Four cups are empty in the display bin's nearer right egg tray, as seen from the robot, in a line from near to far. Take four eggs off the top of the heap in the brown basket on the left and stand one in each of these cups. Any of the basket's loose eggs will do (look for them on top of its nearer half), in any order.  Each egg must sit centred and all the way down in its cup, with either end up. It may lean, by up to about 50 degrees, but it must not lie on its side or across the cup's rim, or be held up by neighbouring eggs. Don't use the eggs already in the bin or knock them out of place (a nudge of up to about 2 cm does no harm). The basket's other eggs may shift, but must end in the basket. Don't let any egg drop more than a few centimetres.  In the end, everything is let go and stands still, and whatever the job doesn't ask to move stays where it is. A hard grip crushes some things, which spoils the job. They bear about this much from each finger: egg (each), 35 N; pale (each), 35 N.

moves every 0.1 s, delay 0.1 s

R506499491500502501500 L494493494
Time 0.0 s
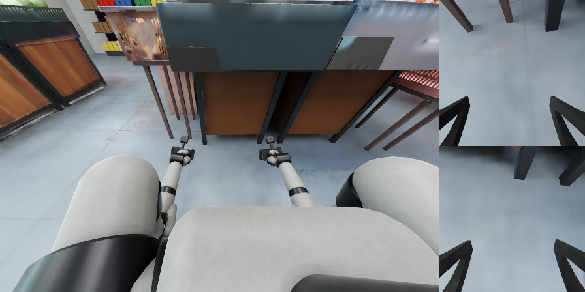C546 R582655386511565575598481502089e574605267 L444655387486564575597523499089e453604268

R511498483500505501500 L487490486499500499500
R521499470499509502500 L474481478
R528501462498511503500 L465481471497500498500
R534500455498512504500 L460475468497501498500
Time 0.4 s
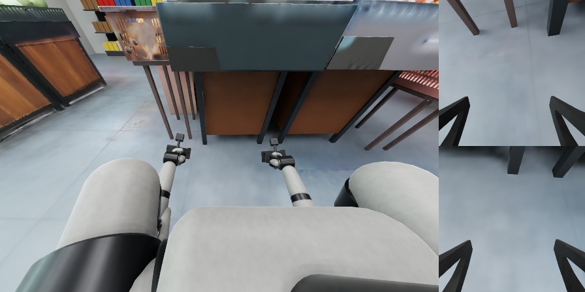C546 R587654379515565575599484494089e573607261 L438647383488563576598521499089e449604263

R534502452498513504500e487512463 L459471468497501499500
R535502449498513504500e482511464 L459469466498502499500
R532503449498513505500 L461469465497502498500
R532503449499513505500 L462470463497502499500
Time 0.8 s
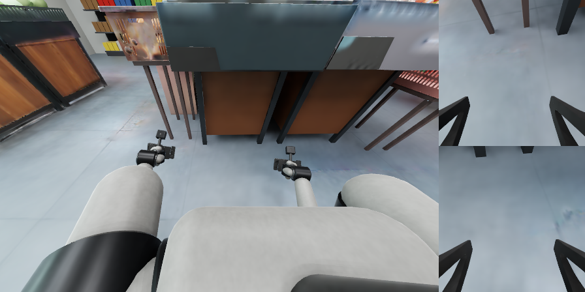C546 R604654357526568569596489474089e568611246 L419631370491565576598518497089e438601251

R531502450499514505500 L465468464497502499500
R530502450499514505500 L467469462497501498500
R530501450500513505500 L467468462497501498500
R531501449500513504500 L470468461498501498500
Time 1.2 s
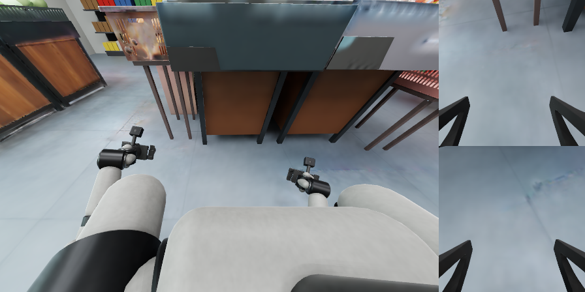C546 R618654337536570562589495455089e562613235 L404615356493565575599516495089e431597241

R530502449499513503500e477500485 L470468460498501498500
R528501450500514503500e477500488 L474468459497500497500
R529499449500514503500 L474468459497499497500
R528500448501514503500 L476466459499499496500
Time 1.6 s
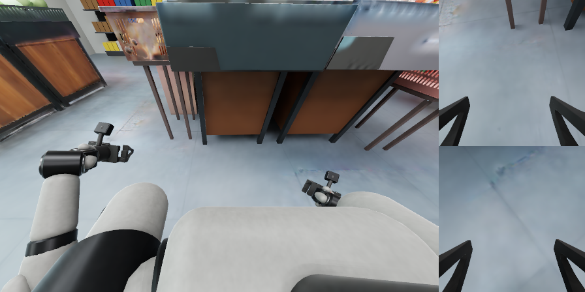C546 R630654318544571555580497440089e556613230 L392601342495566575599514495089e428593233

R526500449501513502500 L477467457499498496500
R524499449501513501500 L478468454499497495500
R524496449501513501500 L480468454499496495500
R513497471502507501500e493498495 L489484473499497496500e498490487
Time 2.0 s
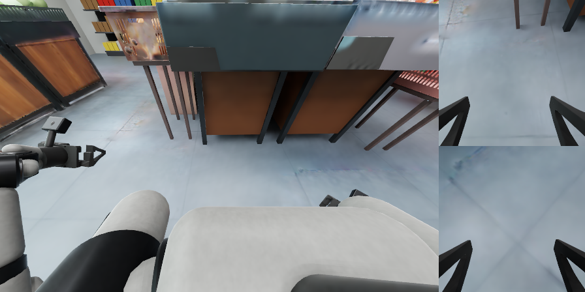C546 R643654293554572544565498424089e550611225 L382583322495565575600509499089e426587225

R511497473502506500500 L493484474500496496500
R505498485502504500500e498498494 L497492483500498496500e500495492
R513497468500507499500 L490479472501495497500
R514498465501508500500 L492480469500495495500
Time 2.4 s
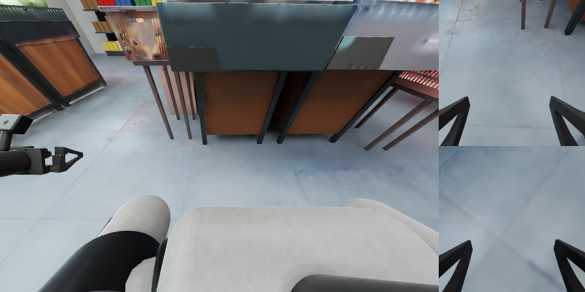C546 R647653285557571541559499420089e548611223 L380577314494565576600506502089e426585221

R513496472500506499500e497498497 L491482477501495498500e500494493
R507500478501505501500 L494489481500497497500
R507499482502505501500 L493488481500497496500
R511498478501506501500 L488483480500496498500
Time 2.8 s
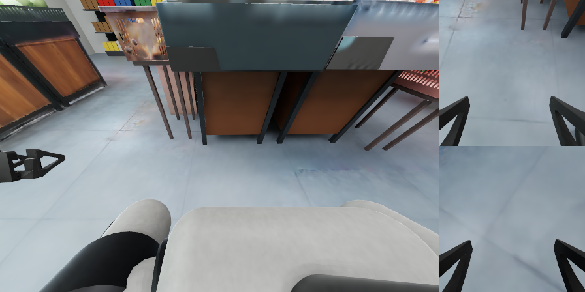C546 R652652270562571534550498414089e547610222 L376568303492563577600502508089e426582217

R504499493 L494495491
R501498502 L497499497
R499499506 L498502499
R499499505 L498502499
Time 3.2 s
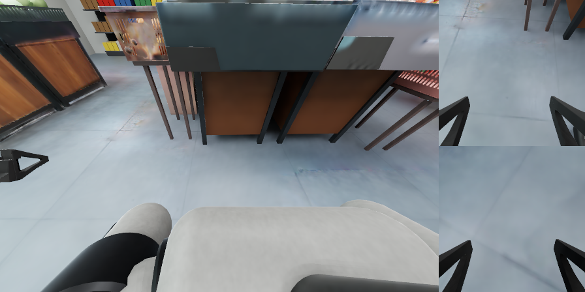C546 R654652267562571533548499412089e547610222 L375566301492564577600501509089e425580216

R499499504 L498502499
R499499504 L499501499
R499499503
R500499502
hold
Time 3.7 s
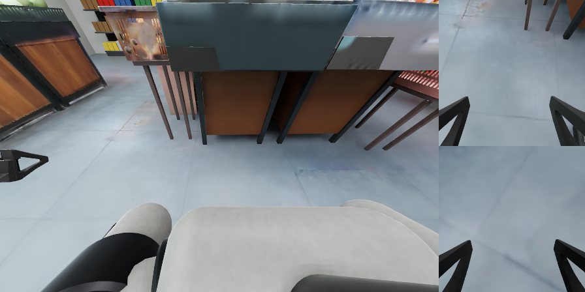C546 R654652268562571534548500412089e547610222 L375567301492564576600501509089e425580216

hold
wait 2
R500493501e500493499 L500493500e501494500
R500486501e500486499 L500486500e501487500
R500480499e500480499 L500480500e501481500
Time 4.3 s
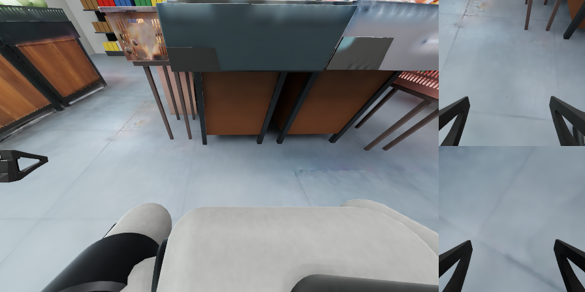C546 R657653268562571534549500413089e550610221 L378567299492564576600501510089e429580215

R500478499e500478499 L500478500e501479500
R501477499e500478499 L500478500e501479500
R501478499e500478500 L501478501e501479500
R501478499e500478499 L501478501e501479499
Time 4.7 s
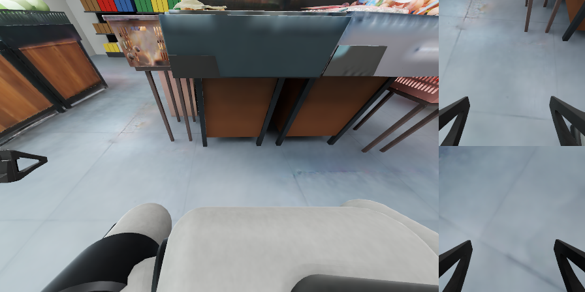C546 R654649272561571535550501413089e548606223 L375563299491565576599501511089e426576215

R501477499e500478499 L501478501e501479500
R501477499e500478499 L501478501e501479500
R501478499e500478499 L501479501e501479499
R501478499e500478499 L500479501e501479500
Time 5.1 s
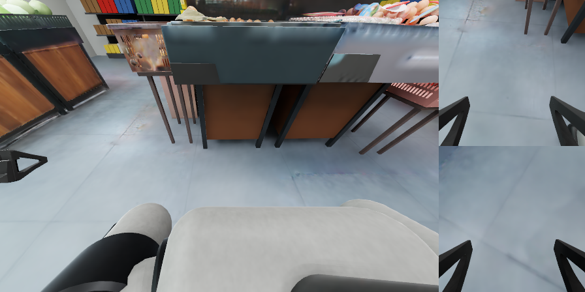C546 R655652270561571535549501413089e549609223 L376566299491565576599501511089e427579215

R500478499e500478500 L501478501e501479500
R500478499e500478499 L501478501e501479500
R501478499e500478499 L501478501e501479500
R501478499e500478499 L501478501e501479500
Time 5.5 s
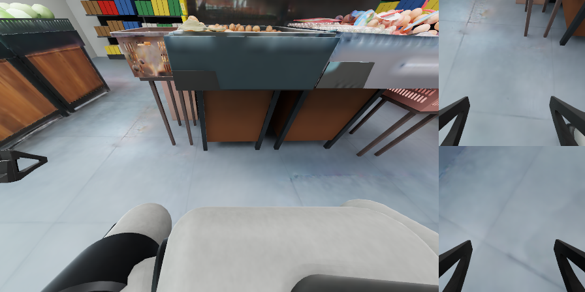C546 R654652269561571535549501413089e548609222 L375566299491565576599501511089e427579215

R501477499e500478499 L501478501e501479500
R501477499e500478499 L501478501e501479500
R501478499e500478499 L501478501e501479500
R501478499e500478499 L500478501e500478500
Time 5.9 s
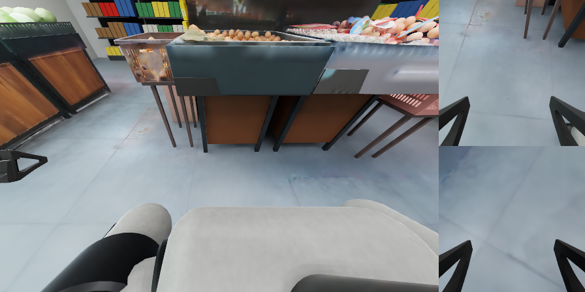C546 R653650269561571535549501413089e547608222 L374564299491565576599501510089e425577215

R500478499e500478499 L500478500e500478499
R501478499e500478500 L501478501e501478499
R501478499e500478500 L501478501e501478499
R501477499e500478499 L501477500e501478499
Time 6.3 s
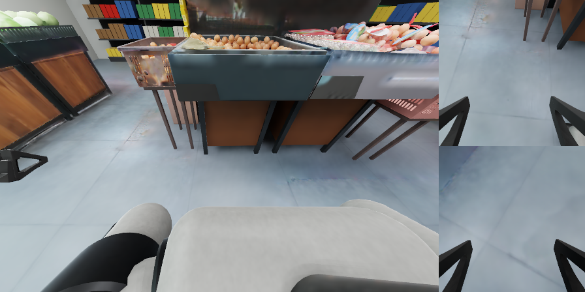C546 R654651268562571534548501412089e547608222 L375565301492564576600501509089e425578216

R501477499e500478499 L501478500e501479499
R501477498e500478499 L500477500e501479500
R501478498e500478499 L500478500e500478500
R501478498e500478499 L500478500e500478499
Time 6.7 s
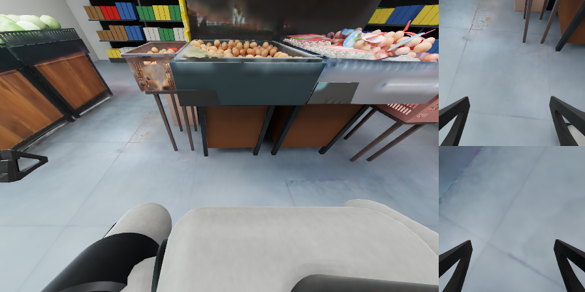C547 R652654271561571535550501413089e547612223 L373568300491565576599501511089e425581216

R501478499e500478499 L501478501e501478499
R501478499e500478499 L501477501e500478500
R501477499e500478499 L501477501e501478499
R501477498e500478499 L500478500e501478499
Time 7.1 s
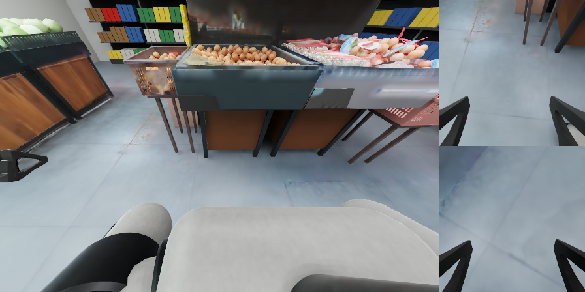C546 R652651272561571536550501414089e547609223 L373565298490564576599501512089e425579214

R501478498e500478499 L501478500e501478499
R501478498e500478499 L501478500e501479499
R501478499e500478499 L501478500e501478499
R501477499e500478499 L500477500e501478499
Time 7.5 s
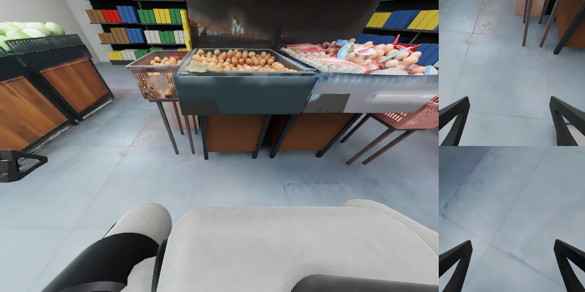C546 R652652267561571535549501413089e546609220 L373566299492564576600501510089e424579214

R501477498e500478499 L500477501e500478500
R501478499e500478499 L500477500e501478500
R501478498e500478499 L500478500e501478499
R501477498e500478499 L500478500e501478499
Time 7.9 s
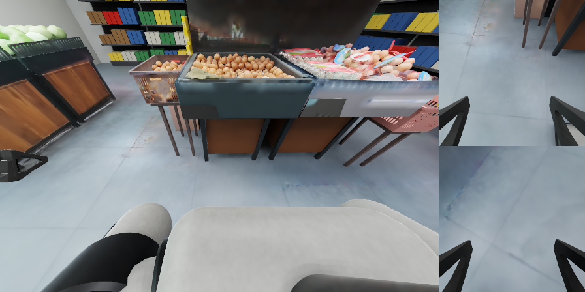C546 R654649270561571535550501413089e548607222 L375563298491564576599501511089e426576214

R501477499e500478499 L500478500e501478499
R501478499e500478499 L500478500e501479499
R501478498e500478499 L500478500e501478499
R501478499e500478499 L500478500e501478499
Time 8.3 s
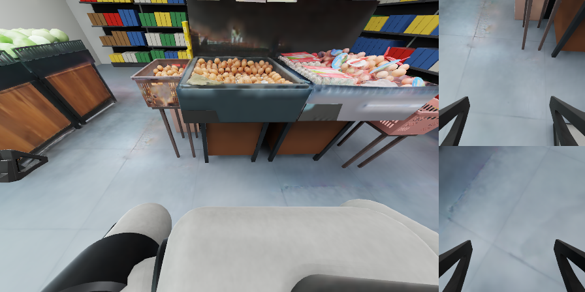C546 R651651264561571535549501413089e545608217 L372565294492564576599501511089e424578210

R501477498e500478499 L500478500e501478499
R501477499e500478499 L500478500e501478500
R501478498e500478499 L501478500e501478500
R501478498e500478499 L501478500e500478500
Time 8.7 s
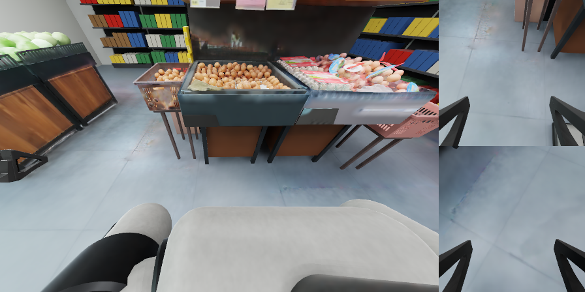C546 R652650268561571535549501413089e546608220 L373565297491564576599501511089e424578213

R501477498e500478499 L500478500e500478499
R501477499e500478499 L500478500e500478499
R501478498e500478499 L501477500e501478500
R501478498e500478499 L500477500e501478499
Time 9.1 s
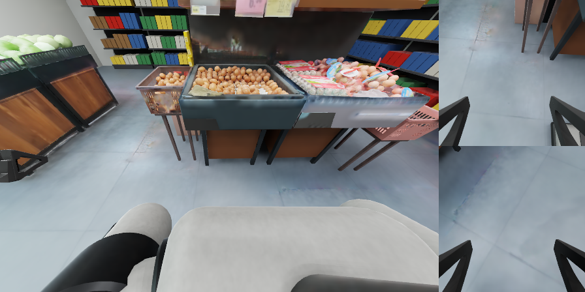C546 R654650270561571535549501413089e548608222 L375564300492564576599501510089e427578215

R501478498e500478499 L500477500e500478499
R501477499e500478499 L500478500e501478499
R501477498e500478499 L500477500e501478499
R501478499e500477499 L500477500e501478499
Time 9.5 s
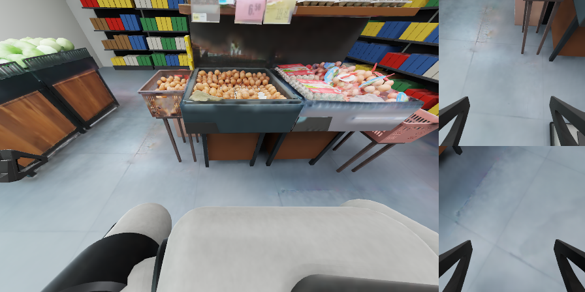C547 R652651267561571535549501413089e546609220 L374566298492564576599501510089e425579214

R501478499e500478499 L500477500e501478499
R501477499e500478500 L500477500e501478499
R500484499e499484500 L501484500e501485499
R501491499e500491499 L500491500e501492499
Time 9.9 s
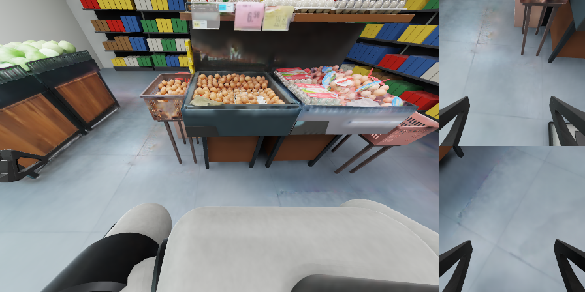C547 R653652270561571536550501413089e547610222 L374567297491564576599501512089e426580213

R501496498e500496499 L500496500e501497499
R501498499e500498499 L500498500e501499499
Re500498500 L500498500e501499499
Re499498500 L500498500e501499499
hold
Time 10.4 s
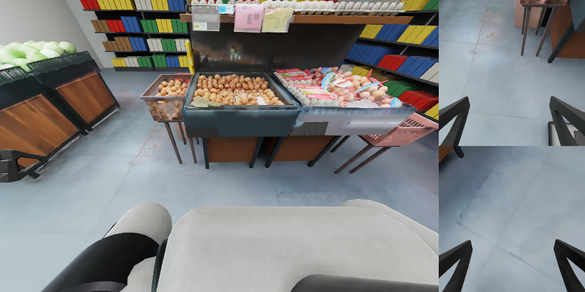C547 R653653270561571536550501413089e547611222 L374567297491564576599500512089e426581213

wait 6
B505502497
B510504494
B514506492
B517507492
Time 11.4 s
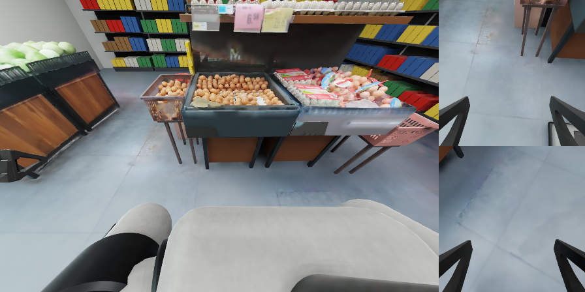C546 R654651271561571535550501413089e549609223 L375566299491564576599500511089e427579215

B518508492
B518508491
B518508491
B518508491
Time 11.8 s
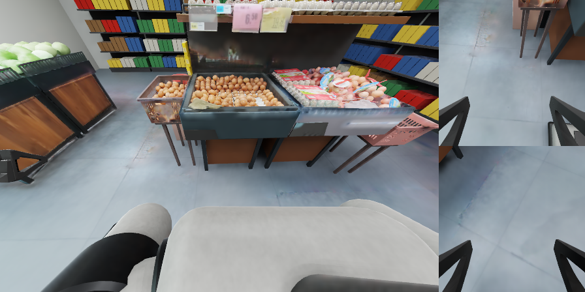C546 R653651269561571535549500413089e547609222 L374566300492564576599500510089e425579215

B518508491
B518508491
B518508491
B518508491
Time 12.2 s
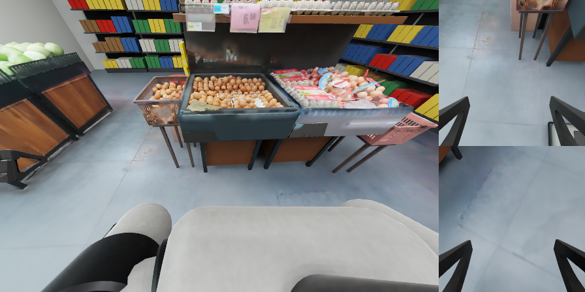C545 R651650270561571534549500413089e545607224 L373564302492564576600500510089e423577217

B518508492
B518508491
B517508491
B517508491
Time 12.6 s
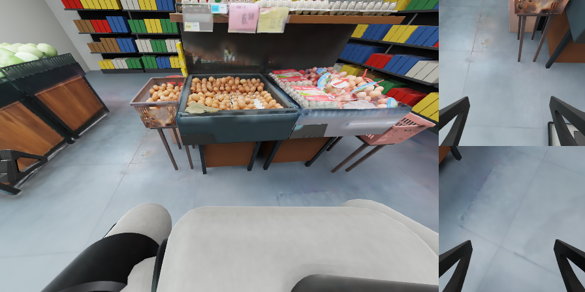C546 R654653269562571534548500412089e548610223 L376567303493564576600500509089e426580218

B517508491
B518508491
B518508491
B518508491
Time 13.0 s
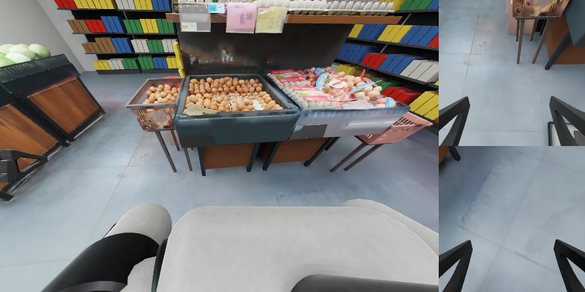C546 R654651267561571534548500412089e548608221 L376565300493564576600500509089e426578215

B518508492
B518508492
B518508492
B518508491
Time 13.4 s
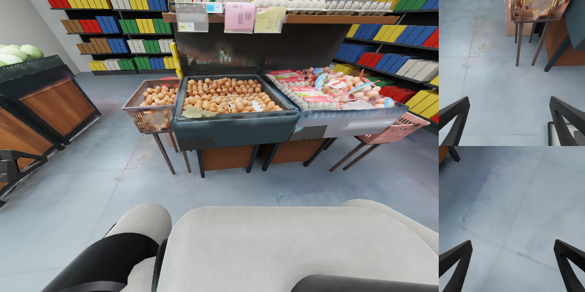C546 R653651270561571535549500413089e548609223 L375565300492564576599500510089e426578216

B518508491
B518508491
B518508491
B518509491
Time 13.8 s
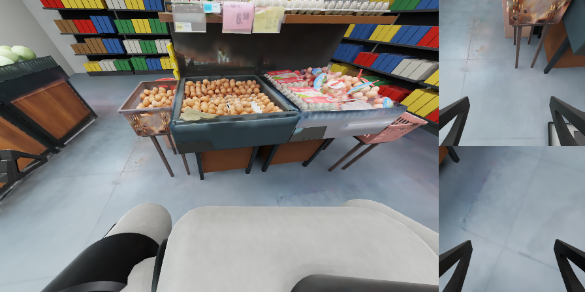C546 R655650270561571535549500413089e549608223 L376565300492564576599500510089e427578216

B517509491
B517509491
B517508491
B518508491
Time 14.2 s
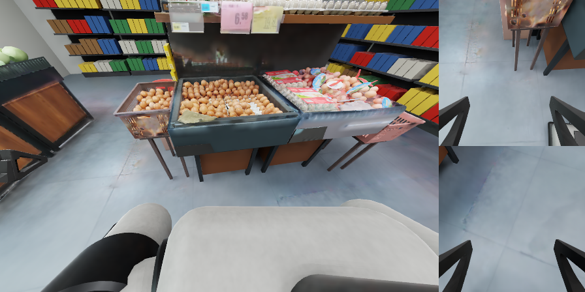C546 R656654273561571534548500412089e550611227 L378568305492564576600500510089e428581220

B518508491
B518508491
B518508491
B518508491
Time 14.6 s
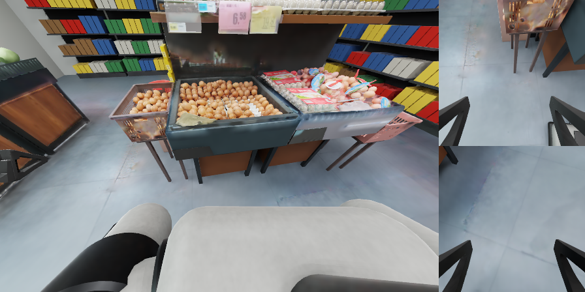C546 R650648270561571535549500413089e544606223 L371562302492564576599500510089e422575217

B518508491
B518508492
B518508491
B517508491
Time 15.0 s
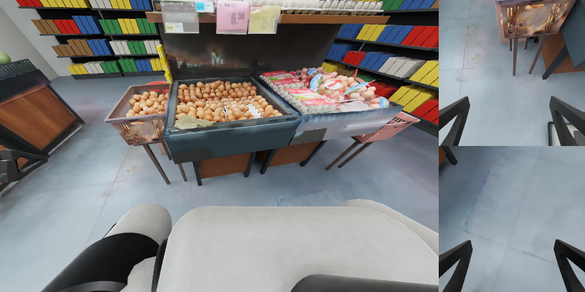C546 R651652271561571535550500413089e545610223 L372567299491564576599500511089e423580215

B517508491
B517508491
B517508492
B518508491
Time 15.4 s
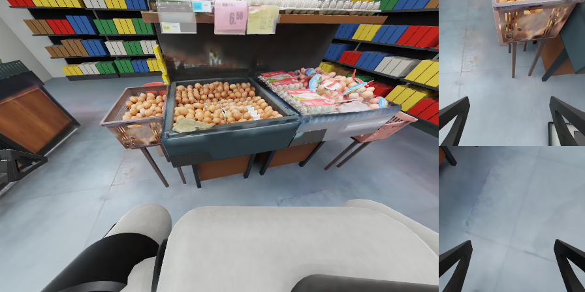C546 R652653268561571534548500413089e546610222 L374567300492564576600500510089e424580215

B518508491
B518508491
B518508491
B518509491
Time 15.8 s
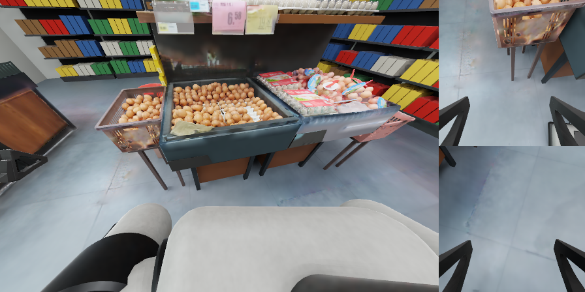C546 R652652267561571534549500413089e546609220 L373566299492564576600500510089e424579214

B518509491
B518509491
B518508491
B517508491
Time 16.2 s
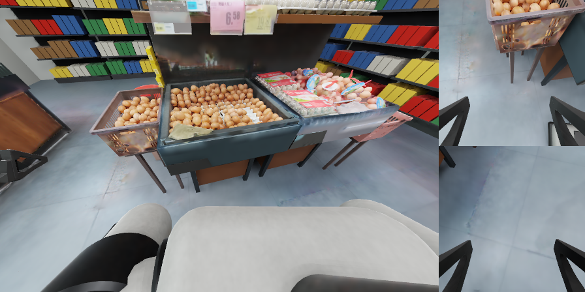C545 R652651270561571534549500413089e546608223 L373565302492564576600500510089e424578217

B517508492
B517508492
B517508491
B518508491
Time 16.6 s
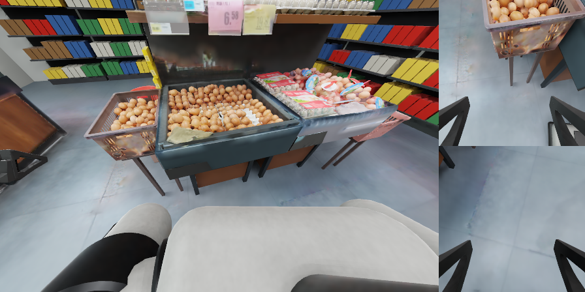C546 R651653268562571534548500412089e544611222 L372567302493564576600500509089e422580217

B518508491
B518508491
B518508491
B517508491
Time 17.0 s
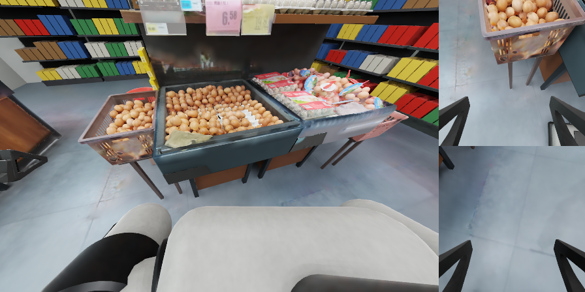C546 R650652267561571534548500412089e544609221 L371566300492564576600500510089e422579215

B517508491
B517509491
B518509492
B518509492
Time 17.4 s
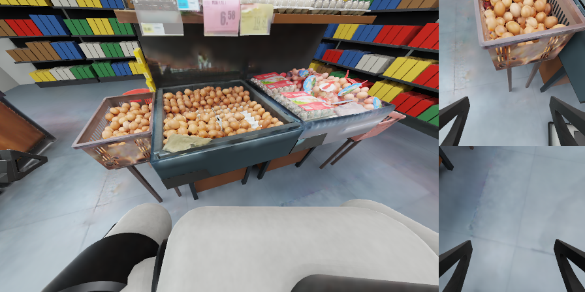C545 R654648269562571534548500412089e547606223 L375563303493564576600500509089e425576218

B518508491
B518508491
B517508491
B517508491
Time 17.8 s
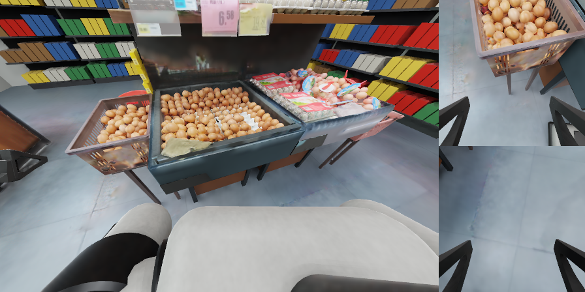C546 R656651271562571534548500412089e549608225 L377565305493564576600500509089e427578219

B517508491
B517508491
B518508491
B518508492
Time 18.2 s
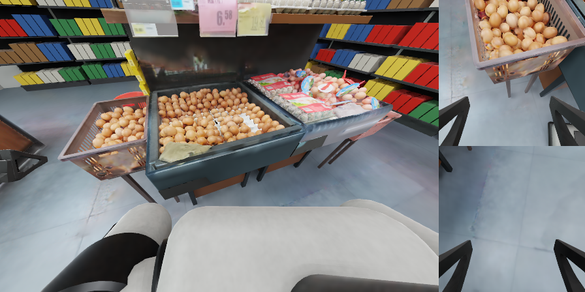C546 R654652269561571535549500413089e548609222 L375566300492564576599500510089e426579215

B518508492
B518508491
B517509491
B517509491
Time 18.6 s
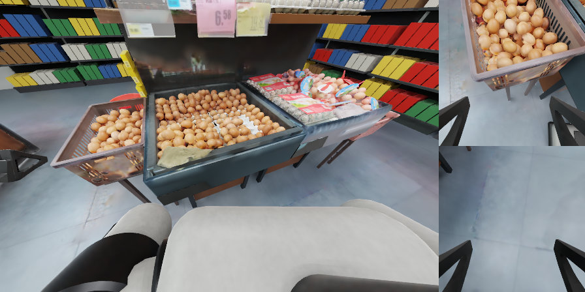C546 R651650271561571535549500413089e545607224 L372564302492564576599500510089e423577217

B517509491
B517508491
B518508491
B518508491
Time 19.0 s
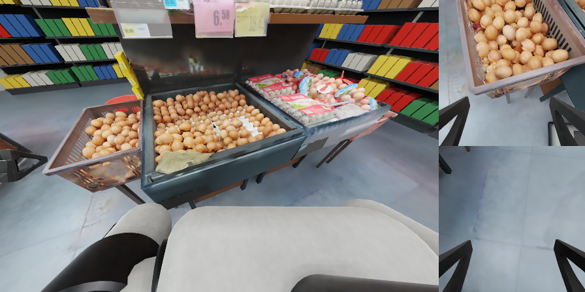C545 R654649267562571533547500412089e547606222 L375563304493564576600500508089e425576218

B518508491
B518508492
B517508492
B517508491
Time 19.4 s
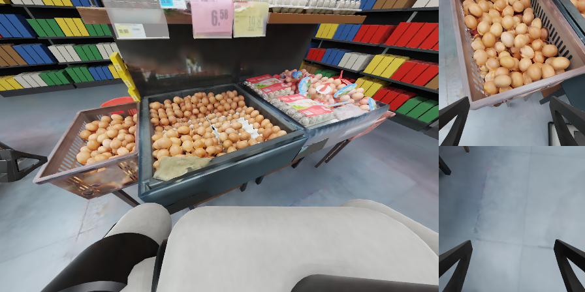C546 R653653269561571534548500413089e547611223 L375567301492564576600500510089e425580217

B517508491
B517508491
B517508491
B517508491
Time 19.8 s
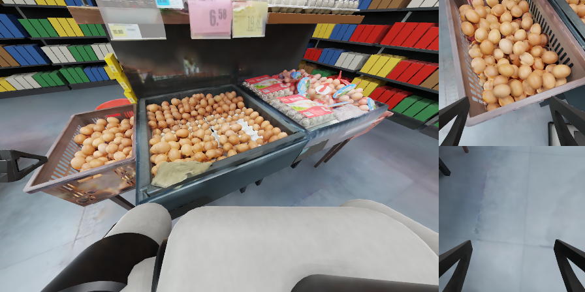C546 R652655267562571534548500412089e546612221 L374569301493564576600500509089e424582216

B518508491
B518508492
B518508492
B518508491
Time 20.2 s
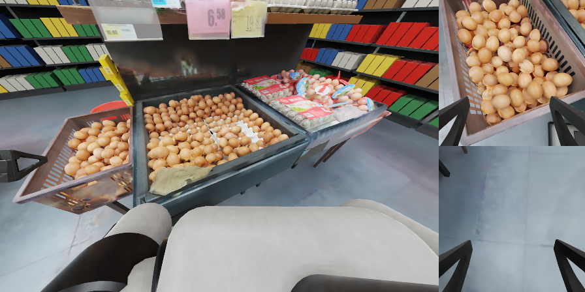C546 R651652270561571535549500413089e546610223 L372567300492564576599500511089e424580216

B518508491
B518508491
B518508491
B518507491
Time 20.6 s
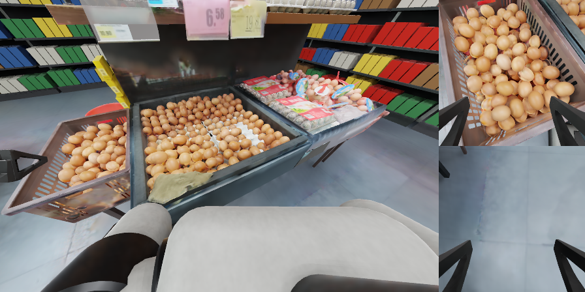C545 R652652270561571534548500412089e546610224 L374566303492564576600500510089e424579218

B517507491
B518507491
B518507491
B518506491
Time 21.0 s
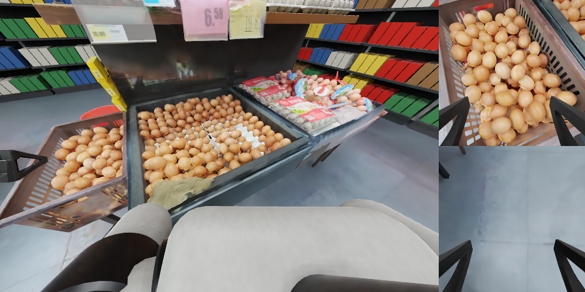C546 R652650269561571534548500412089e546608222 L373565301492564576600500510089e424578216

B518506491
B518506492
B514505494
B509503497
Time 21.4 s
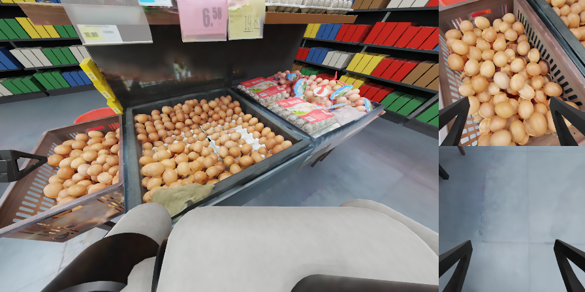C546 R653651271561571535549500413089e547608224 L375565302492564576599500510089e426578217

B505501499
hold
hold
hold
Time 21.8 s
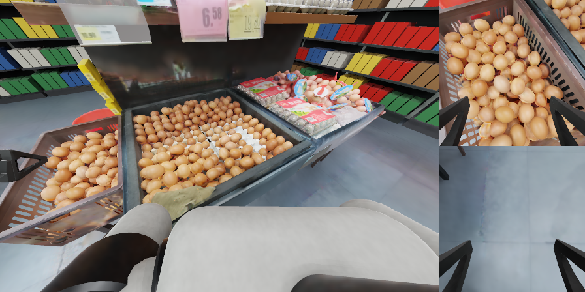C546 R654653269561571535549500413089e548611221 L375567298492564576599500511089e427581214

L502508503501501502460
L504517507502503504460
L508534510502504506472
L508541512502504509493
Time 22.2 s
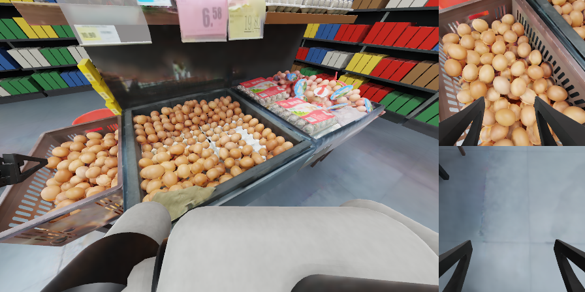C546 R654653269561571535549500413089e548611221 L376572300490563577600505508050e430584213

L510545513501505509500
L509541513501505509500e529524498
L506532509500503507500e523519500
L505524505500501504500
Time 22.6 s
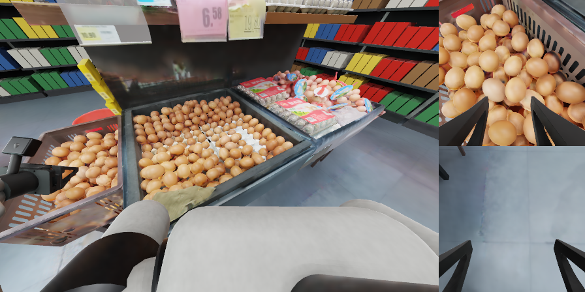C546 R654653269561571535549500413089e548611221 L380590306489561578598517501046e440593211

L500508502501499504500
L501503501
L499501499
hold
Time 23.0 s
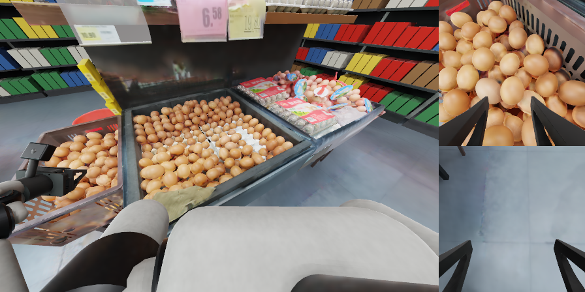C546 R654653269561571535549500413089e548611221 L380593307486560579598521501046e444596211

hold
L500507504
L499513508
L499519512
L496521513
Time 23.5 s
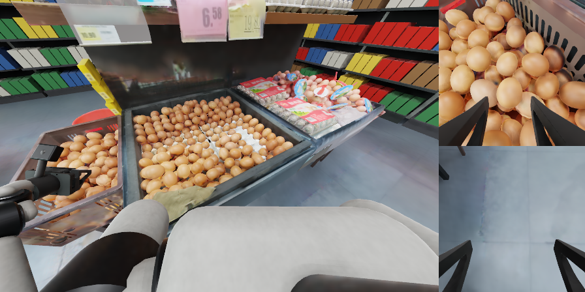C546 R654653269561571535549500413089e548611221 L381598310486560579598522500046e444597212

L496522513
L495520512
L496514510e503507511
L498511507e503506510
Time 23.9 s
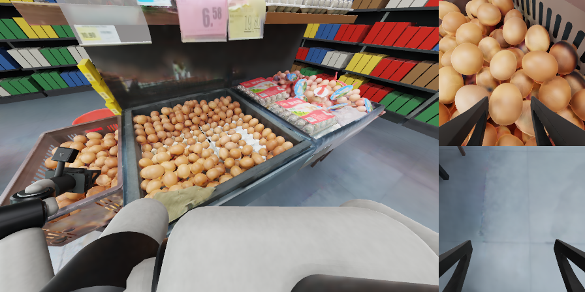C546 R654653269561571535549500413089e548611221 L380606314486560579598522501046e444598214

L500505504500501499495
L500503502500501499495
L501503501499500499492
L502502501499501498492
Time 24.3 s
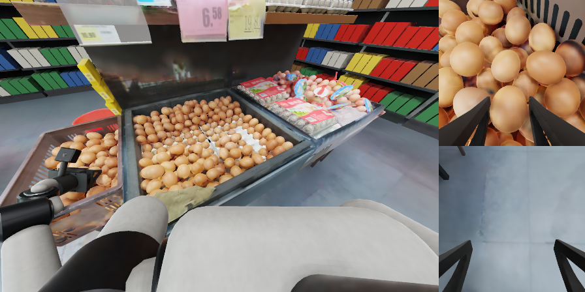C546 R654653269561571535549500413089e548611221 L378607316485559579597523501041e444600216

L503502501500501498492
L503502501500501498492
L503502501500501499495
L503502501500501499506
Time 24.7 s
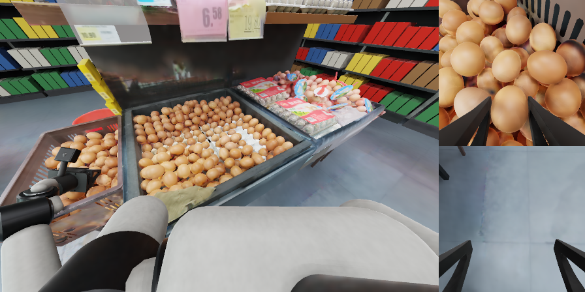C546 R654653269561571535549500413089e548611221 L378607316485560579597523501040e444600216

L503502501
L502502501
L502501501
L502501501
L502502501
L502502501
L502502501
L502502500
L502502500
L502502501
L503491502
L503480502
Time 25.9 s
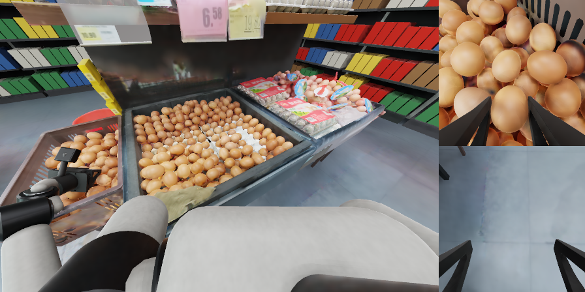C546 R654653269561571535549500413089e548611221 L378607316485560579598522501040e443599217

L502463508
L501449515
L505440531501502503500
L512440542501504502500
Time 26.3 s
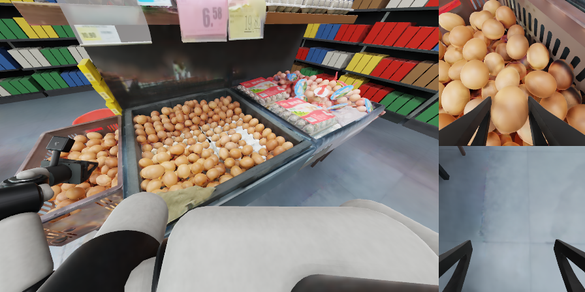C546 R654653269561571535549500413089e548611221 L381594321488562578598518500040e436596223

L520447553501507503500
L528458557501509503500
L534469555501510504500
L537471553501511505500
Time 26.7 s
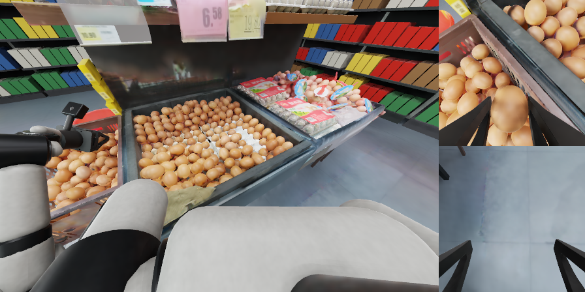C546 R654653269561571535549500413089e548611221 L392580343498563578597520487040e423587237

L543478548500512505500
L547480546499514506500
L551484541498515507500e483468530
L554486538498515507500
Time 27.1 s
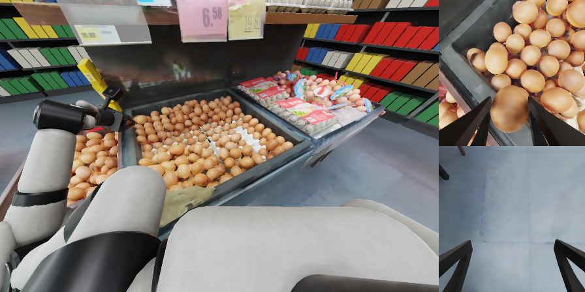C546 R654653269561571535549500413089e548611221 L414577361511567574591523465040e417578251

L551487531498514507500
L549487528498514507500
L544486524498512506500
L540486522498510506500
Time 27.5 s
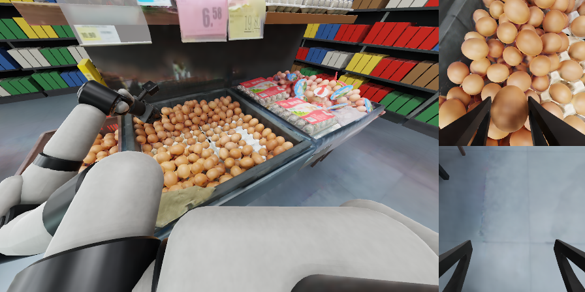C546 R654653269561571535549500413089e548611221 L437579372522574564580524445040e414566263

L537486520498509506500
L535486518499508506500
L537486518499508506500
L542487517497509505500e514469531
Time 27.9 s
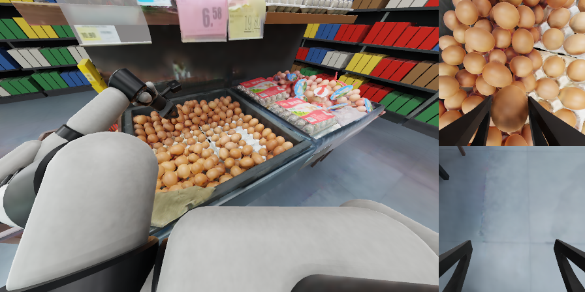C546 R654653269561571535549500413089e548611221 L452579376525579555570525433040e415556273

L547489516495509505500e520468535
L550485518496509506500
L560486517495510506500
L567490515492510506500
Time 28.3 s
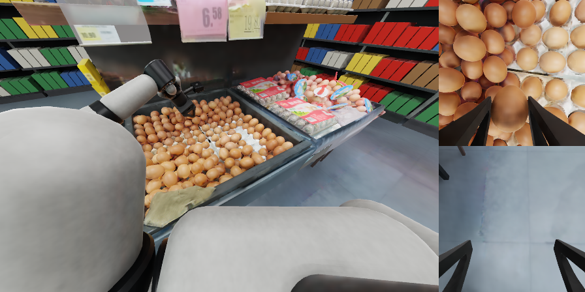C546 R654653268561571535549500413089e548611221 L471582380525588541559520422040e425546286

L570491513491509507500
L570489512491507507500
L565490509492505506500
L560493507493504506500
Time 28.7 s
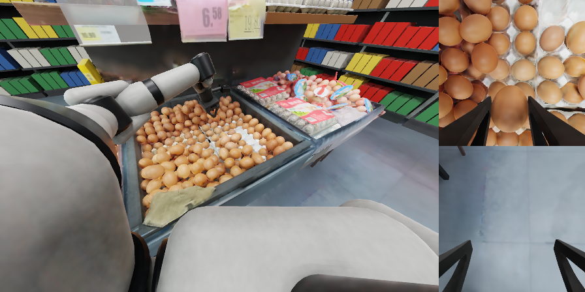C546 R654653268561571535549500413089e548611221 L496584383519596522549510413040e445536301

L553497504493502506500
L549499503493501505500
L543499502495500504500
L539501501496500505500
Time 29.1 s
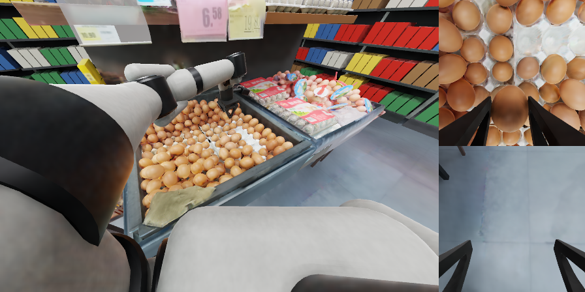C546 R654653268561571535549500413089e548611221 L516586383511599508548502412040e472528308

L532504499496500504500e552489497
L527505499497500503500e546491495
L519506500
L514508500500500501500
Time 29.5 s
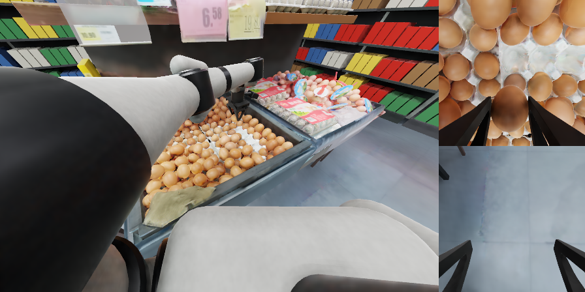C546 R654653268561571535549500413089e548611221 L524590383505600502549500413040e487526307

L509504501
L504501501
L504497502
L503496503
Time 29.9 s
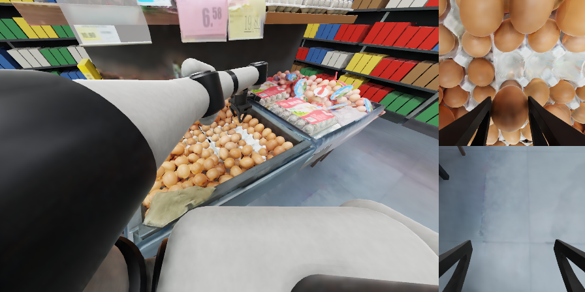C546 R654653268561571535549500413089e548611221 L526592382504600502549499413040e492527307

L503496503
L503497503
L502498502
L501498501
L500499501
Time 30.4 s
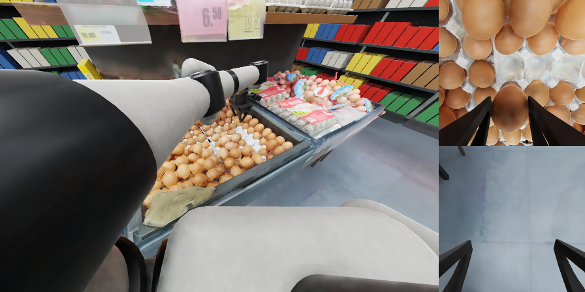C546 R654653268561571535549500413089e548611221 L526592383505600503549500413040e492527307

hold
L503503501500500499509
L505508502
L506514501
L507516500
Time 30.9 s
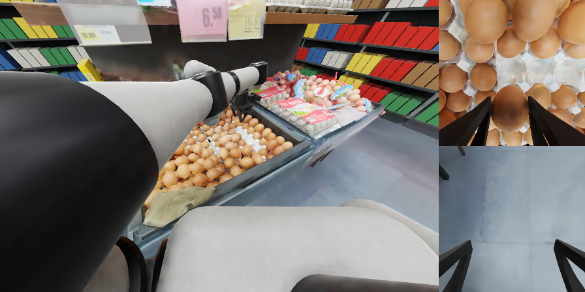C546 R654653268561571535549500413089e548611221 L527594384505600503549500413040e494528307

L505517499
L503518499
L502518499
L500517499
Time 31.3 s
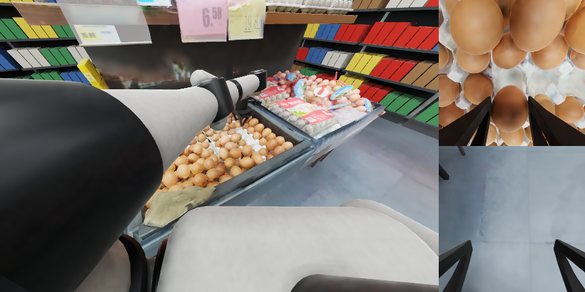C546 R654653268561571535549500413089e548611221 L529600384506600503549500413040e496531307

L501515498
L501513499
L502511499
L503509499
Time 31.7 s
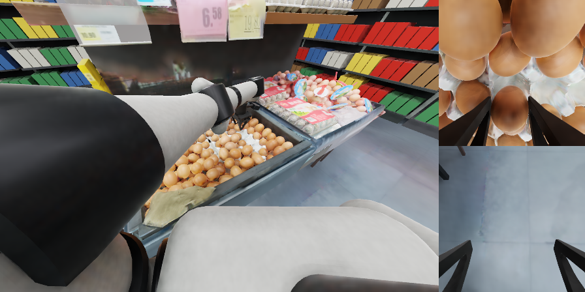C546 R654653268561571535549500413089e548611221 L529605384506600503549500413040e496534307

L502508500
L501507500
L501505498
L501503498
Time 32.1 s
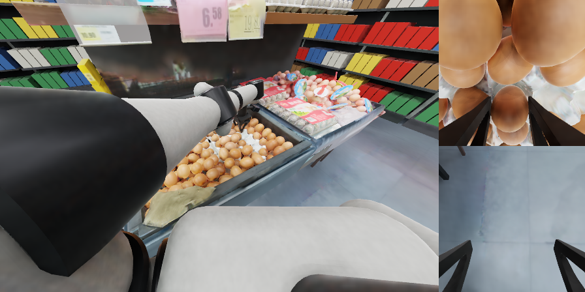C546 R654653268561571535549500413089e548611221 L529608384506600503549500413040e498535307

hold
hold
hold
hold
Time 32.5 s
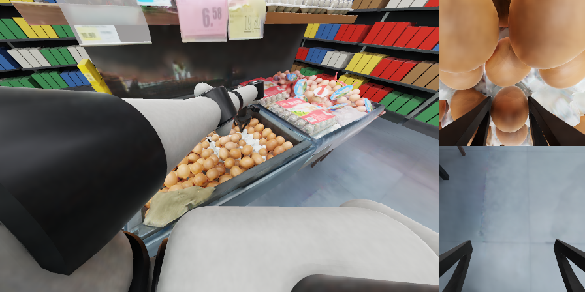C546 R654653268561571535549500413089e548611221 L529608384506600503549500413040e498535307

L500500498500499500514
L500500498500499500506
L500499498
L499498500
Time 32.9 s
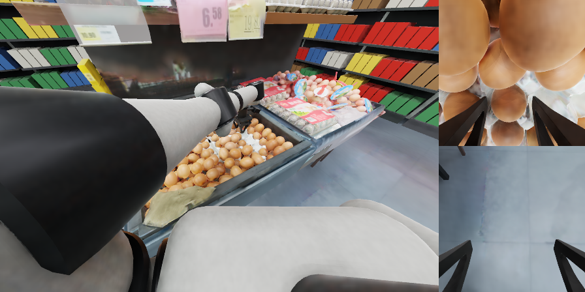C546 R654653268561571535549500413089e548611221 L530609383506600503549499413047e498535307

L501496499
L501494500
L500485500
L498477499
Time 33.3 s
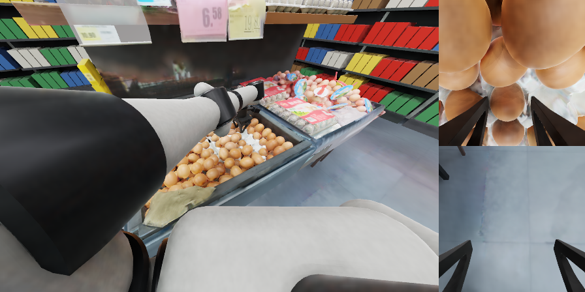C546 R654653268561571535549500413089e548611221 L529608383506600503549499413046e496534307

L492464498499500501500
L485456496
L472451492499500503500
L462452486498500504500
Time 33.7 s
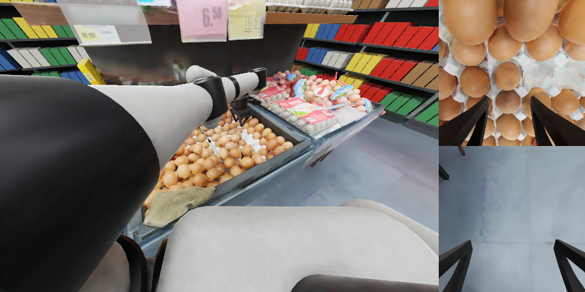C546 R654653268561571535549500413089e548611221 L526593381504600500548498412046e489526306

L449458482498499505500
L444464478498499505500
L440472473497499505500
L438476470497499504500
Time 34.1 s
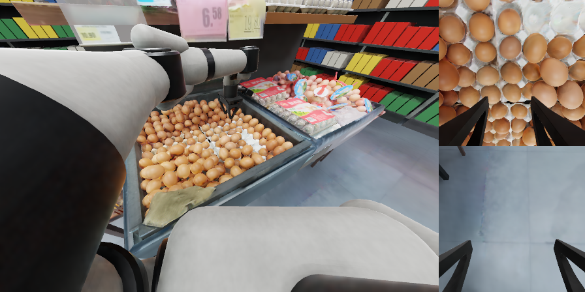C546 R654653268561571535549500413089e548611221 L509580374498600498546499411046e472516303

L437481467498499504500
L435485466498499504500e454469466
L436490465498498504500e459471462
L437489466499498504500
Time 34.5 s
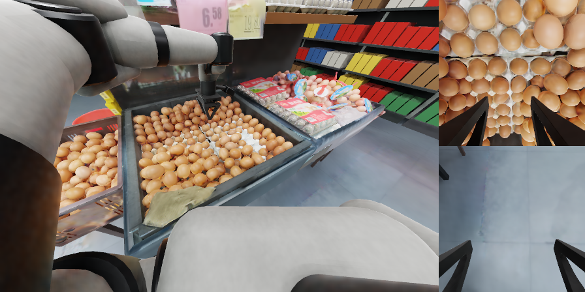C546 R654653268561571535549500413089e548611221 L485574361493600495546499411046e453506293

L439492465499499503500
L438496463498499503500
L437499464499497502500
L438499465500497502500
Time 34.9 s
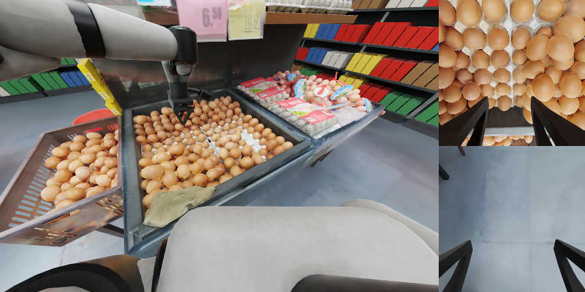C546 R654653268561571535549500413089e548611221 L459571347487599494546500411046e437499275

L438502466500497502500
L437503466500496502500
L438504468501496501500
L438505468501496500500
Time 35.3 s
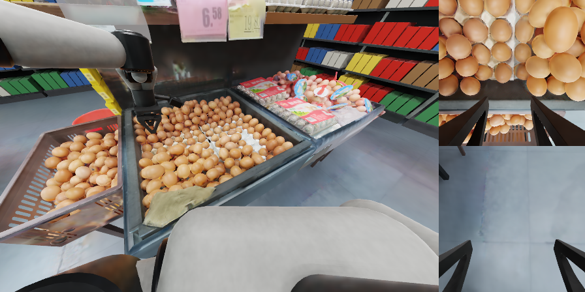C546 R654653268561571535549500413089e548611221 L434572335484599494549502413046e428498258

L437507469501495500500
L437508470500494500500
L437509473501493499500
L436510473501493499500
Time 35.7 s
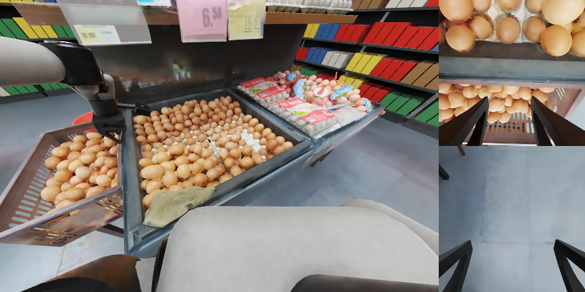C546 R654653268561571535549500413089e548611221 L413574326484599495552504415046e424500245

L436512474500492498500
L437515474500492497500
L437516478501491497500
L437515481502491497500
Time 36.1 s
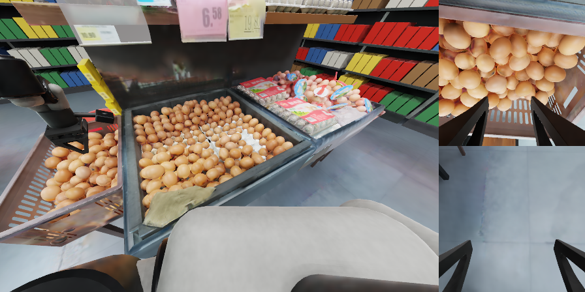C546 R654653269561571535549500413089e548611221 L386578318486599494560504420046e421503239

L442517484501490495500
L446519485501490494500
L458520490501492495500
L471522496501494495500
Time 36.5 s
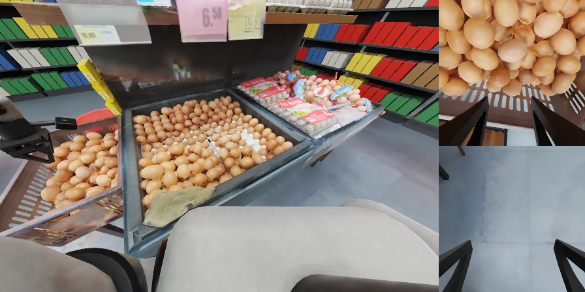C546 R654653269561571535549500413089e548611221 L358584310491600495571502430046e419507246

L485522499500496496500e493513516
L493522501500498497500e494511511
L498516497
L499509495
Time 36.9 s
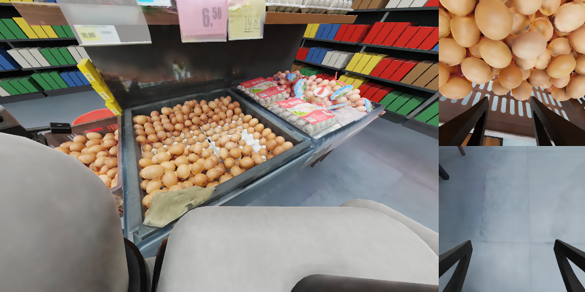C546 R654653268561571535549500413089e548611221 L354592311496600494572499431046e417511251

hold
L502500501
hold
L502499501
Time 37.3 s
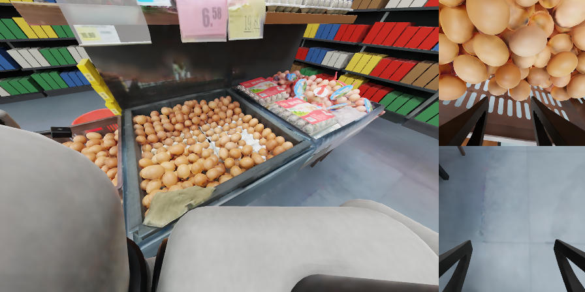C546 R654653269561571535549500413089e548611221 L354592310496600494573499431046e417511252

hold
hold
hold
hold
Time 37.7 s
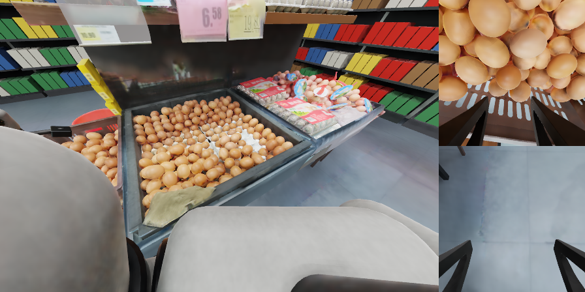C546 R654653269561571535549500413089e548611221 L354592311496600495573499432046e417511252

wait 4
L499506499
L498511498
L499519497
L498524495
L498527495
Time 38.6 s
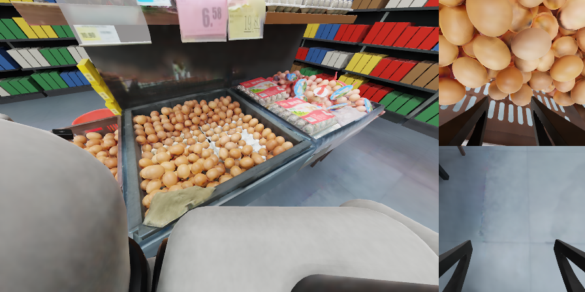C546 R654653269561571535549500413089e548611221 L353596310496600496573501432046e416513253

L500528497
L501526499
L501522500
L501517500
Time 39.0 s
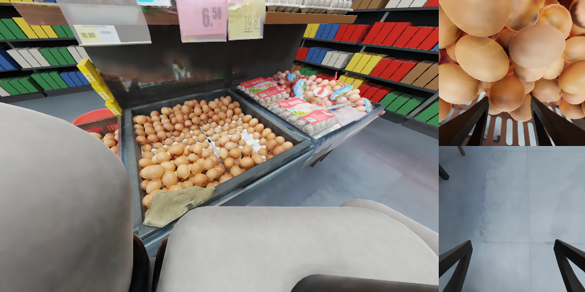C546 R654653269561571535549500413089e548611221 L352606309496600495573500432046e416516256

L502513500
L502508501500500500495
L501504501500500500495
L502502501500500499492
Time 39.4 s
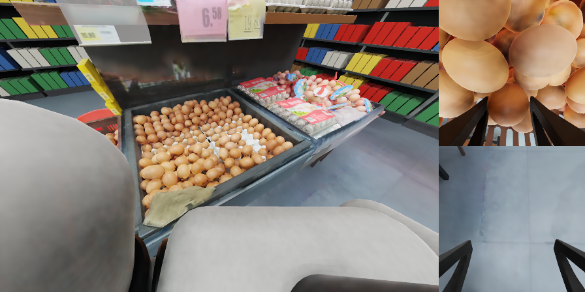C546 R654653269561571535549500413089e548611221 L352609309495600496573501432042e415518257

L502502501499500499492
L502502501499500499495
L502502500499500499495
L502502500499501500506
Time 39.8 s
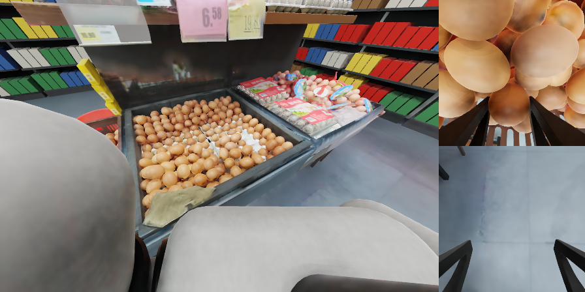C546 R654653269561571535549500413089e548611221 L352609309495600496574501432042e415518257

L502502500
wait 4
L502491501
L504481501
L514467505500500501500
L521457509
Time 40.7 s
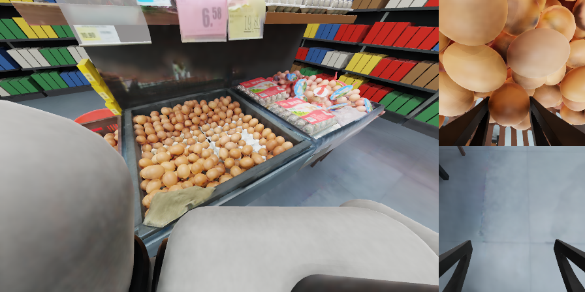C546 R654653269561571535549500413089e548611221 L356605309496600494573499432042e416515254

L532451515504500503500
L541451517505499504500
L551457519505501503500
L554461521505501502500
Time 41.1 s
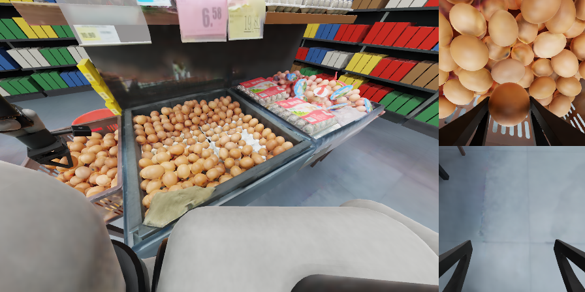C546 R654653269561571535549500413089e548611221 L370591315494600497574502432042e418508246

L556468519505501501500
L558472520506502499500
L561477521506503497500
L562480523506504497500
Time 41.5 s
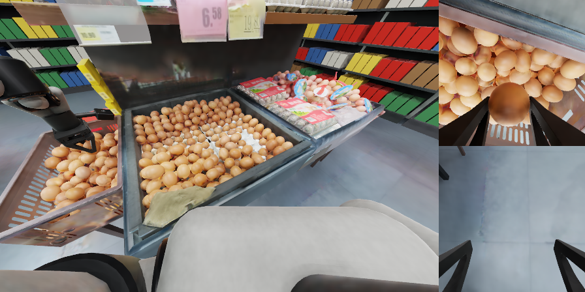C546 R654653269561571535549500413089e548611221 L397579323495600503572506431042e420503241

L564483524506505497500
L564484526506505496500
L563485528506506495500
L564488527506506495500e499502522
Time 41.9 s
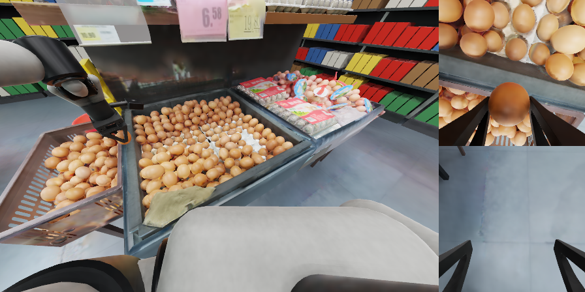C546 R654653269561571535549500413089e548611221 L423575332503600509568505427042e421502246

L565492527505506495500e498504526
L563500524504506494500
L562505523502506494500
L563499527504507495500
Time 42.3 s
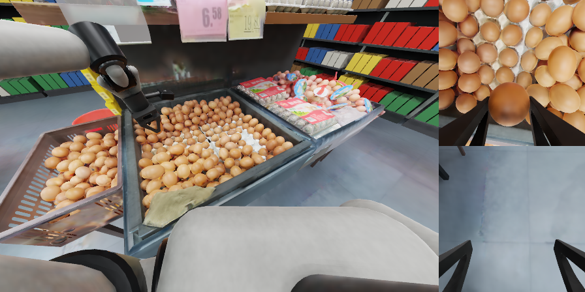C546 R654653269561571535549500413089e548611221 L445574342511598514563504422042e422504256

L566498529504507495500
L564501527503506495500
L563504526502505495500
L564504526502506495500
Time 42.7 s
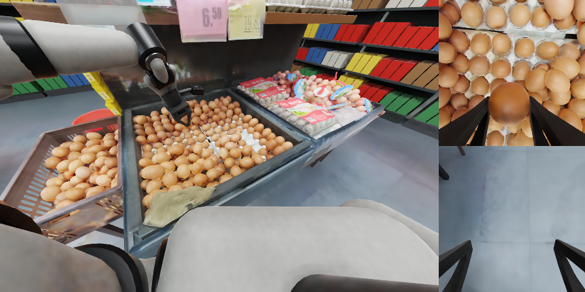C546 R654653268561571535549500413089e548611221 L475575353521596517555503417042e428509275

L564505526502505496500e524523546
L565506525501504497500e529525545
L567509522501504497500
L566510521501503497500
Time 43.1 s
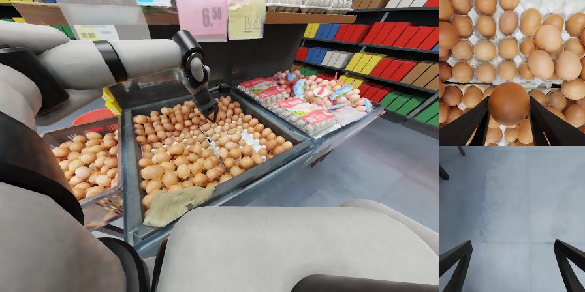C546 R654653268561571535549500413089e548611221 L497578362526595517551501414042e437517290

L566510520501503497500
L565511518501502498500
L556514514
L548514511
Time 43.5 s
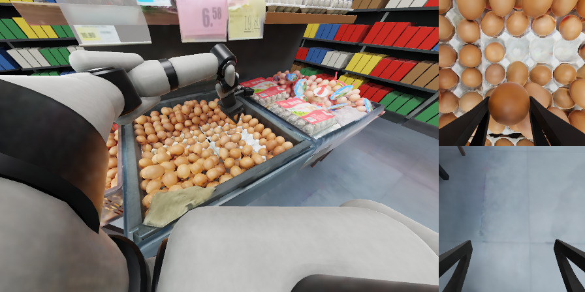C546 R654653268561571535549500413089e548611221 L525585370531594516548499412042e455526303

L529514508501499500500
L515513506
L504507504e505500501
L498500505e502495499
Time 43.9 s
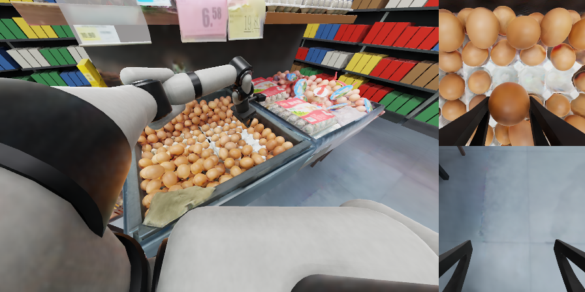C546 R654653268561571535549500413089e548611221 L534591371531594515549498413042e464530307

L497496503
L498494504
L498495503
L497495503
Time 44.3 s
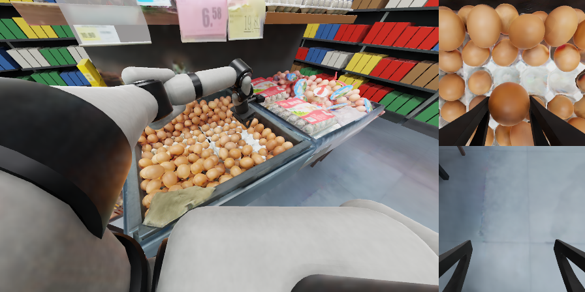C546 R654653268561571535549500413089e548611221 L533592372531594516549498413042e464530307

L498496502
L499498501
L499499501
hold
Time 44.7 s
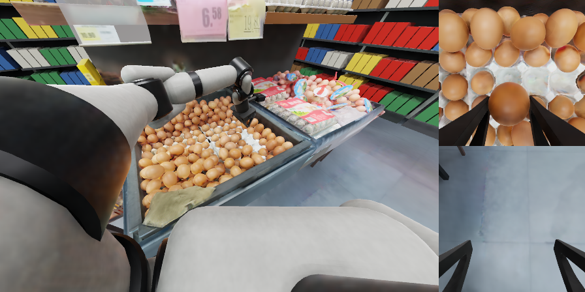C546 R654653268561571535549500413089e548611221 L533591372531594517549499413042e464530307

hold
L499505500500500500508
L499510500
L499516500
L498519500
L499521501
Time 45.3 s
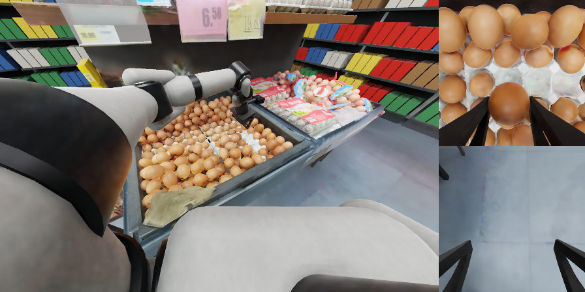C546 R654653268561571535549500413089e548611221 L533594372531594517549499413042e464531307

L500520502
L503519502
L508517502
L508515503
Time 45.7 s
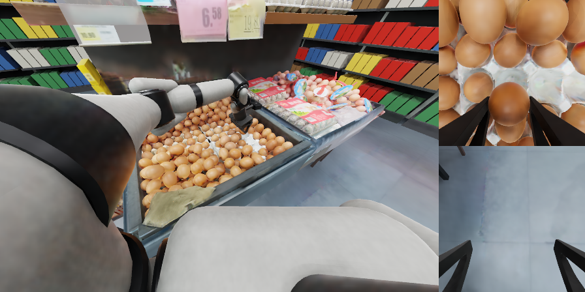C546 R654653268561571535549500413089e548611221 L533602374531594517550500413042e465535308

L506515501
L503513500
L502512499
L502510500
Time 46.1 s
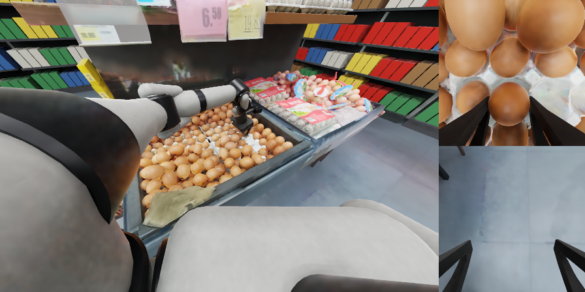C546 R654653268561571535549500413089e548611221 L535606374531594517550500413042e467538308

L502509500
L502505500
L502503499
L502501500
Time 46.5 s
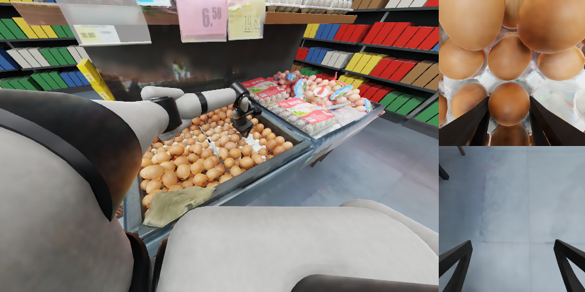C546 R654653268561571535549500413089e548611221 L535608374531594517550499413042e468539308

hold
hold
hold
hold
hold
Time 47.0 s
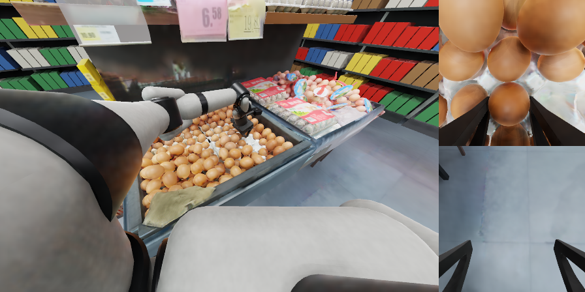C546 R654653268561571535549500413089e548611221 L535609374530594517550500413042e468539308

hold
hold
L500499499500500500514
L501499498500500500507
L500499498
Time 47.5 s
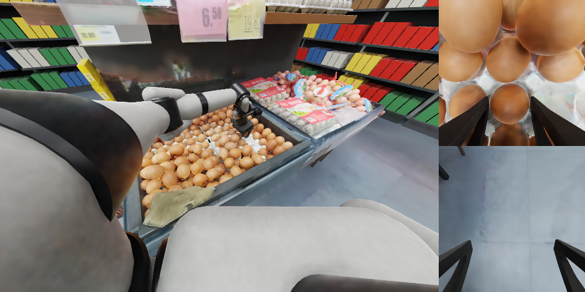C546 R654653268561571535549500413089e548611221 L536609374531594517549500413051e468539308

L500499499
L500498499
L500496499
L499486499
L498477498
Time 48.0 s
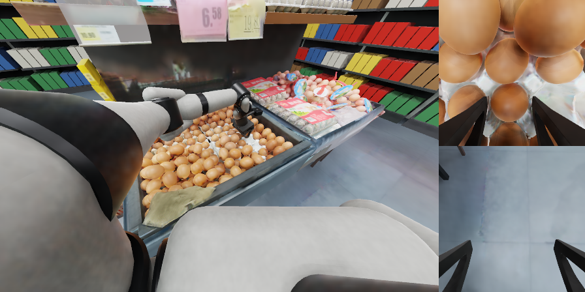C546 R654653268561571535549500413089e548611221 L536609374531594517549500413049e468538308

L490463499499500502500
L484453500499501504500
L471447497498502507500
L460447493497503509500
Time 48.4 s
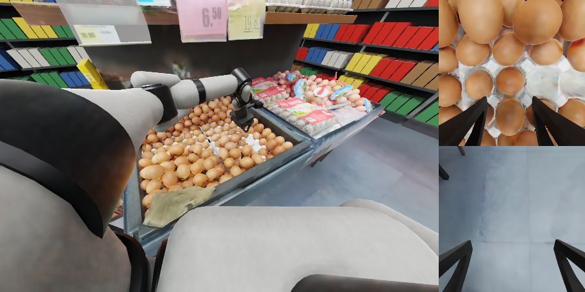C546 R654653268561571535549500413089e548611221 L531596372527595514548499412049e466530307

L445454490498503512500
L439460488499502512500
L436467486499500511500
L435470485500499510500
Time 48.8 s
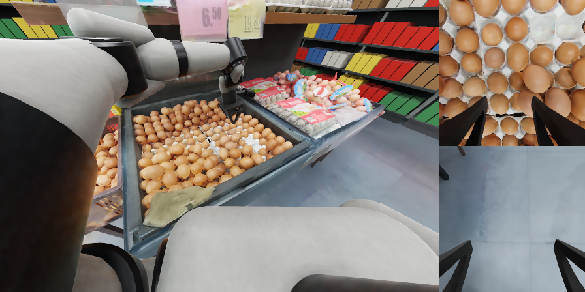C546 R654653268561571535549500413089e548611221 L509579366512599508543502410049e457512298

L434475483501498508500
L434477482501497507500
L433481482502496506500
L434484481503495504500
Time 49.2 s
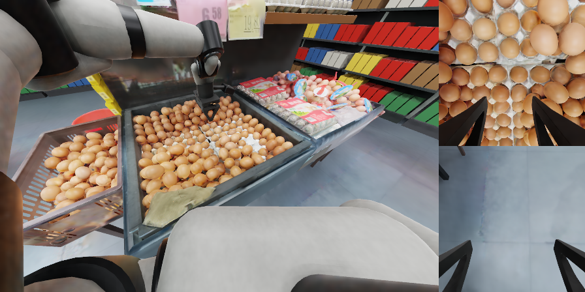C546 R654653268561571535549500413089e548611221 L487573359502600508544506411049e447502287

L434487480504494502500
L432489480505493502500
L433492480506492501500
L434493481507491499500
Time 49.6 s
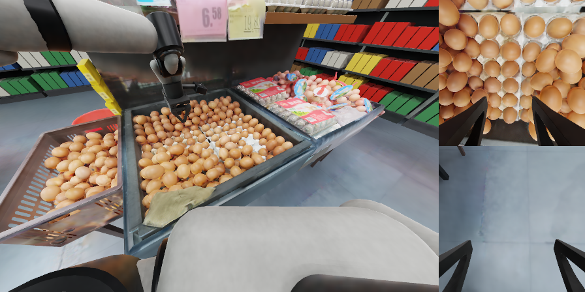C546 R654653268561571535549500413089e548611221 L461570351498599512551512415049e435498270

L432495481509490498500
L432497481509489497500
L433501480510488496500
L433502481511487495500
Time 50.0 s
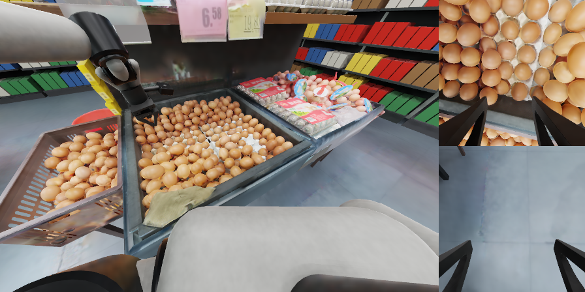C546 R654653268561571535549500413089e548611221 L432569344499597525563520425049e425499250

L434505480511486494500
L434509479511485492500
L433511479512483492500
L433513479512482491500
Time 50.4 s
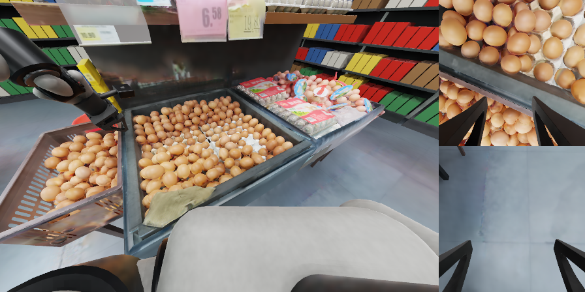C546 R654653269561571535549500413089e548611221 L407571338502591542577525441049e421503236

L435516478513482491500
L436517478514481491500
L439521476514480492500
L441523475514480493500
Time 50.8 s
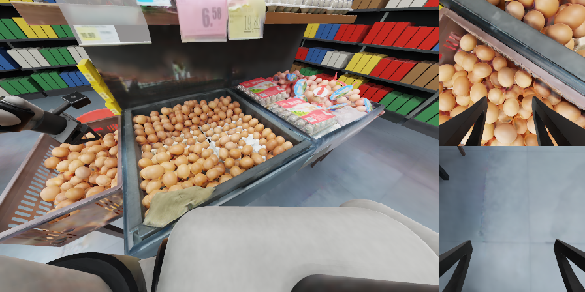C546 R654653269561571535549500413089e548611221 L382577331500580560591524467049e420505230

L453524477511483494500
L461524479509485496500
L478521487506490497500
L488520491503494498500
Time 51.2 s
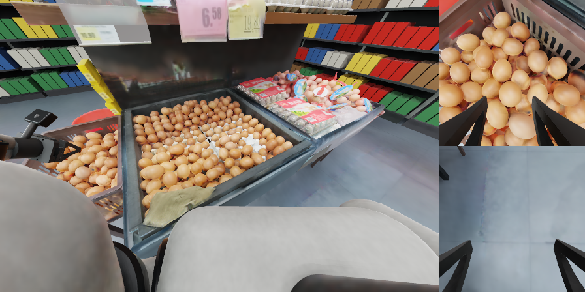C546 R654653269561571535549500413089e548611221 L366587324493572569597521489049e419507231

L495510497501497499500
L499504499
hold
L499498501
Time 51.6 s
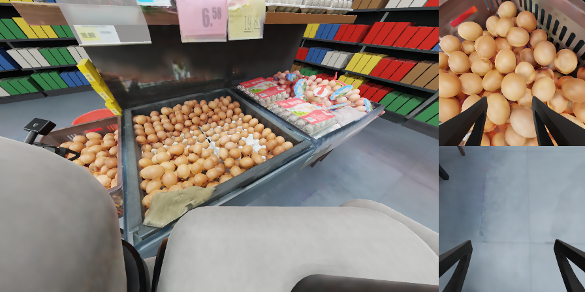C546 R654653269561571535549500413089e548611221 L365590323492571570597520490049e419508232

hold
L500498501
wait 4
L499504502
L499509505
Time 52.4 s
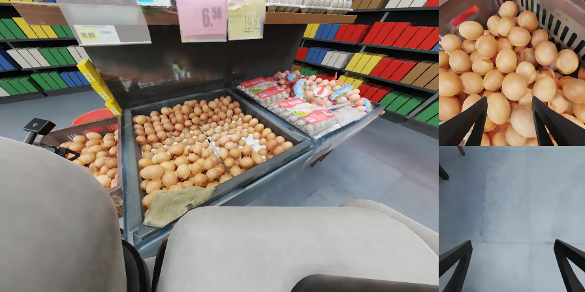C546 R654653269561571535549500413089e548611221 L365590323491571570598520492049e418508234

L500517508
L500520509
L500523510
L500524510
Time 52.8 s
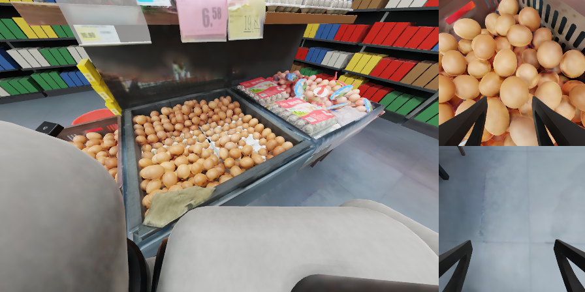C546 R654653269561571535549500413089e548611221 L364595326491571570598520492049e417510238

L500521510
L500518509
L499511508
L500508508
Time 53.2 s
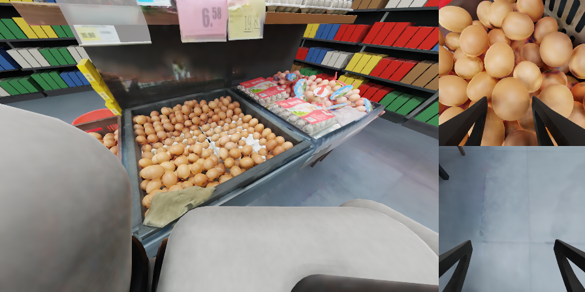C546 R654653269561571535549500413089e548611221 L364605329492572569598519491049e416514245

L500503505501500501495
L500500503501500501495
L500499501501501500492
L500499500500501500492
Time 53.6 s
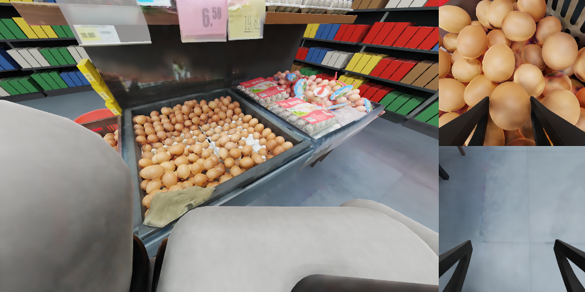C546 R654653269561571535549500413089e548611221 L364605330491571570598520492043e415515247

L500500500500500500492
L500499500500500500495
L500499501500501500495
L500499501500501500506
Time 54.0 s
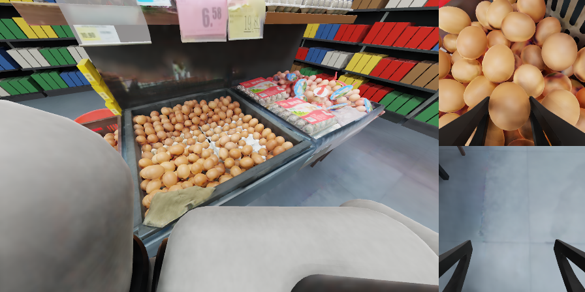C546 R654653269561571535549500413089e548611221 L364605330491571570598520492042e415515247

hold
hold
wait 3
L501489501
L503479502
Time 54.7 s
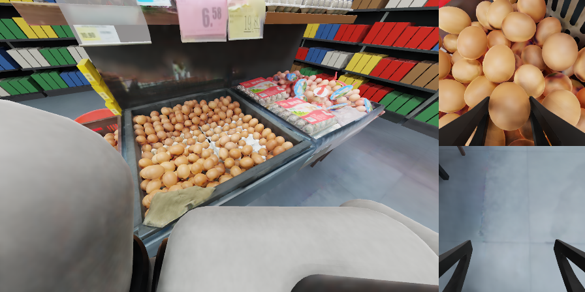C546 R654653269561571535549500413089e548611221 L364605330491571570598520491042e416515247

L509463509500502499500
L514452515500503499500
L529447526499506499500
L541450530497509499500
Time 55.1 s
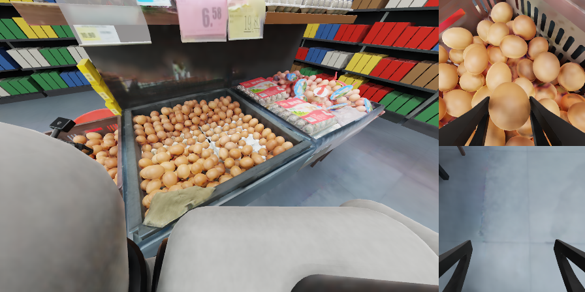C546 R654653269561571535549500413089e548611221 L368593334494574567597519488042e417510242

L554459531495512500500
L561466530495513501500
L568475527493514501500
L568479523493514502500
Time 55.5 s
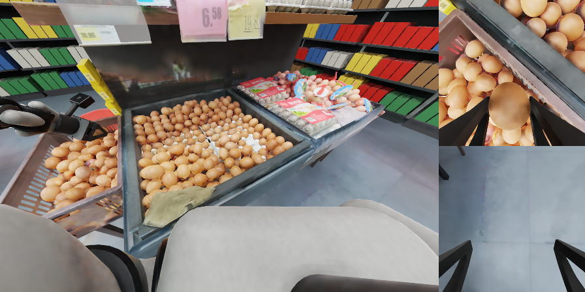C546 R654653269561571535549500413089e548611221 L392579345505580559594517470042e419506241

L570482520493514503500
L571486517492514503500
L572488515492514503500
L573490513492514503500e502499524
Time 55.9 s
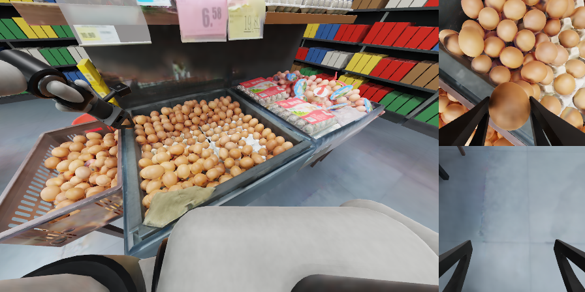C546 R654653269561571535549500413089e548611221 L415575351510586549587516454042e421503246

L574493510492513504500e503500528
L572501507492513504500
L570508503490512504500
L574502506491512503500
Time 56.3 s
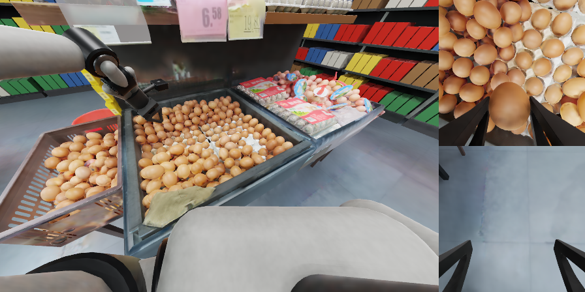C546 R654653269561571535549500413089e548611221 L446574355513593534576513436042e425503260

L576499508493512503500
L575501506493512503500
L572503506493510504500
L573505506493510504500e532512548
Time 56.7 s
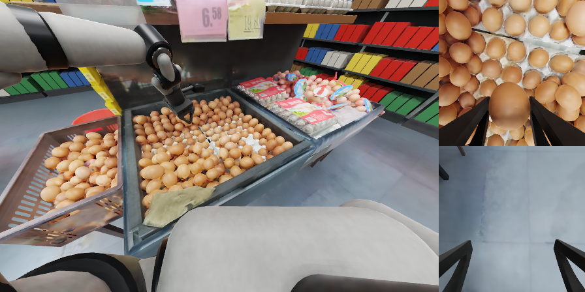C546 R654653268561571535549500413089e548611221 L472575357513596524566510425042e433504275

L575507505493510503500e538514547
L572512504493509503500
L570514504493507504500
L573511505494507503500
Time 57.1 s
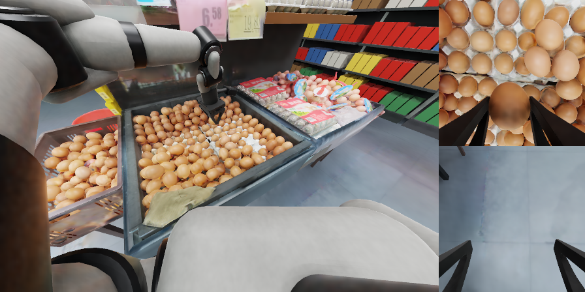C546 R654653268561571535549500413089e548611221 L499578360511599513557505418042e449509293

L573514503495506503500
L570517501495505503500
L559519500496504502500e564505508
L550518499497504502500e558503501
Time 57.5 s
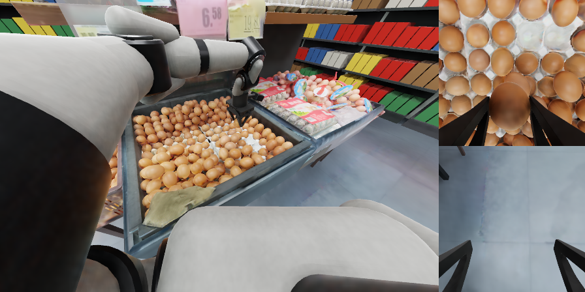C546 R654653268561571535549500413089e548611221 L529585362507600504551500414042e474514303

L532516499498502502500
L520515500
L508511498
L500504501e505498498
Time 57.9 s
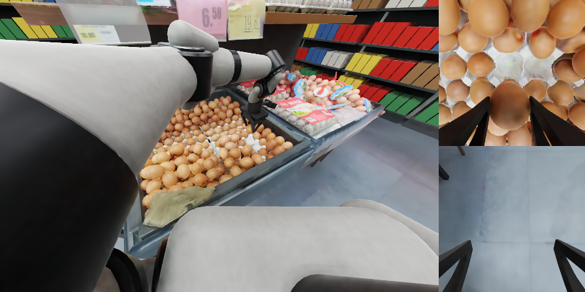C546 R654653268561571535549500413089e548611221 L538592361506600501550498413042e487516303

L498498502e503495497
L498497501
L501498499
L501498500
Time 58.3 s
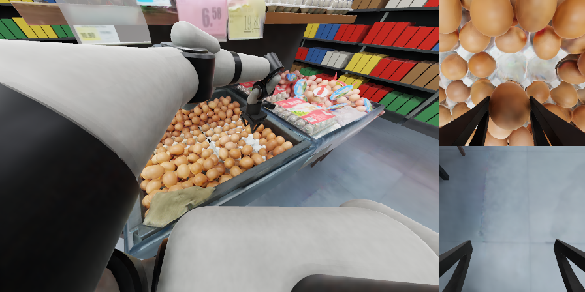C546 R654653268561571535549500413089e548611221 L537592362506600502551499414042e488517303

hold
hold
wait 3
L499505499500501500509
L498510498
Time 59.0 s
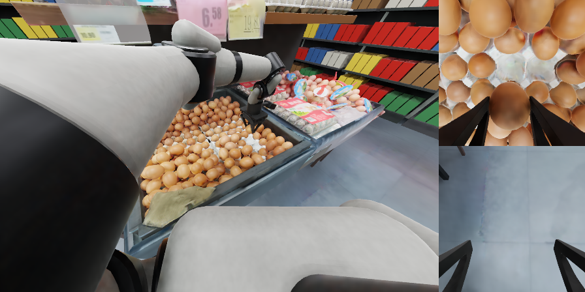C546 R654653268561571535549500413089e548611221 L537591362506600503550499413043e488517303

L498515497
L498518497
L498520498e502506501
L498520499e504505500
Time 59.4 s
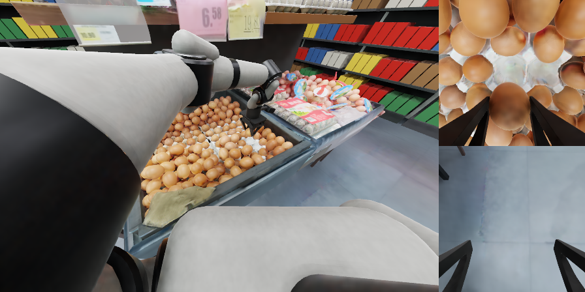C546 R654653268561571535549500413089e548611221 L537598361506600502549499413043e487519304

L498517501
L502514501
L503516499
L503515500
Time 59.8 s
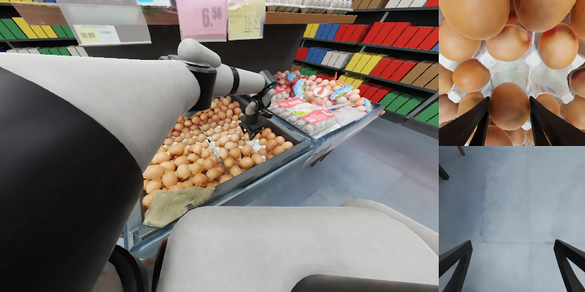C546 R654653268561571535549500413089e548611221 L537604361506600502549499413043e488521304

L504511502
L503511502
L502509502
L502508501
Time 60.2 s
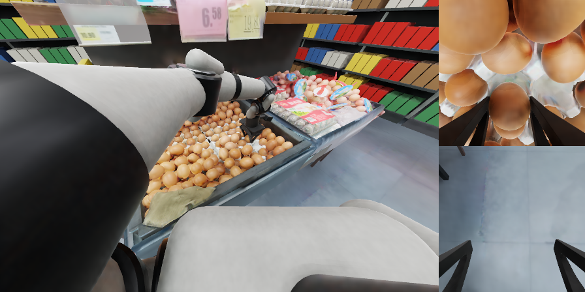C546 R654653268561571535549500413089e548611221 L539607362506600503550500413043e490524305

L501505500
L500504499
L499502499
L499502499
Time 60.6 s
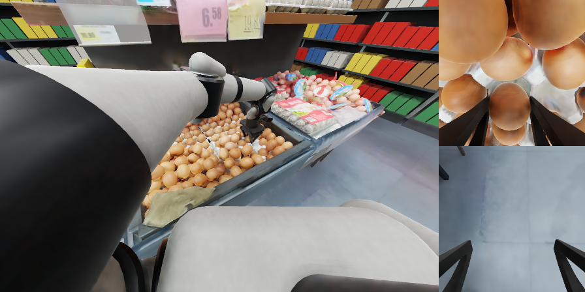C546 R654653268561571535549500413089e548611221 L539608362506600503550499413043e491525305

L499502499
L499502500
L499502499
L499502499
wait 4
L500500499500500501514
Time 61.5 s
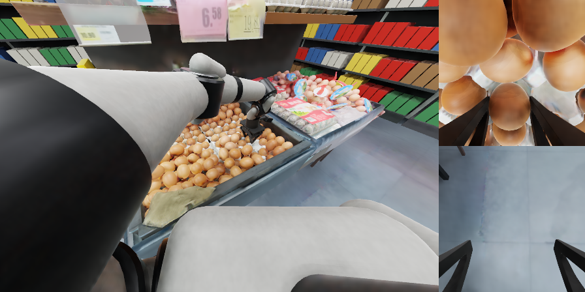C546 R654653268561571535549500413089e548611221 L539608362506600503549500413043e491525305

L500500498500500501507
L501500497
L501500497
L500498497
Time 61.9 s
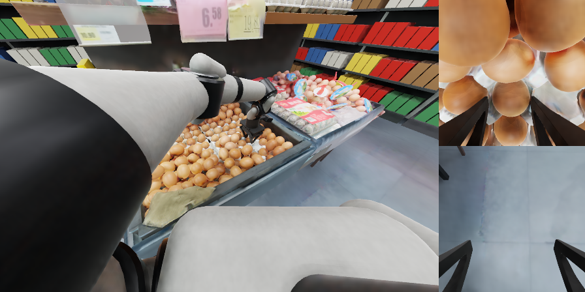C546 R654653268561571535549500413089e548611221 L539608363506600504549501413047e491525305

L501497497
L499487497
L498477497
L493462497499500499500
L487452503501500497500
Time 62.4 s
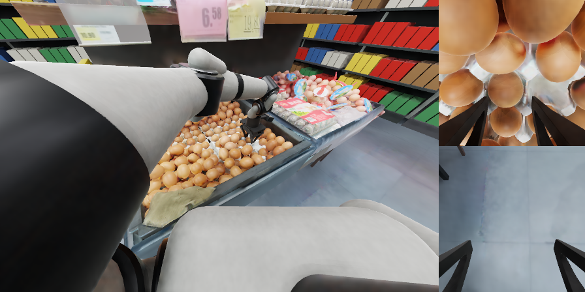C546 R654653268561571535549500413089e548611221 L538603360505600502548499412048e488520304

L472445503502501495500
L461444500503502494500
L450451499503502493500
L443459498503503493500
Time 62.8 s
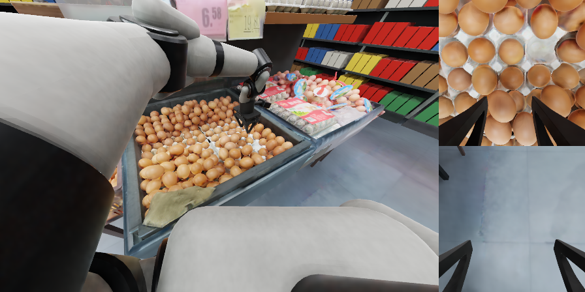C546 R654653268561571535549500413089e548611221 L528587359511599502545497411048e475510300

L440468493503504492500
L438474492505504492500
L436478490505503491500
L434482488505503491500
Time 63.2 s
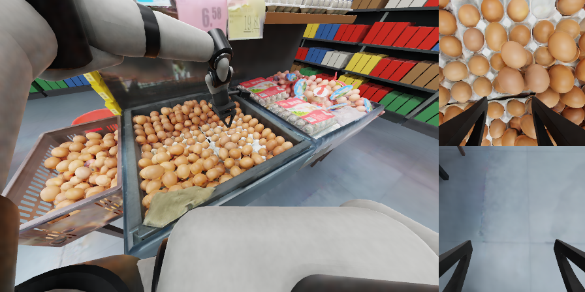C546 R654653268561571535549500413089e548611221 L506578355523597504538494408048e452500287

L432486485505503491500
L434488483505504491500e453501447
L434490482505504492500e459505447
L434493481505503492500
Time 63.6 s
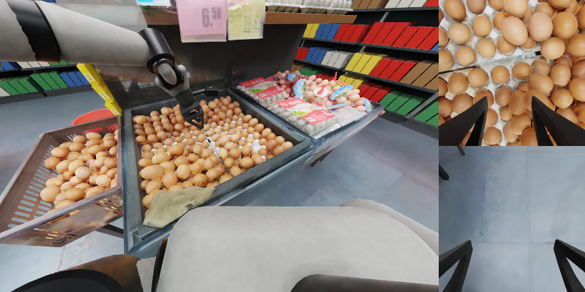C546 R654653268561571535549500413089e548611221 L477574347536593507530495405048e432499266

L435496479504502493500
L434498478504502493500
L435497480504502494500
L432497480503501495500
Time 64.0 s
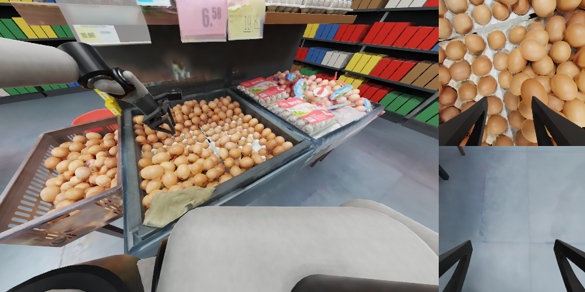C546 R654653268561571535549500413089e548611221 L452574338546588509524497403048e423502249

L432498480502501496500
L434499480502501497500
L433500482
L433499484501501500500
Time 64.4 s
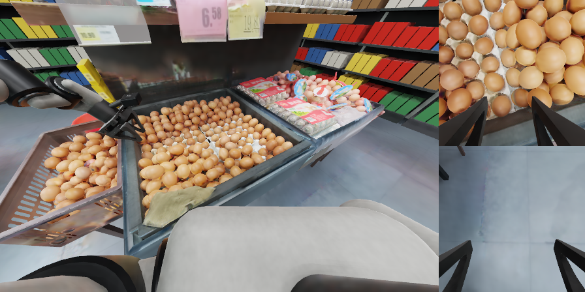C546 R654653269561571535549500413089e548611221 L429576331551586508522497403048e420504242

L434500488499501501500
L434503489498501502500
L439510492496501504500
L447515497495501505500e492517529
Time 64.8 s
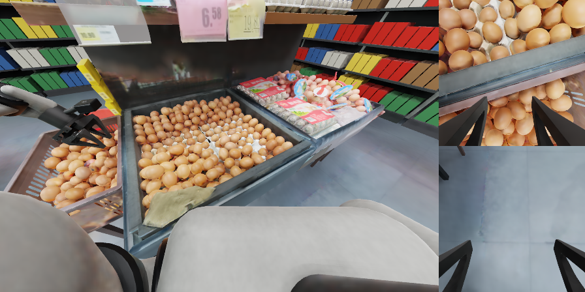C546 R654653269561571535549500413089e548611221 L398578324549587506522494403048e418509248

L462522502495502505500e493519529
L471530501495501505500
L484530499495501503500
L495520505
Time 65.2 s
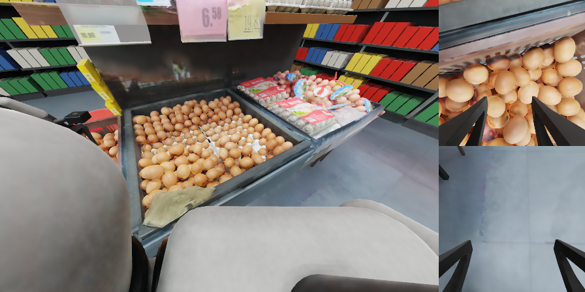C546 R654653269561571535549500413089e548611221 L385590323543590498522487403048e416515257

L499506507
L499499505
L499494505
L499493505
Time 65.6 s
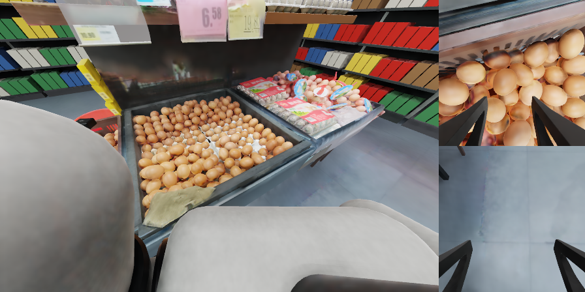C546 R654653269561571535549500413089e548611221 L386593324544590497521487403048e416518260

L499493505
L499493505
L499495504
L499496503
L500497502
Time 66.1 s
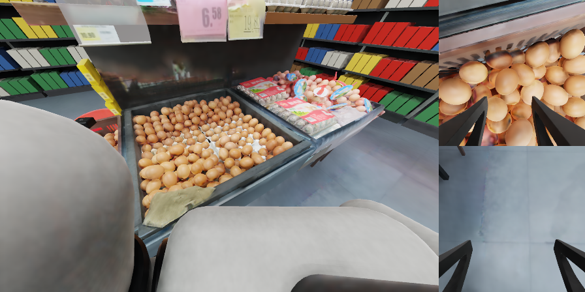C546 R654653269561571535549500413089e548611221 L385592324543590498521488403048e416518260

L501499501
L500499500
L500500500
hold
L502505500
L504511500500502500500
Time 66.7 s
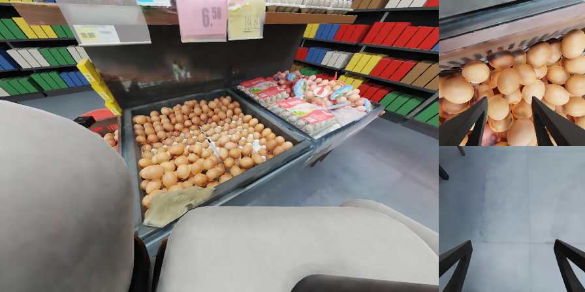C546 R654653269561571535549500413089e548611221 L385592325543590499521489403048e416518260

L505518500500503501500
L507525498499503500500
L508527497498504500500
L508528497498504500500
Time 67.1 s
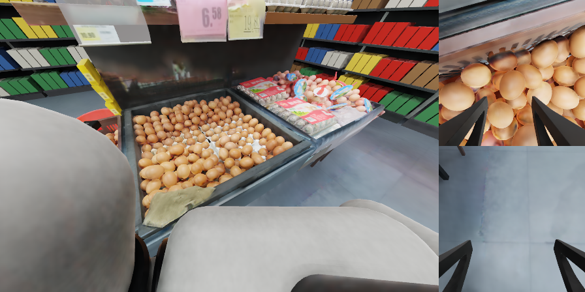C546 R654653269561571535549500413089e548611221 L387598326542591498517490402048e416520262

L507525498
L506523497
L504518496
L504514496
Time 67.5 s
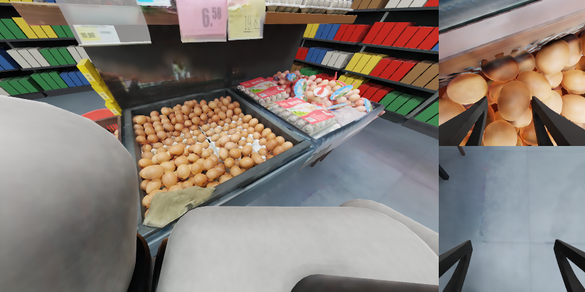C546 R654653269561571535549500413089e548611221 L389606326542591497515490402048e416523264

L502508497499501499495
L501504497499501499495
L501503498499500500492
L500500499500499500492
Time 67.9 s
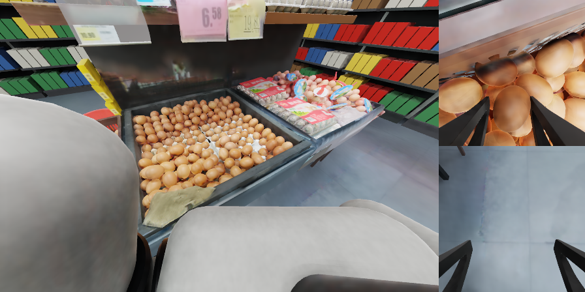C546 R654653269561571535549500413089e548611221 L390609325542590496514489402042e416524264

L499500499500499500492
L499500499500499500492
L500500499500500500495
L500500499500500500495
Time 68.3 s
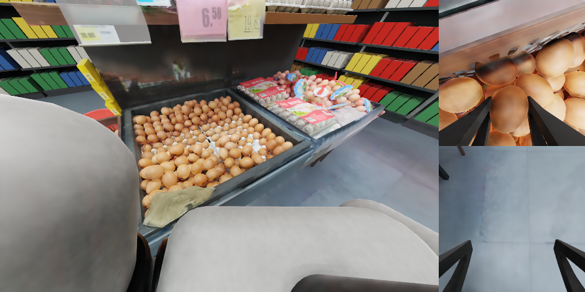C546 R654653269561571535549500413089e548611221 L390609325542591496514489402038e416524264

L500500499500500500506
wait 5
L499489500
L500478499
L501460499501499499500
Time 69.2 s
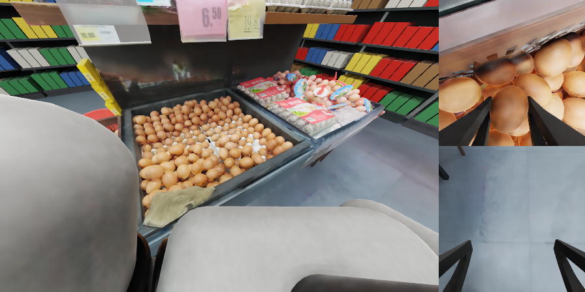C546 R654653269561571535549500413089e548611221 L390606324542591495514488402038e416521262

L501448499502498499500
L509440496504495499500
L518436492505494498500
L535446497505493497500
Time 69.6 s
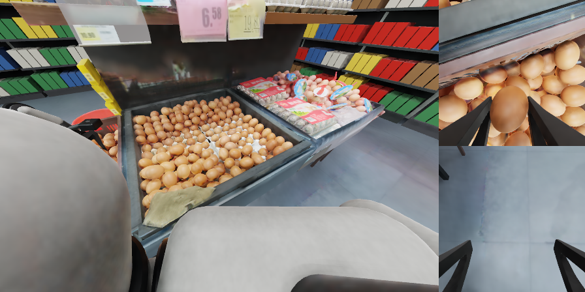C546 R654653269561571535549500413089e548611221 L395586322544590500518491402038e417512251

L545458503505492498500
L559476510503494498500
L565483516502495499500
L566487520501496500500
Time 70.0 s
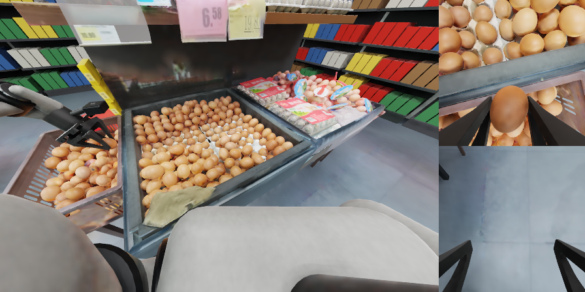C546 R654653269561571535549500413089e548611221 L413577323546589507528493404038e419505239

L567490521501497501500
L568493523500498501500
L570494523499499501500
L569495523498499503500
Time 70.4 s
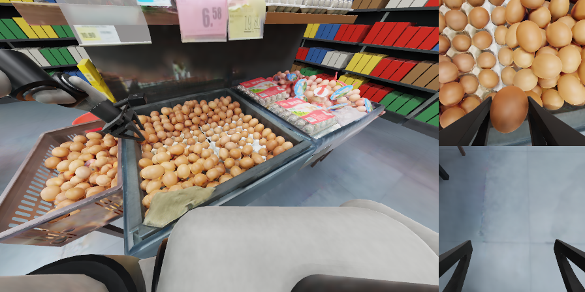C546 R654653269561571535549500413089e548611221 L438575331544589509535493406038e420503240

L570495523498499503500e501501539
L572493524499500504500e503503545
L571499520497500503500
L570506515495499504500
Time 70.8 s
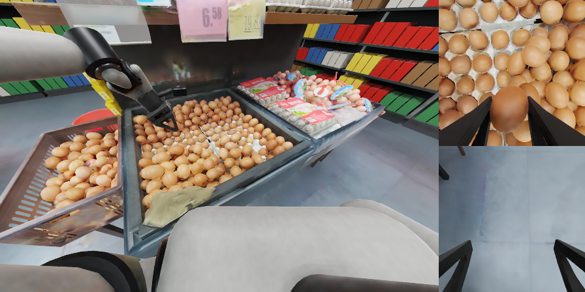C546 R654653269561571535549500413089e548611221 L467574341537592508540492409038e424503258

L573499518497500505500
L574497518498500506500
L573499516498499506500
L574502512498500506500
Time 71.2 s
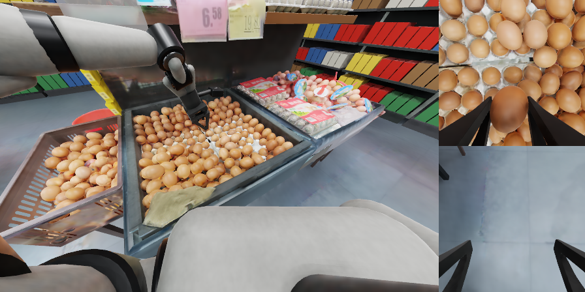C546 R654653268561571535549500413089e548611221 L494575347529596506544492410038e435506279

L573504510498500507500e552517554
L572507506498499507500e559517547
L572509503497499507500
L567513500497500507500
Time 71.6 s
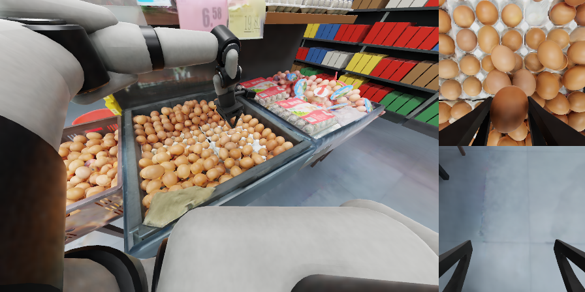C546 R654653268561571535549500413089e548611221 L519578351516599504548496412038e456511297

L565513500499500507500
L555517496499500506500e564502507
L546520495499500505500e557500500
L531519496499501503500
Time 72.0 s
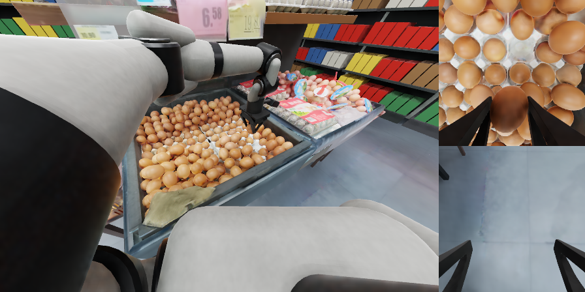C546 R654653268561571535549500413089e548611221 L537586352507600503550499413038e477515303

L522515498
L509510499
L502505501e506497498
L502499502e505494497
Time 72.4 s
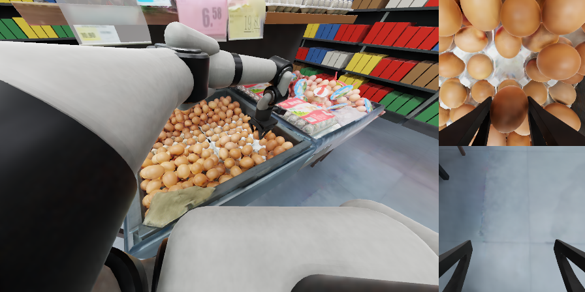C546 R654653268561571535549500413089e548611221 L543592351505600502549500413038e486517303

L503496500
L506496498
L506497498
L505497499
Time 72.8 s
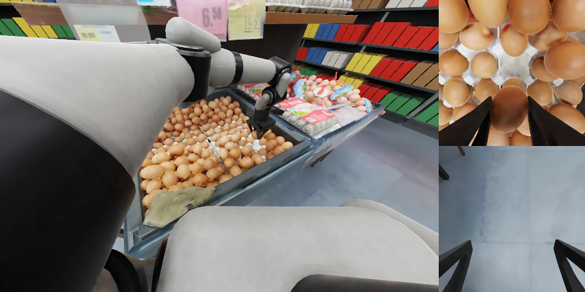C546 R654653268561571535549500413089e548611221 L542592351504600503550500413038e486516303

L504497499
L502498500
hold
hold
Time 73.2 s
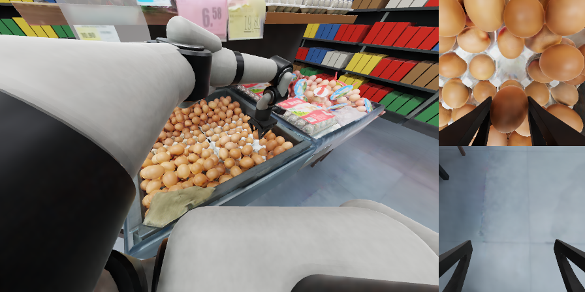C546 R654653268561571535549500413089e548611221 L543591351505600502549499413038e487516303

hold
L501504500500500501509
L502509500
L502515500
L501519501
L498522501e506504499
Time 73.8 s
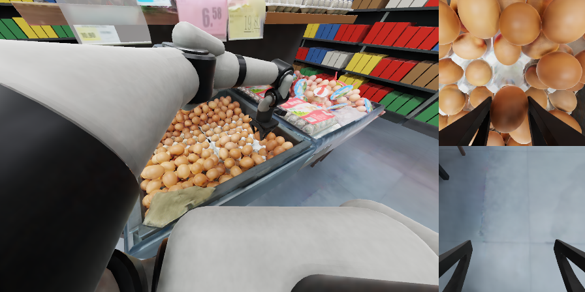C546 R654653268561571535549500413089e548611221 L545595351506600502549498413038e488517303

L497521501e505503499
L498518499
L500515500
L498518499
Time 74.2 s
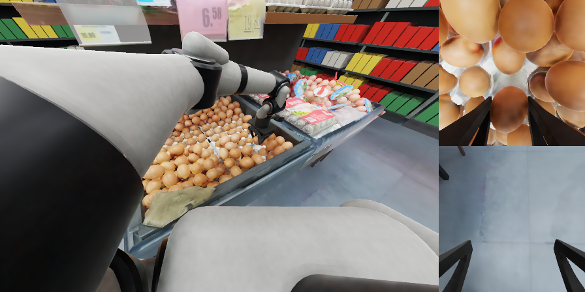C546 R654653268561571535549500413089e548611221 L546601351506600502549499413038e490520303

L496517500
L497514501
L497512502
L497510502
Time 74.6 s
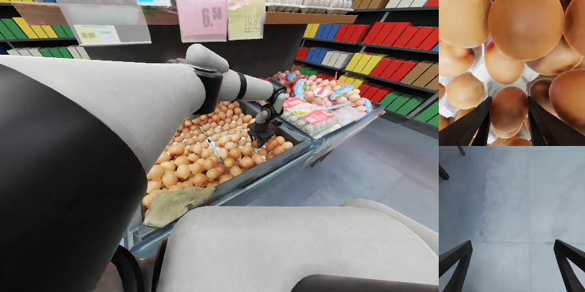C546 R654653268561571535549500413089e548611221 L546606351507600501549498413038e490522304

L498509502
L497507502
L497505501
L496503500
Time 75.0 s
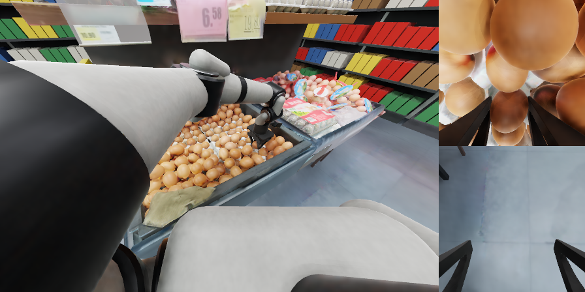C546 R654653268561571535549500413089e548611221 L546608352506600502550499413038e491524304

L496503500
L496503500
L496503500
L497502500
L498501500
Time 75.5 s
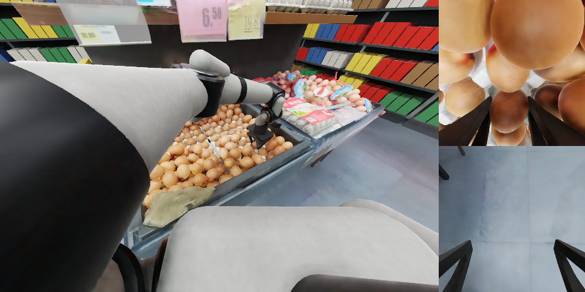C546 R654653268561571535549500413089e548611221 L546608352506600502550499413038e491524304

hold
hold
hold
hold
L500499500500500500514
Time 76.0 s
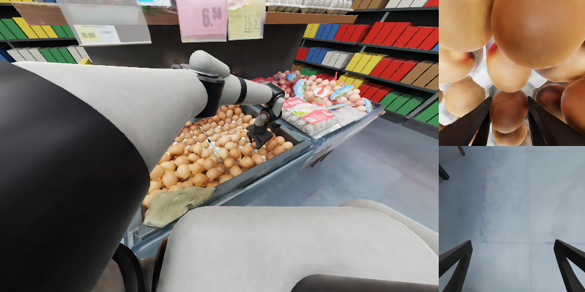C546 R654653268561571535549500413089e548611221 L545609352505600502550499413038e491524304

L500499500500500500507
L500499500500500500505
hold
L500498500
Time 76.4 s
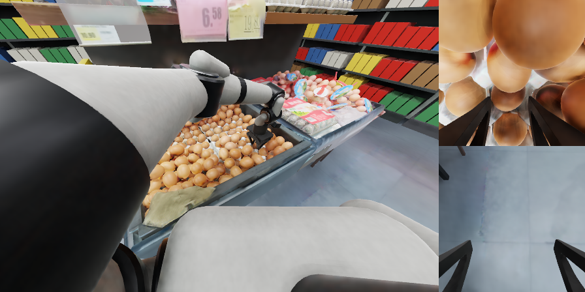C546 R654653268561571535549500413089e548611221 L545608352505600502550499413041e491524304

L499496500
L499488501
L500481500
L497469503501500499500
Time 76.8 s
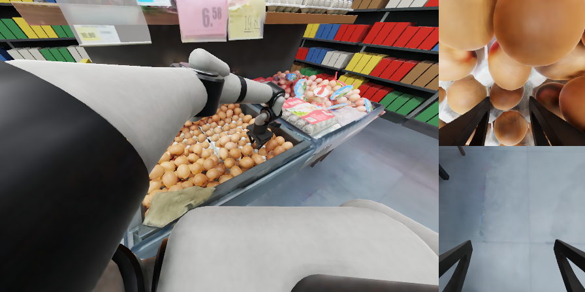C546 R654653268561571535549500413089e548611221 L545606352504600503549500413044e490522304

L497462506
L491458510500499498528
L487458514501499498528e496472490
L483462517501499498516e496474489
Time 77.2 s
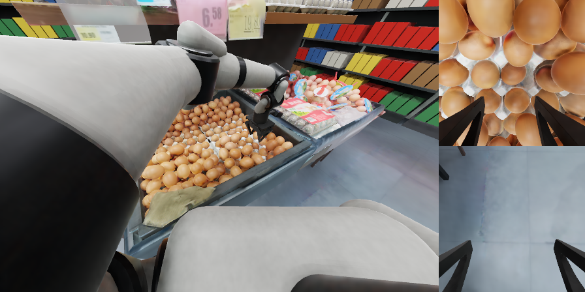C546 R654653268561571535549500413089e548611221 L542594354506600503549499413062e489515302

L482465519
L485473516502500499500
L489479512
L496487506
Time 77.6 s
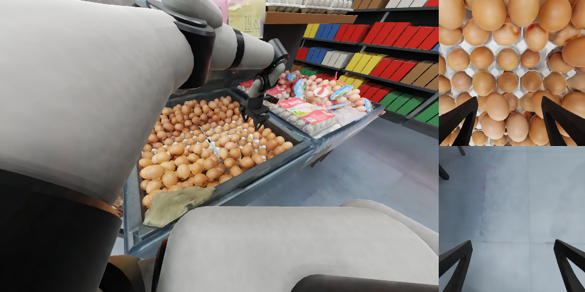C546 R654653268561571535549500413089e548611221 L535582360507600504549500413071e487508299

L500493502
L502496500
L502497500
L501497501
L502497500
L501497501
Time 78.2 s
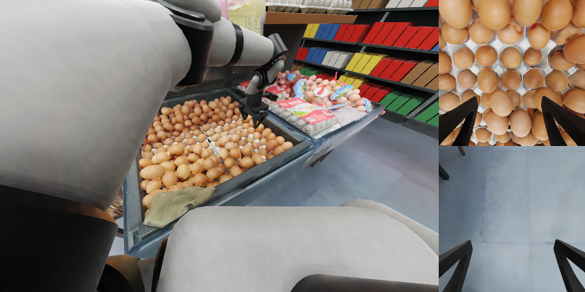C546 R654653268561571535549500413089e548611221 L535581361507600504549500413071e487507298

L500497501
hold
hold
hold
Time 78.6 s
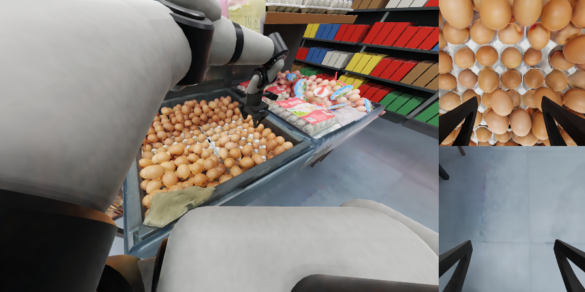C546 R654653268561571535549500413089e548611221 L535581361507600504549500413071e487507298

hold
hold
hold
hold
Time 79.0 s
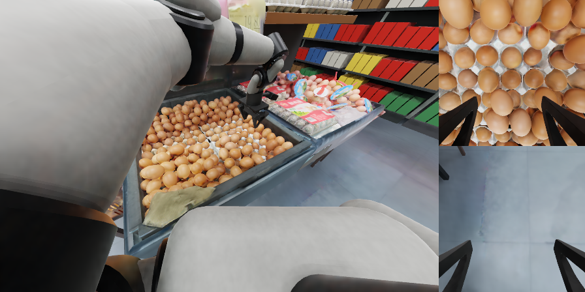C546 R654653268561571535549500413089e548611221 L535581361508600504549500413071e487507298

hold
hold
hold
hold
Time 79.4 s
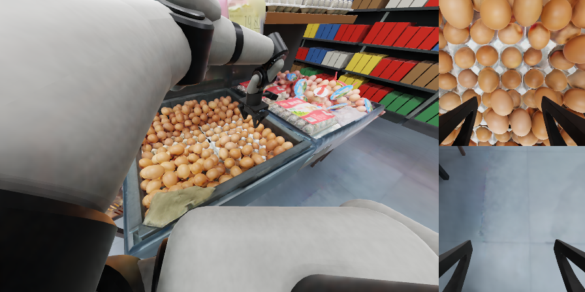C546 R654653268561571535549500413089e548611221 L535581361508600504549500413071e487507298

hold
hold
hold
hold
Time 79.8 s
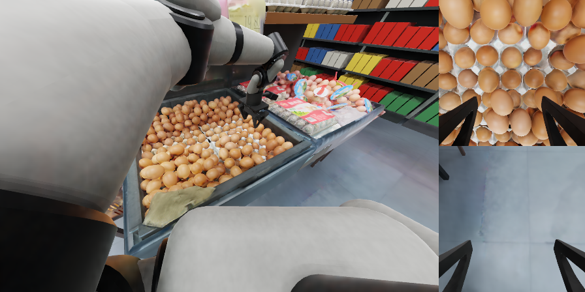C546 R654653268561571535549500413089e548611221 L535581361508600504549500413071e487507298

done
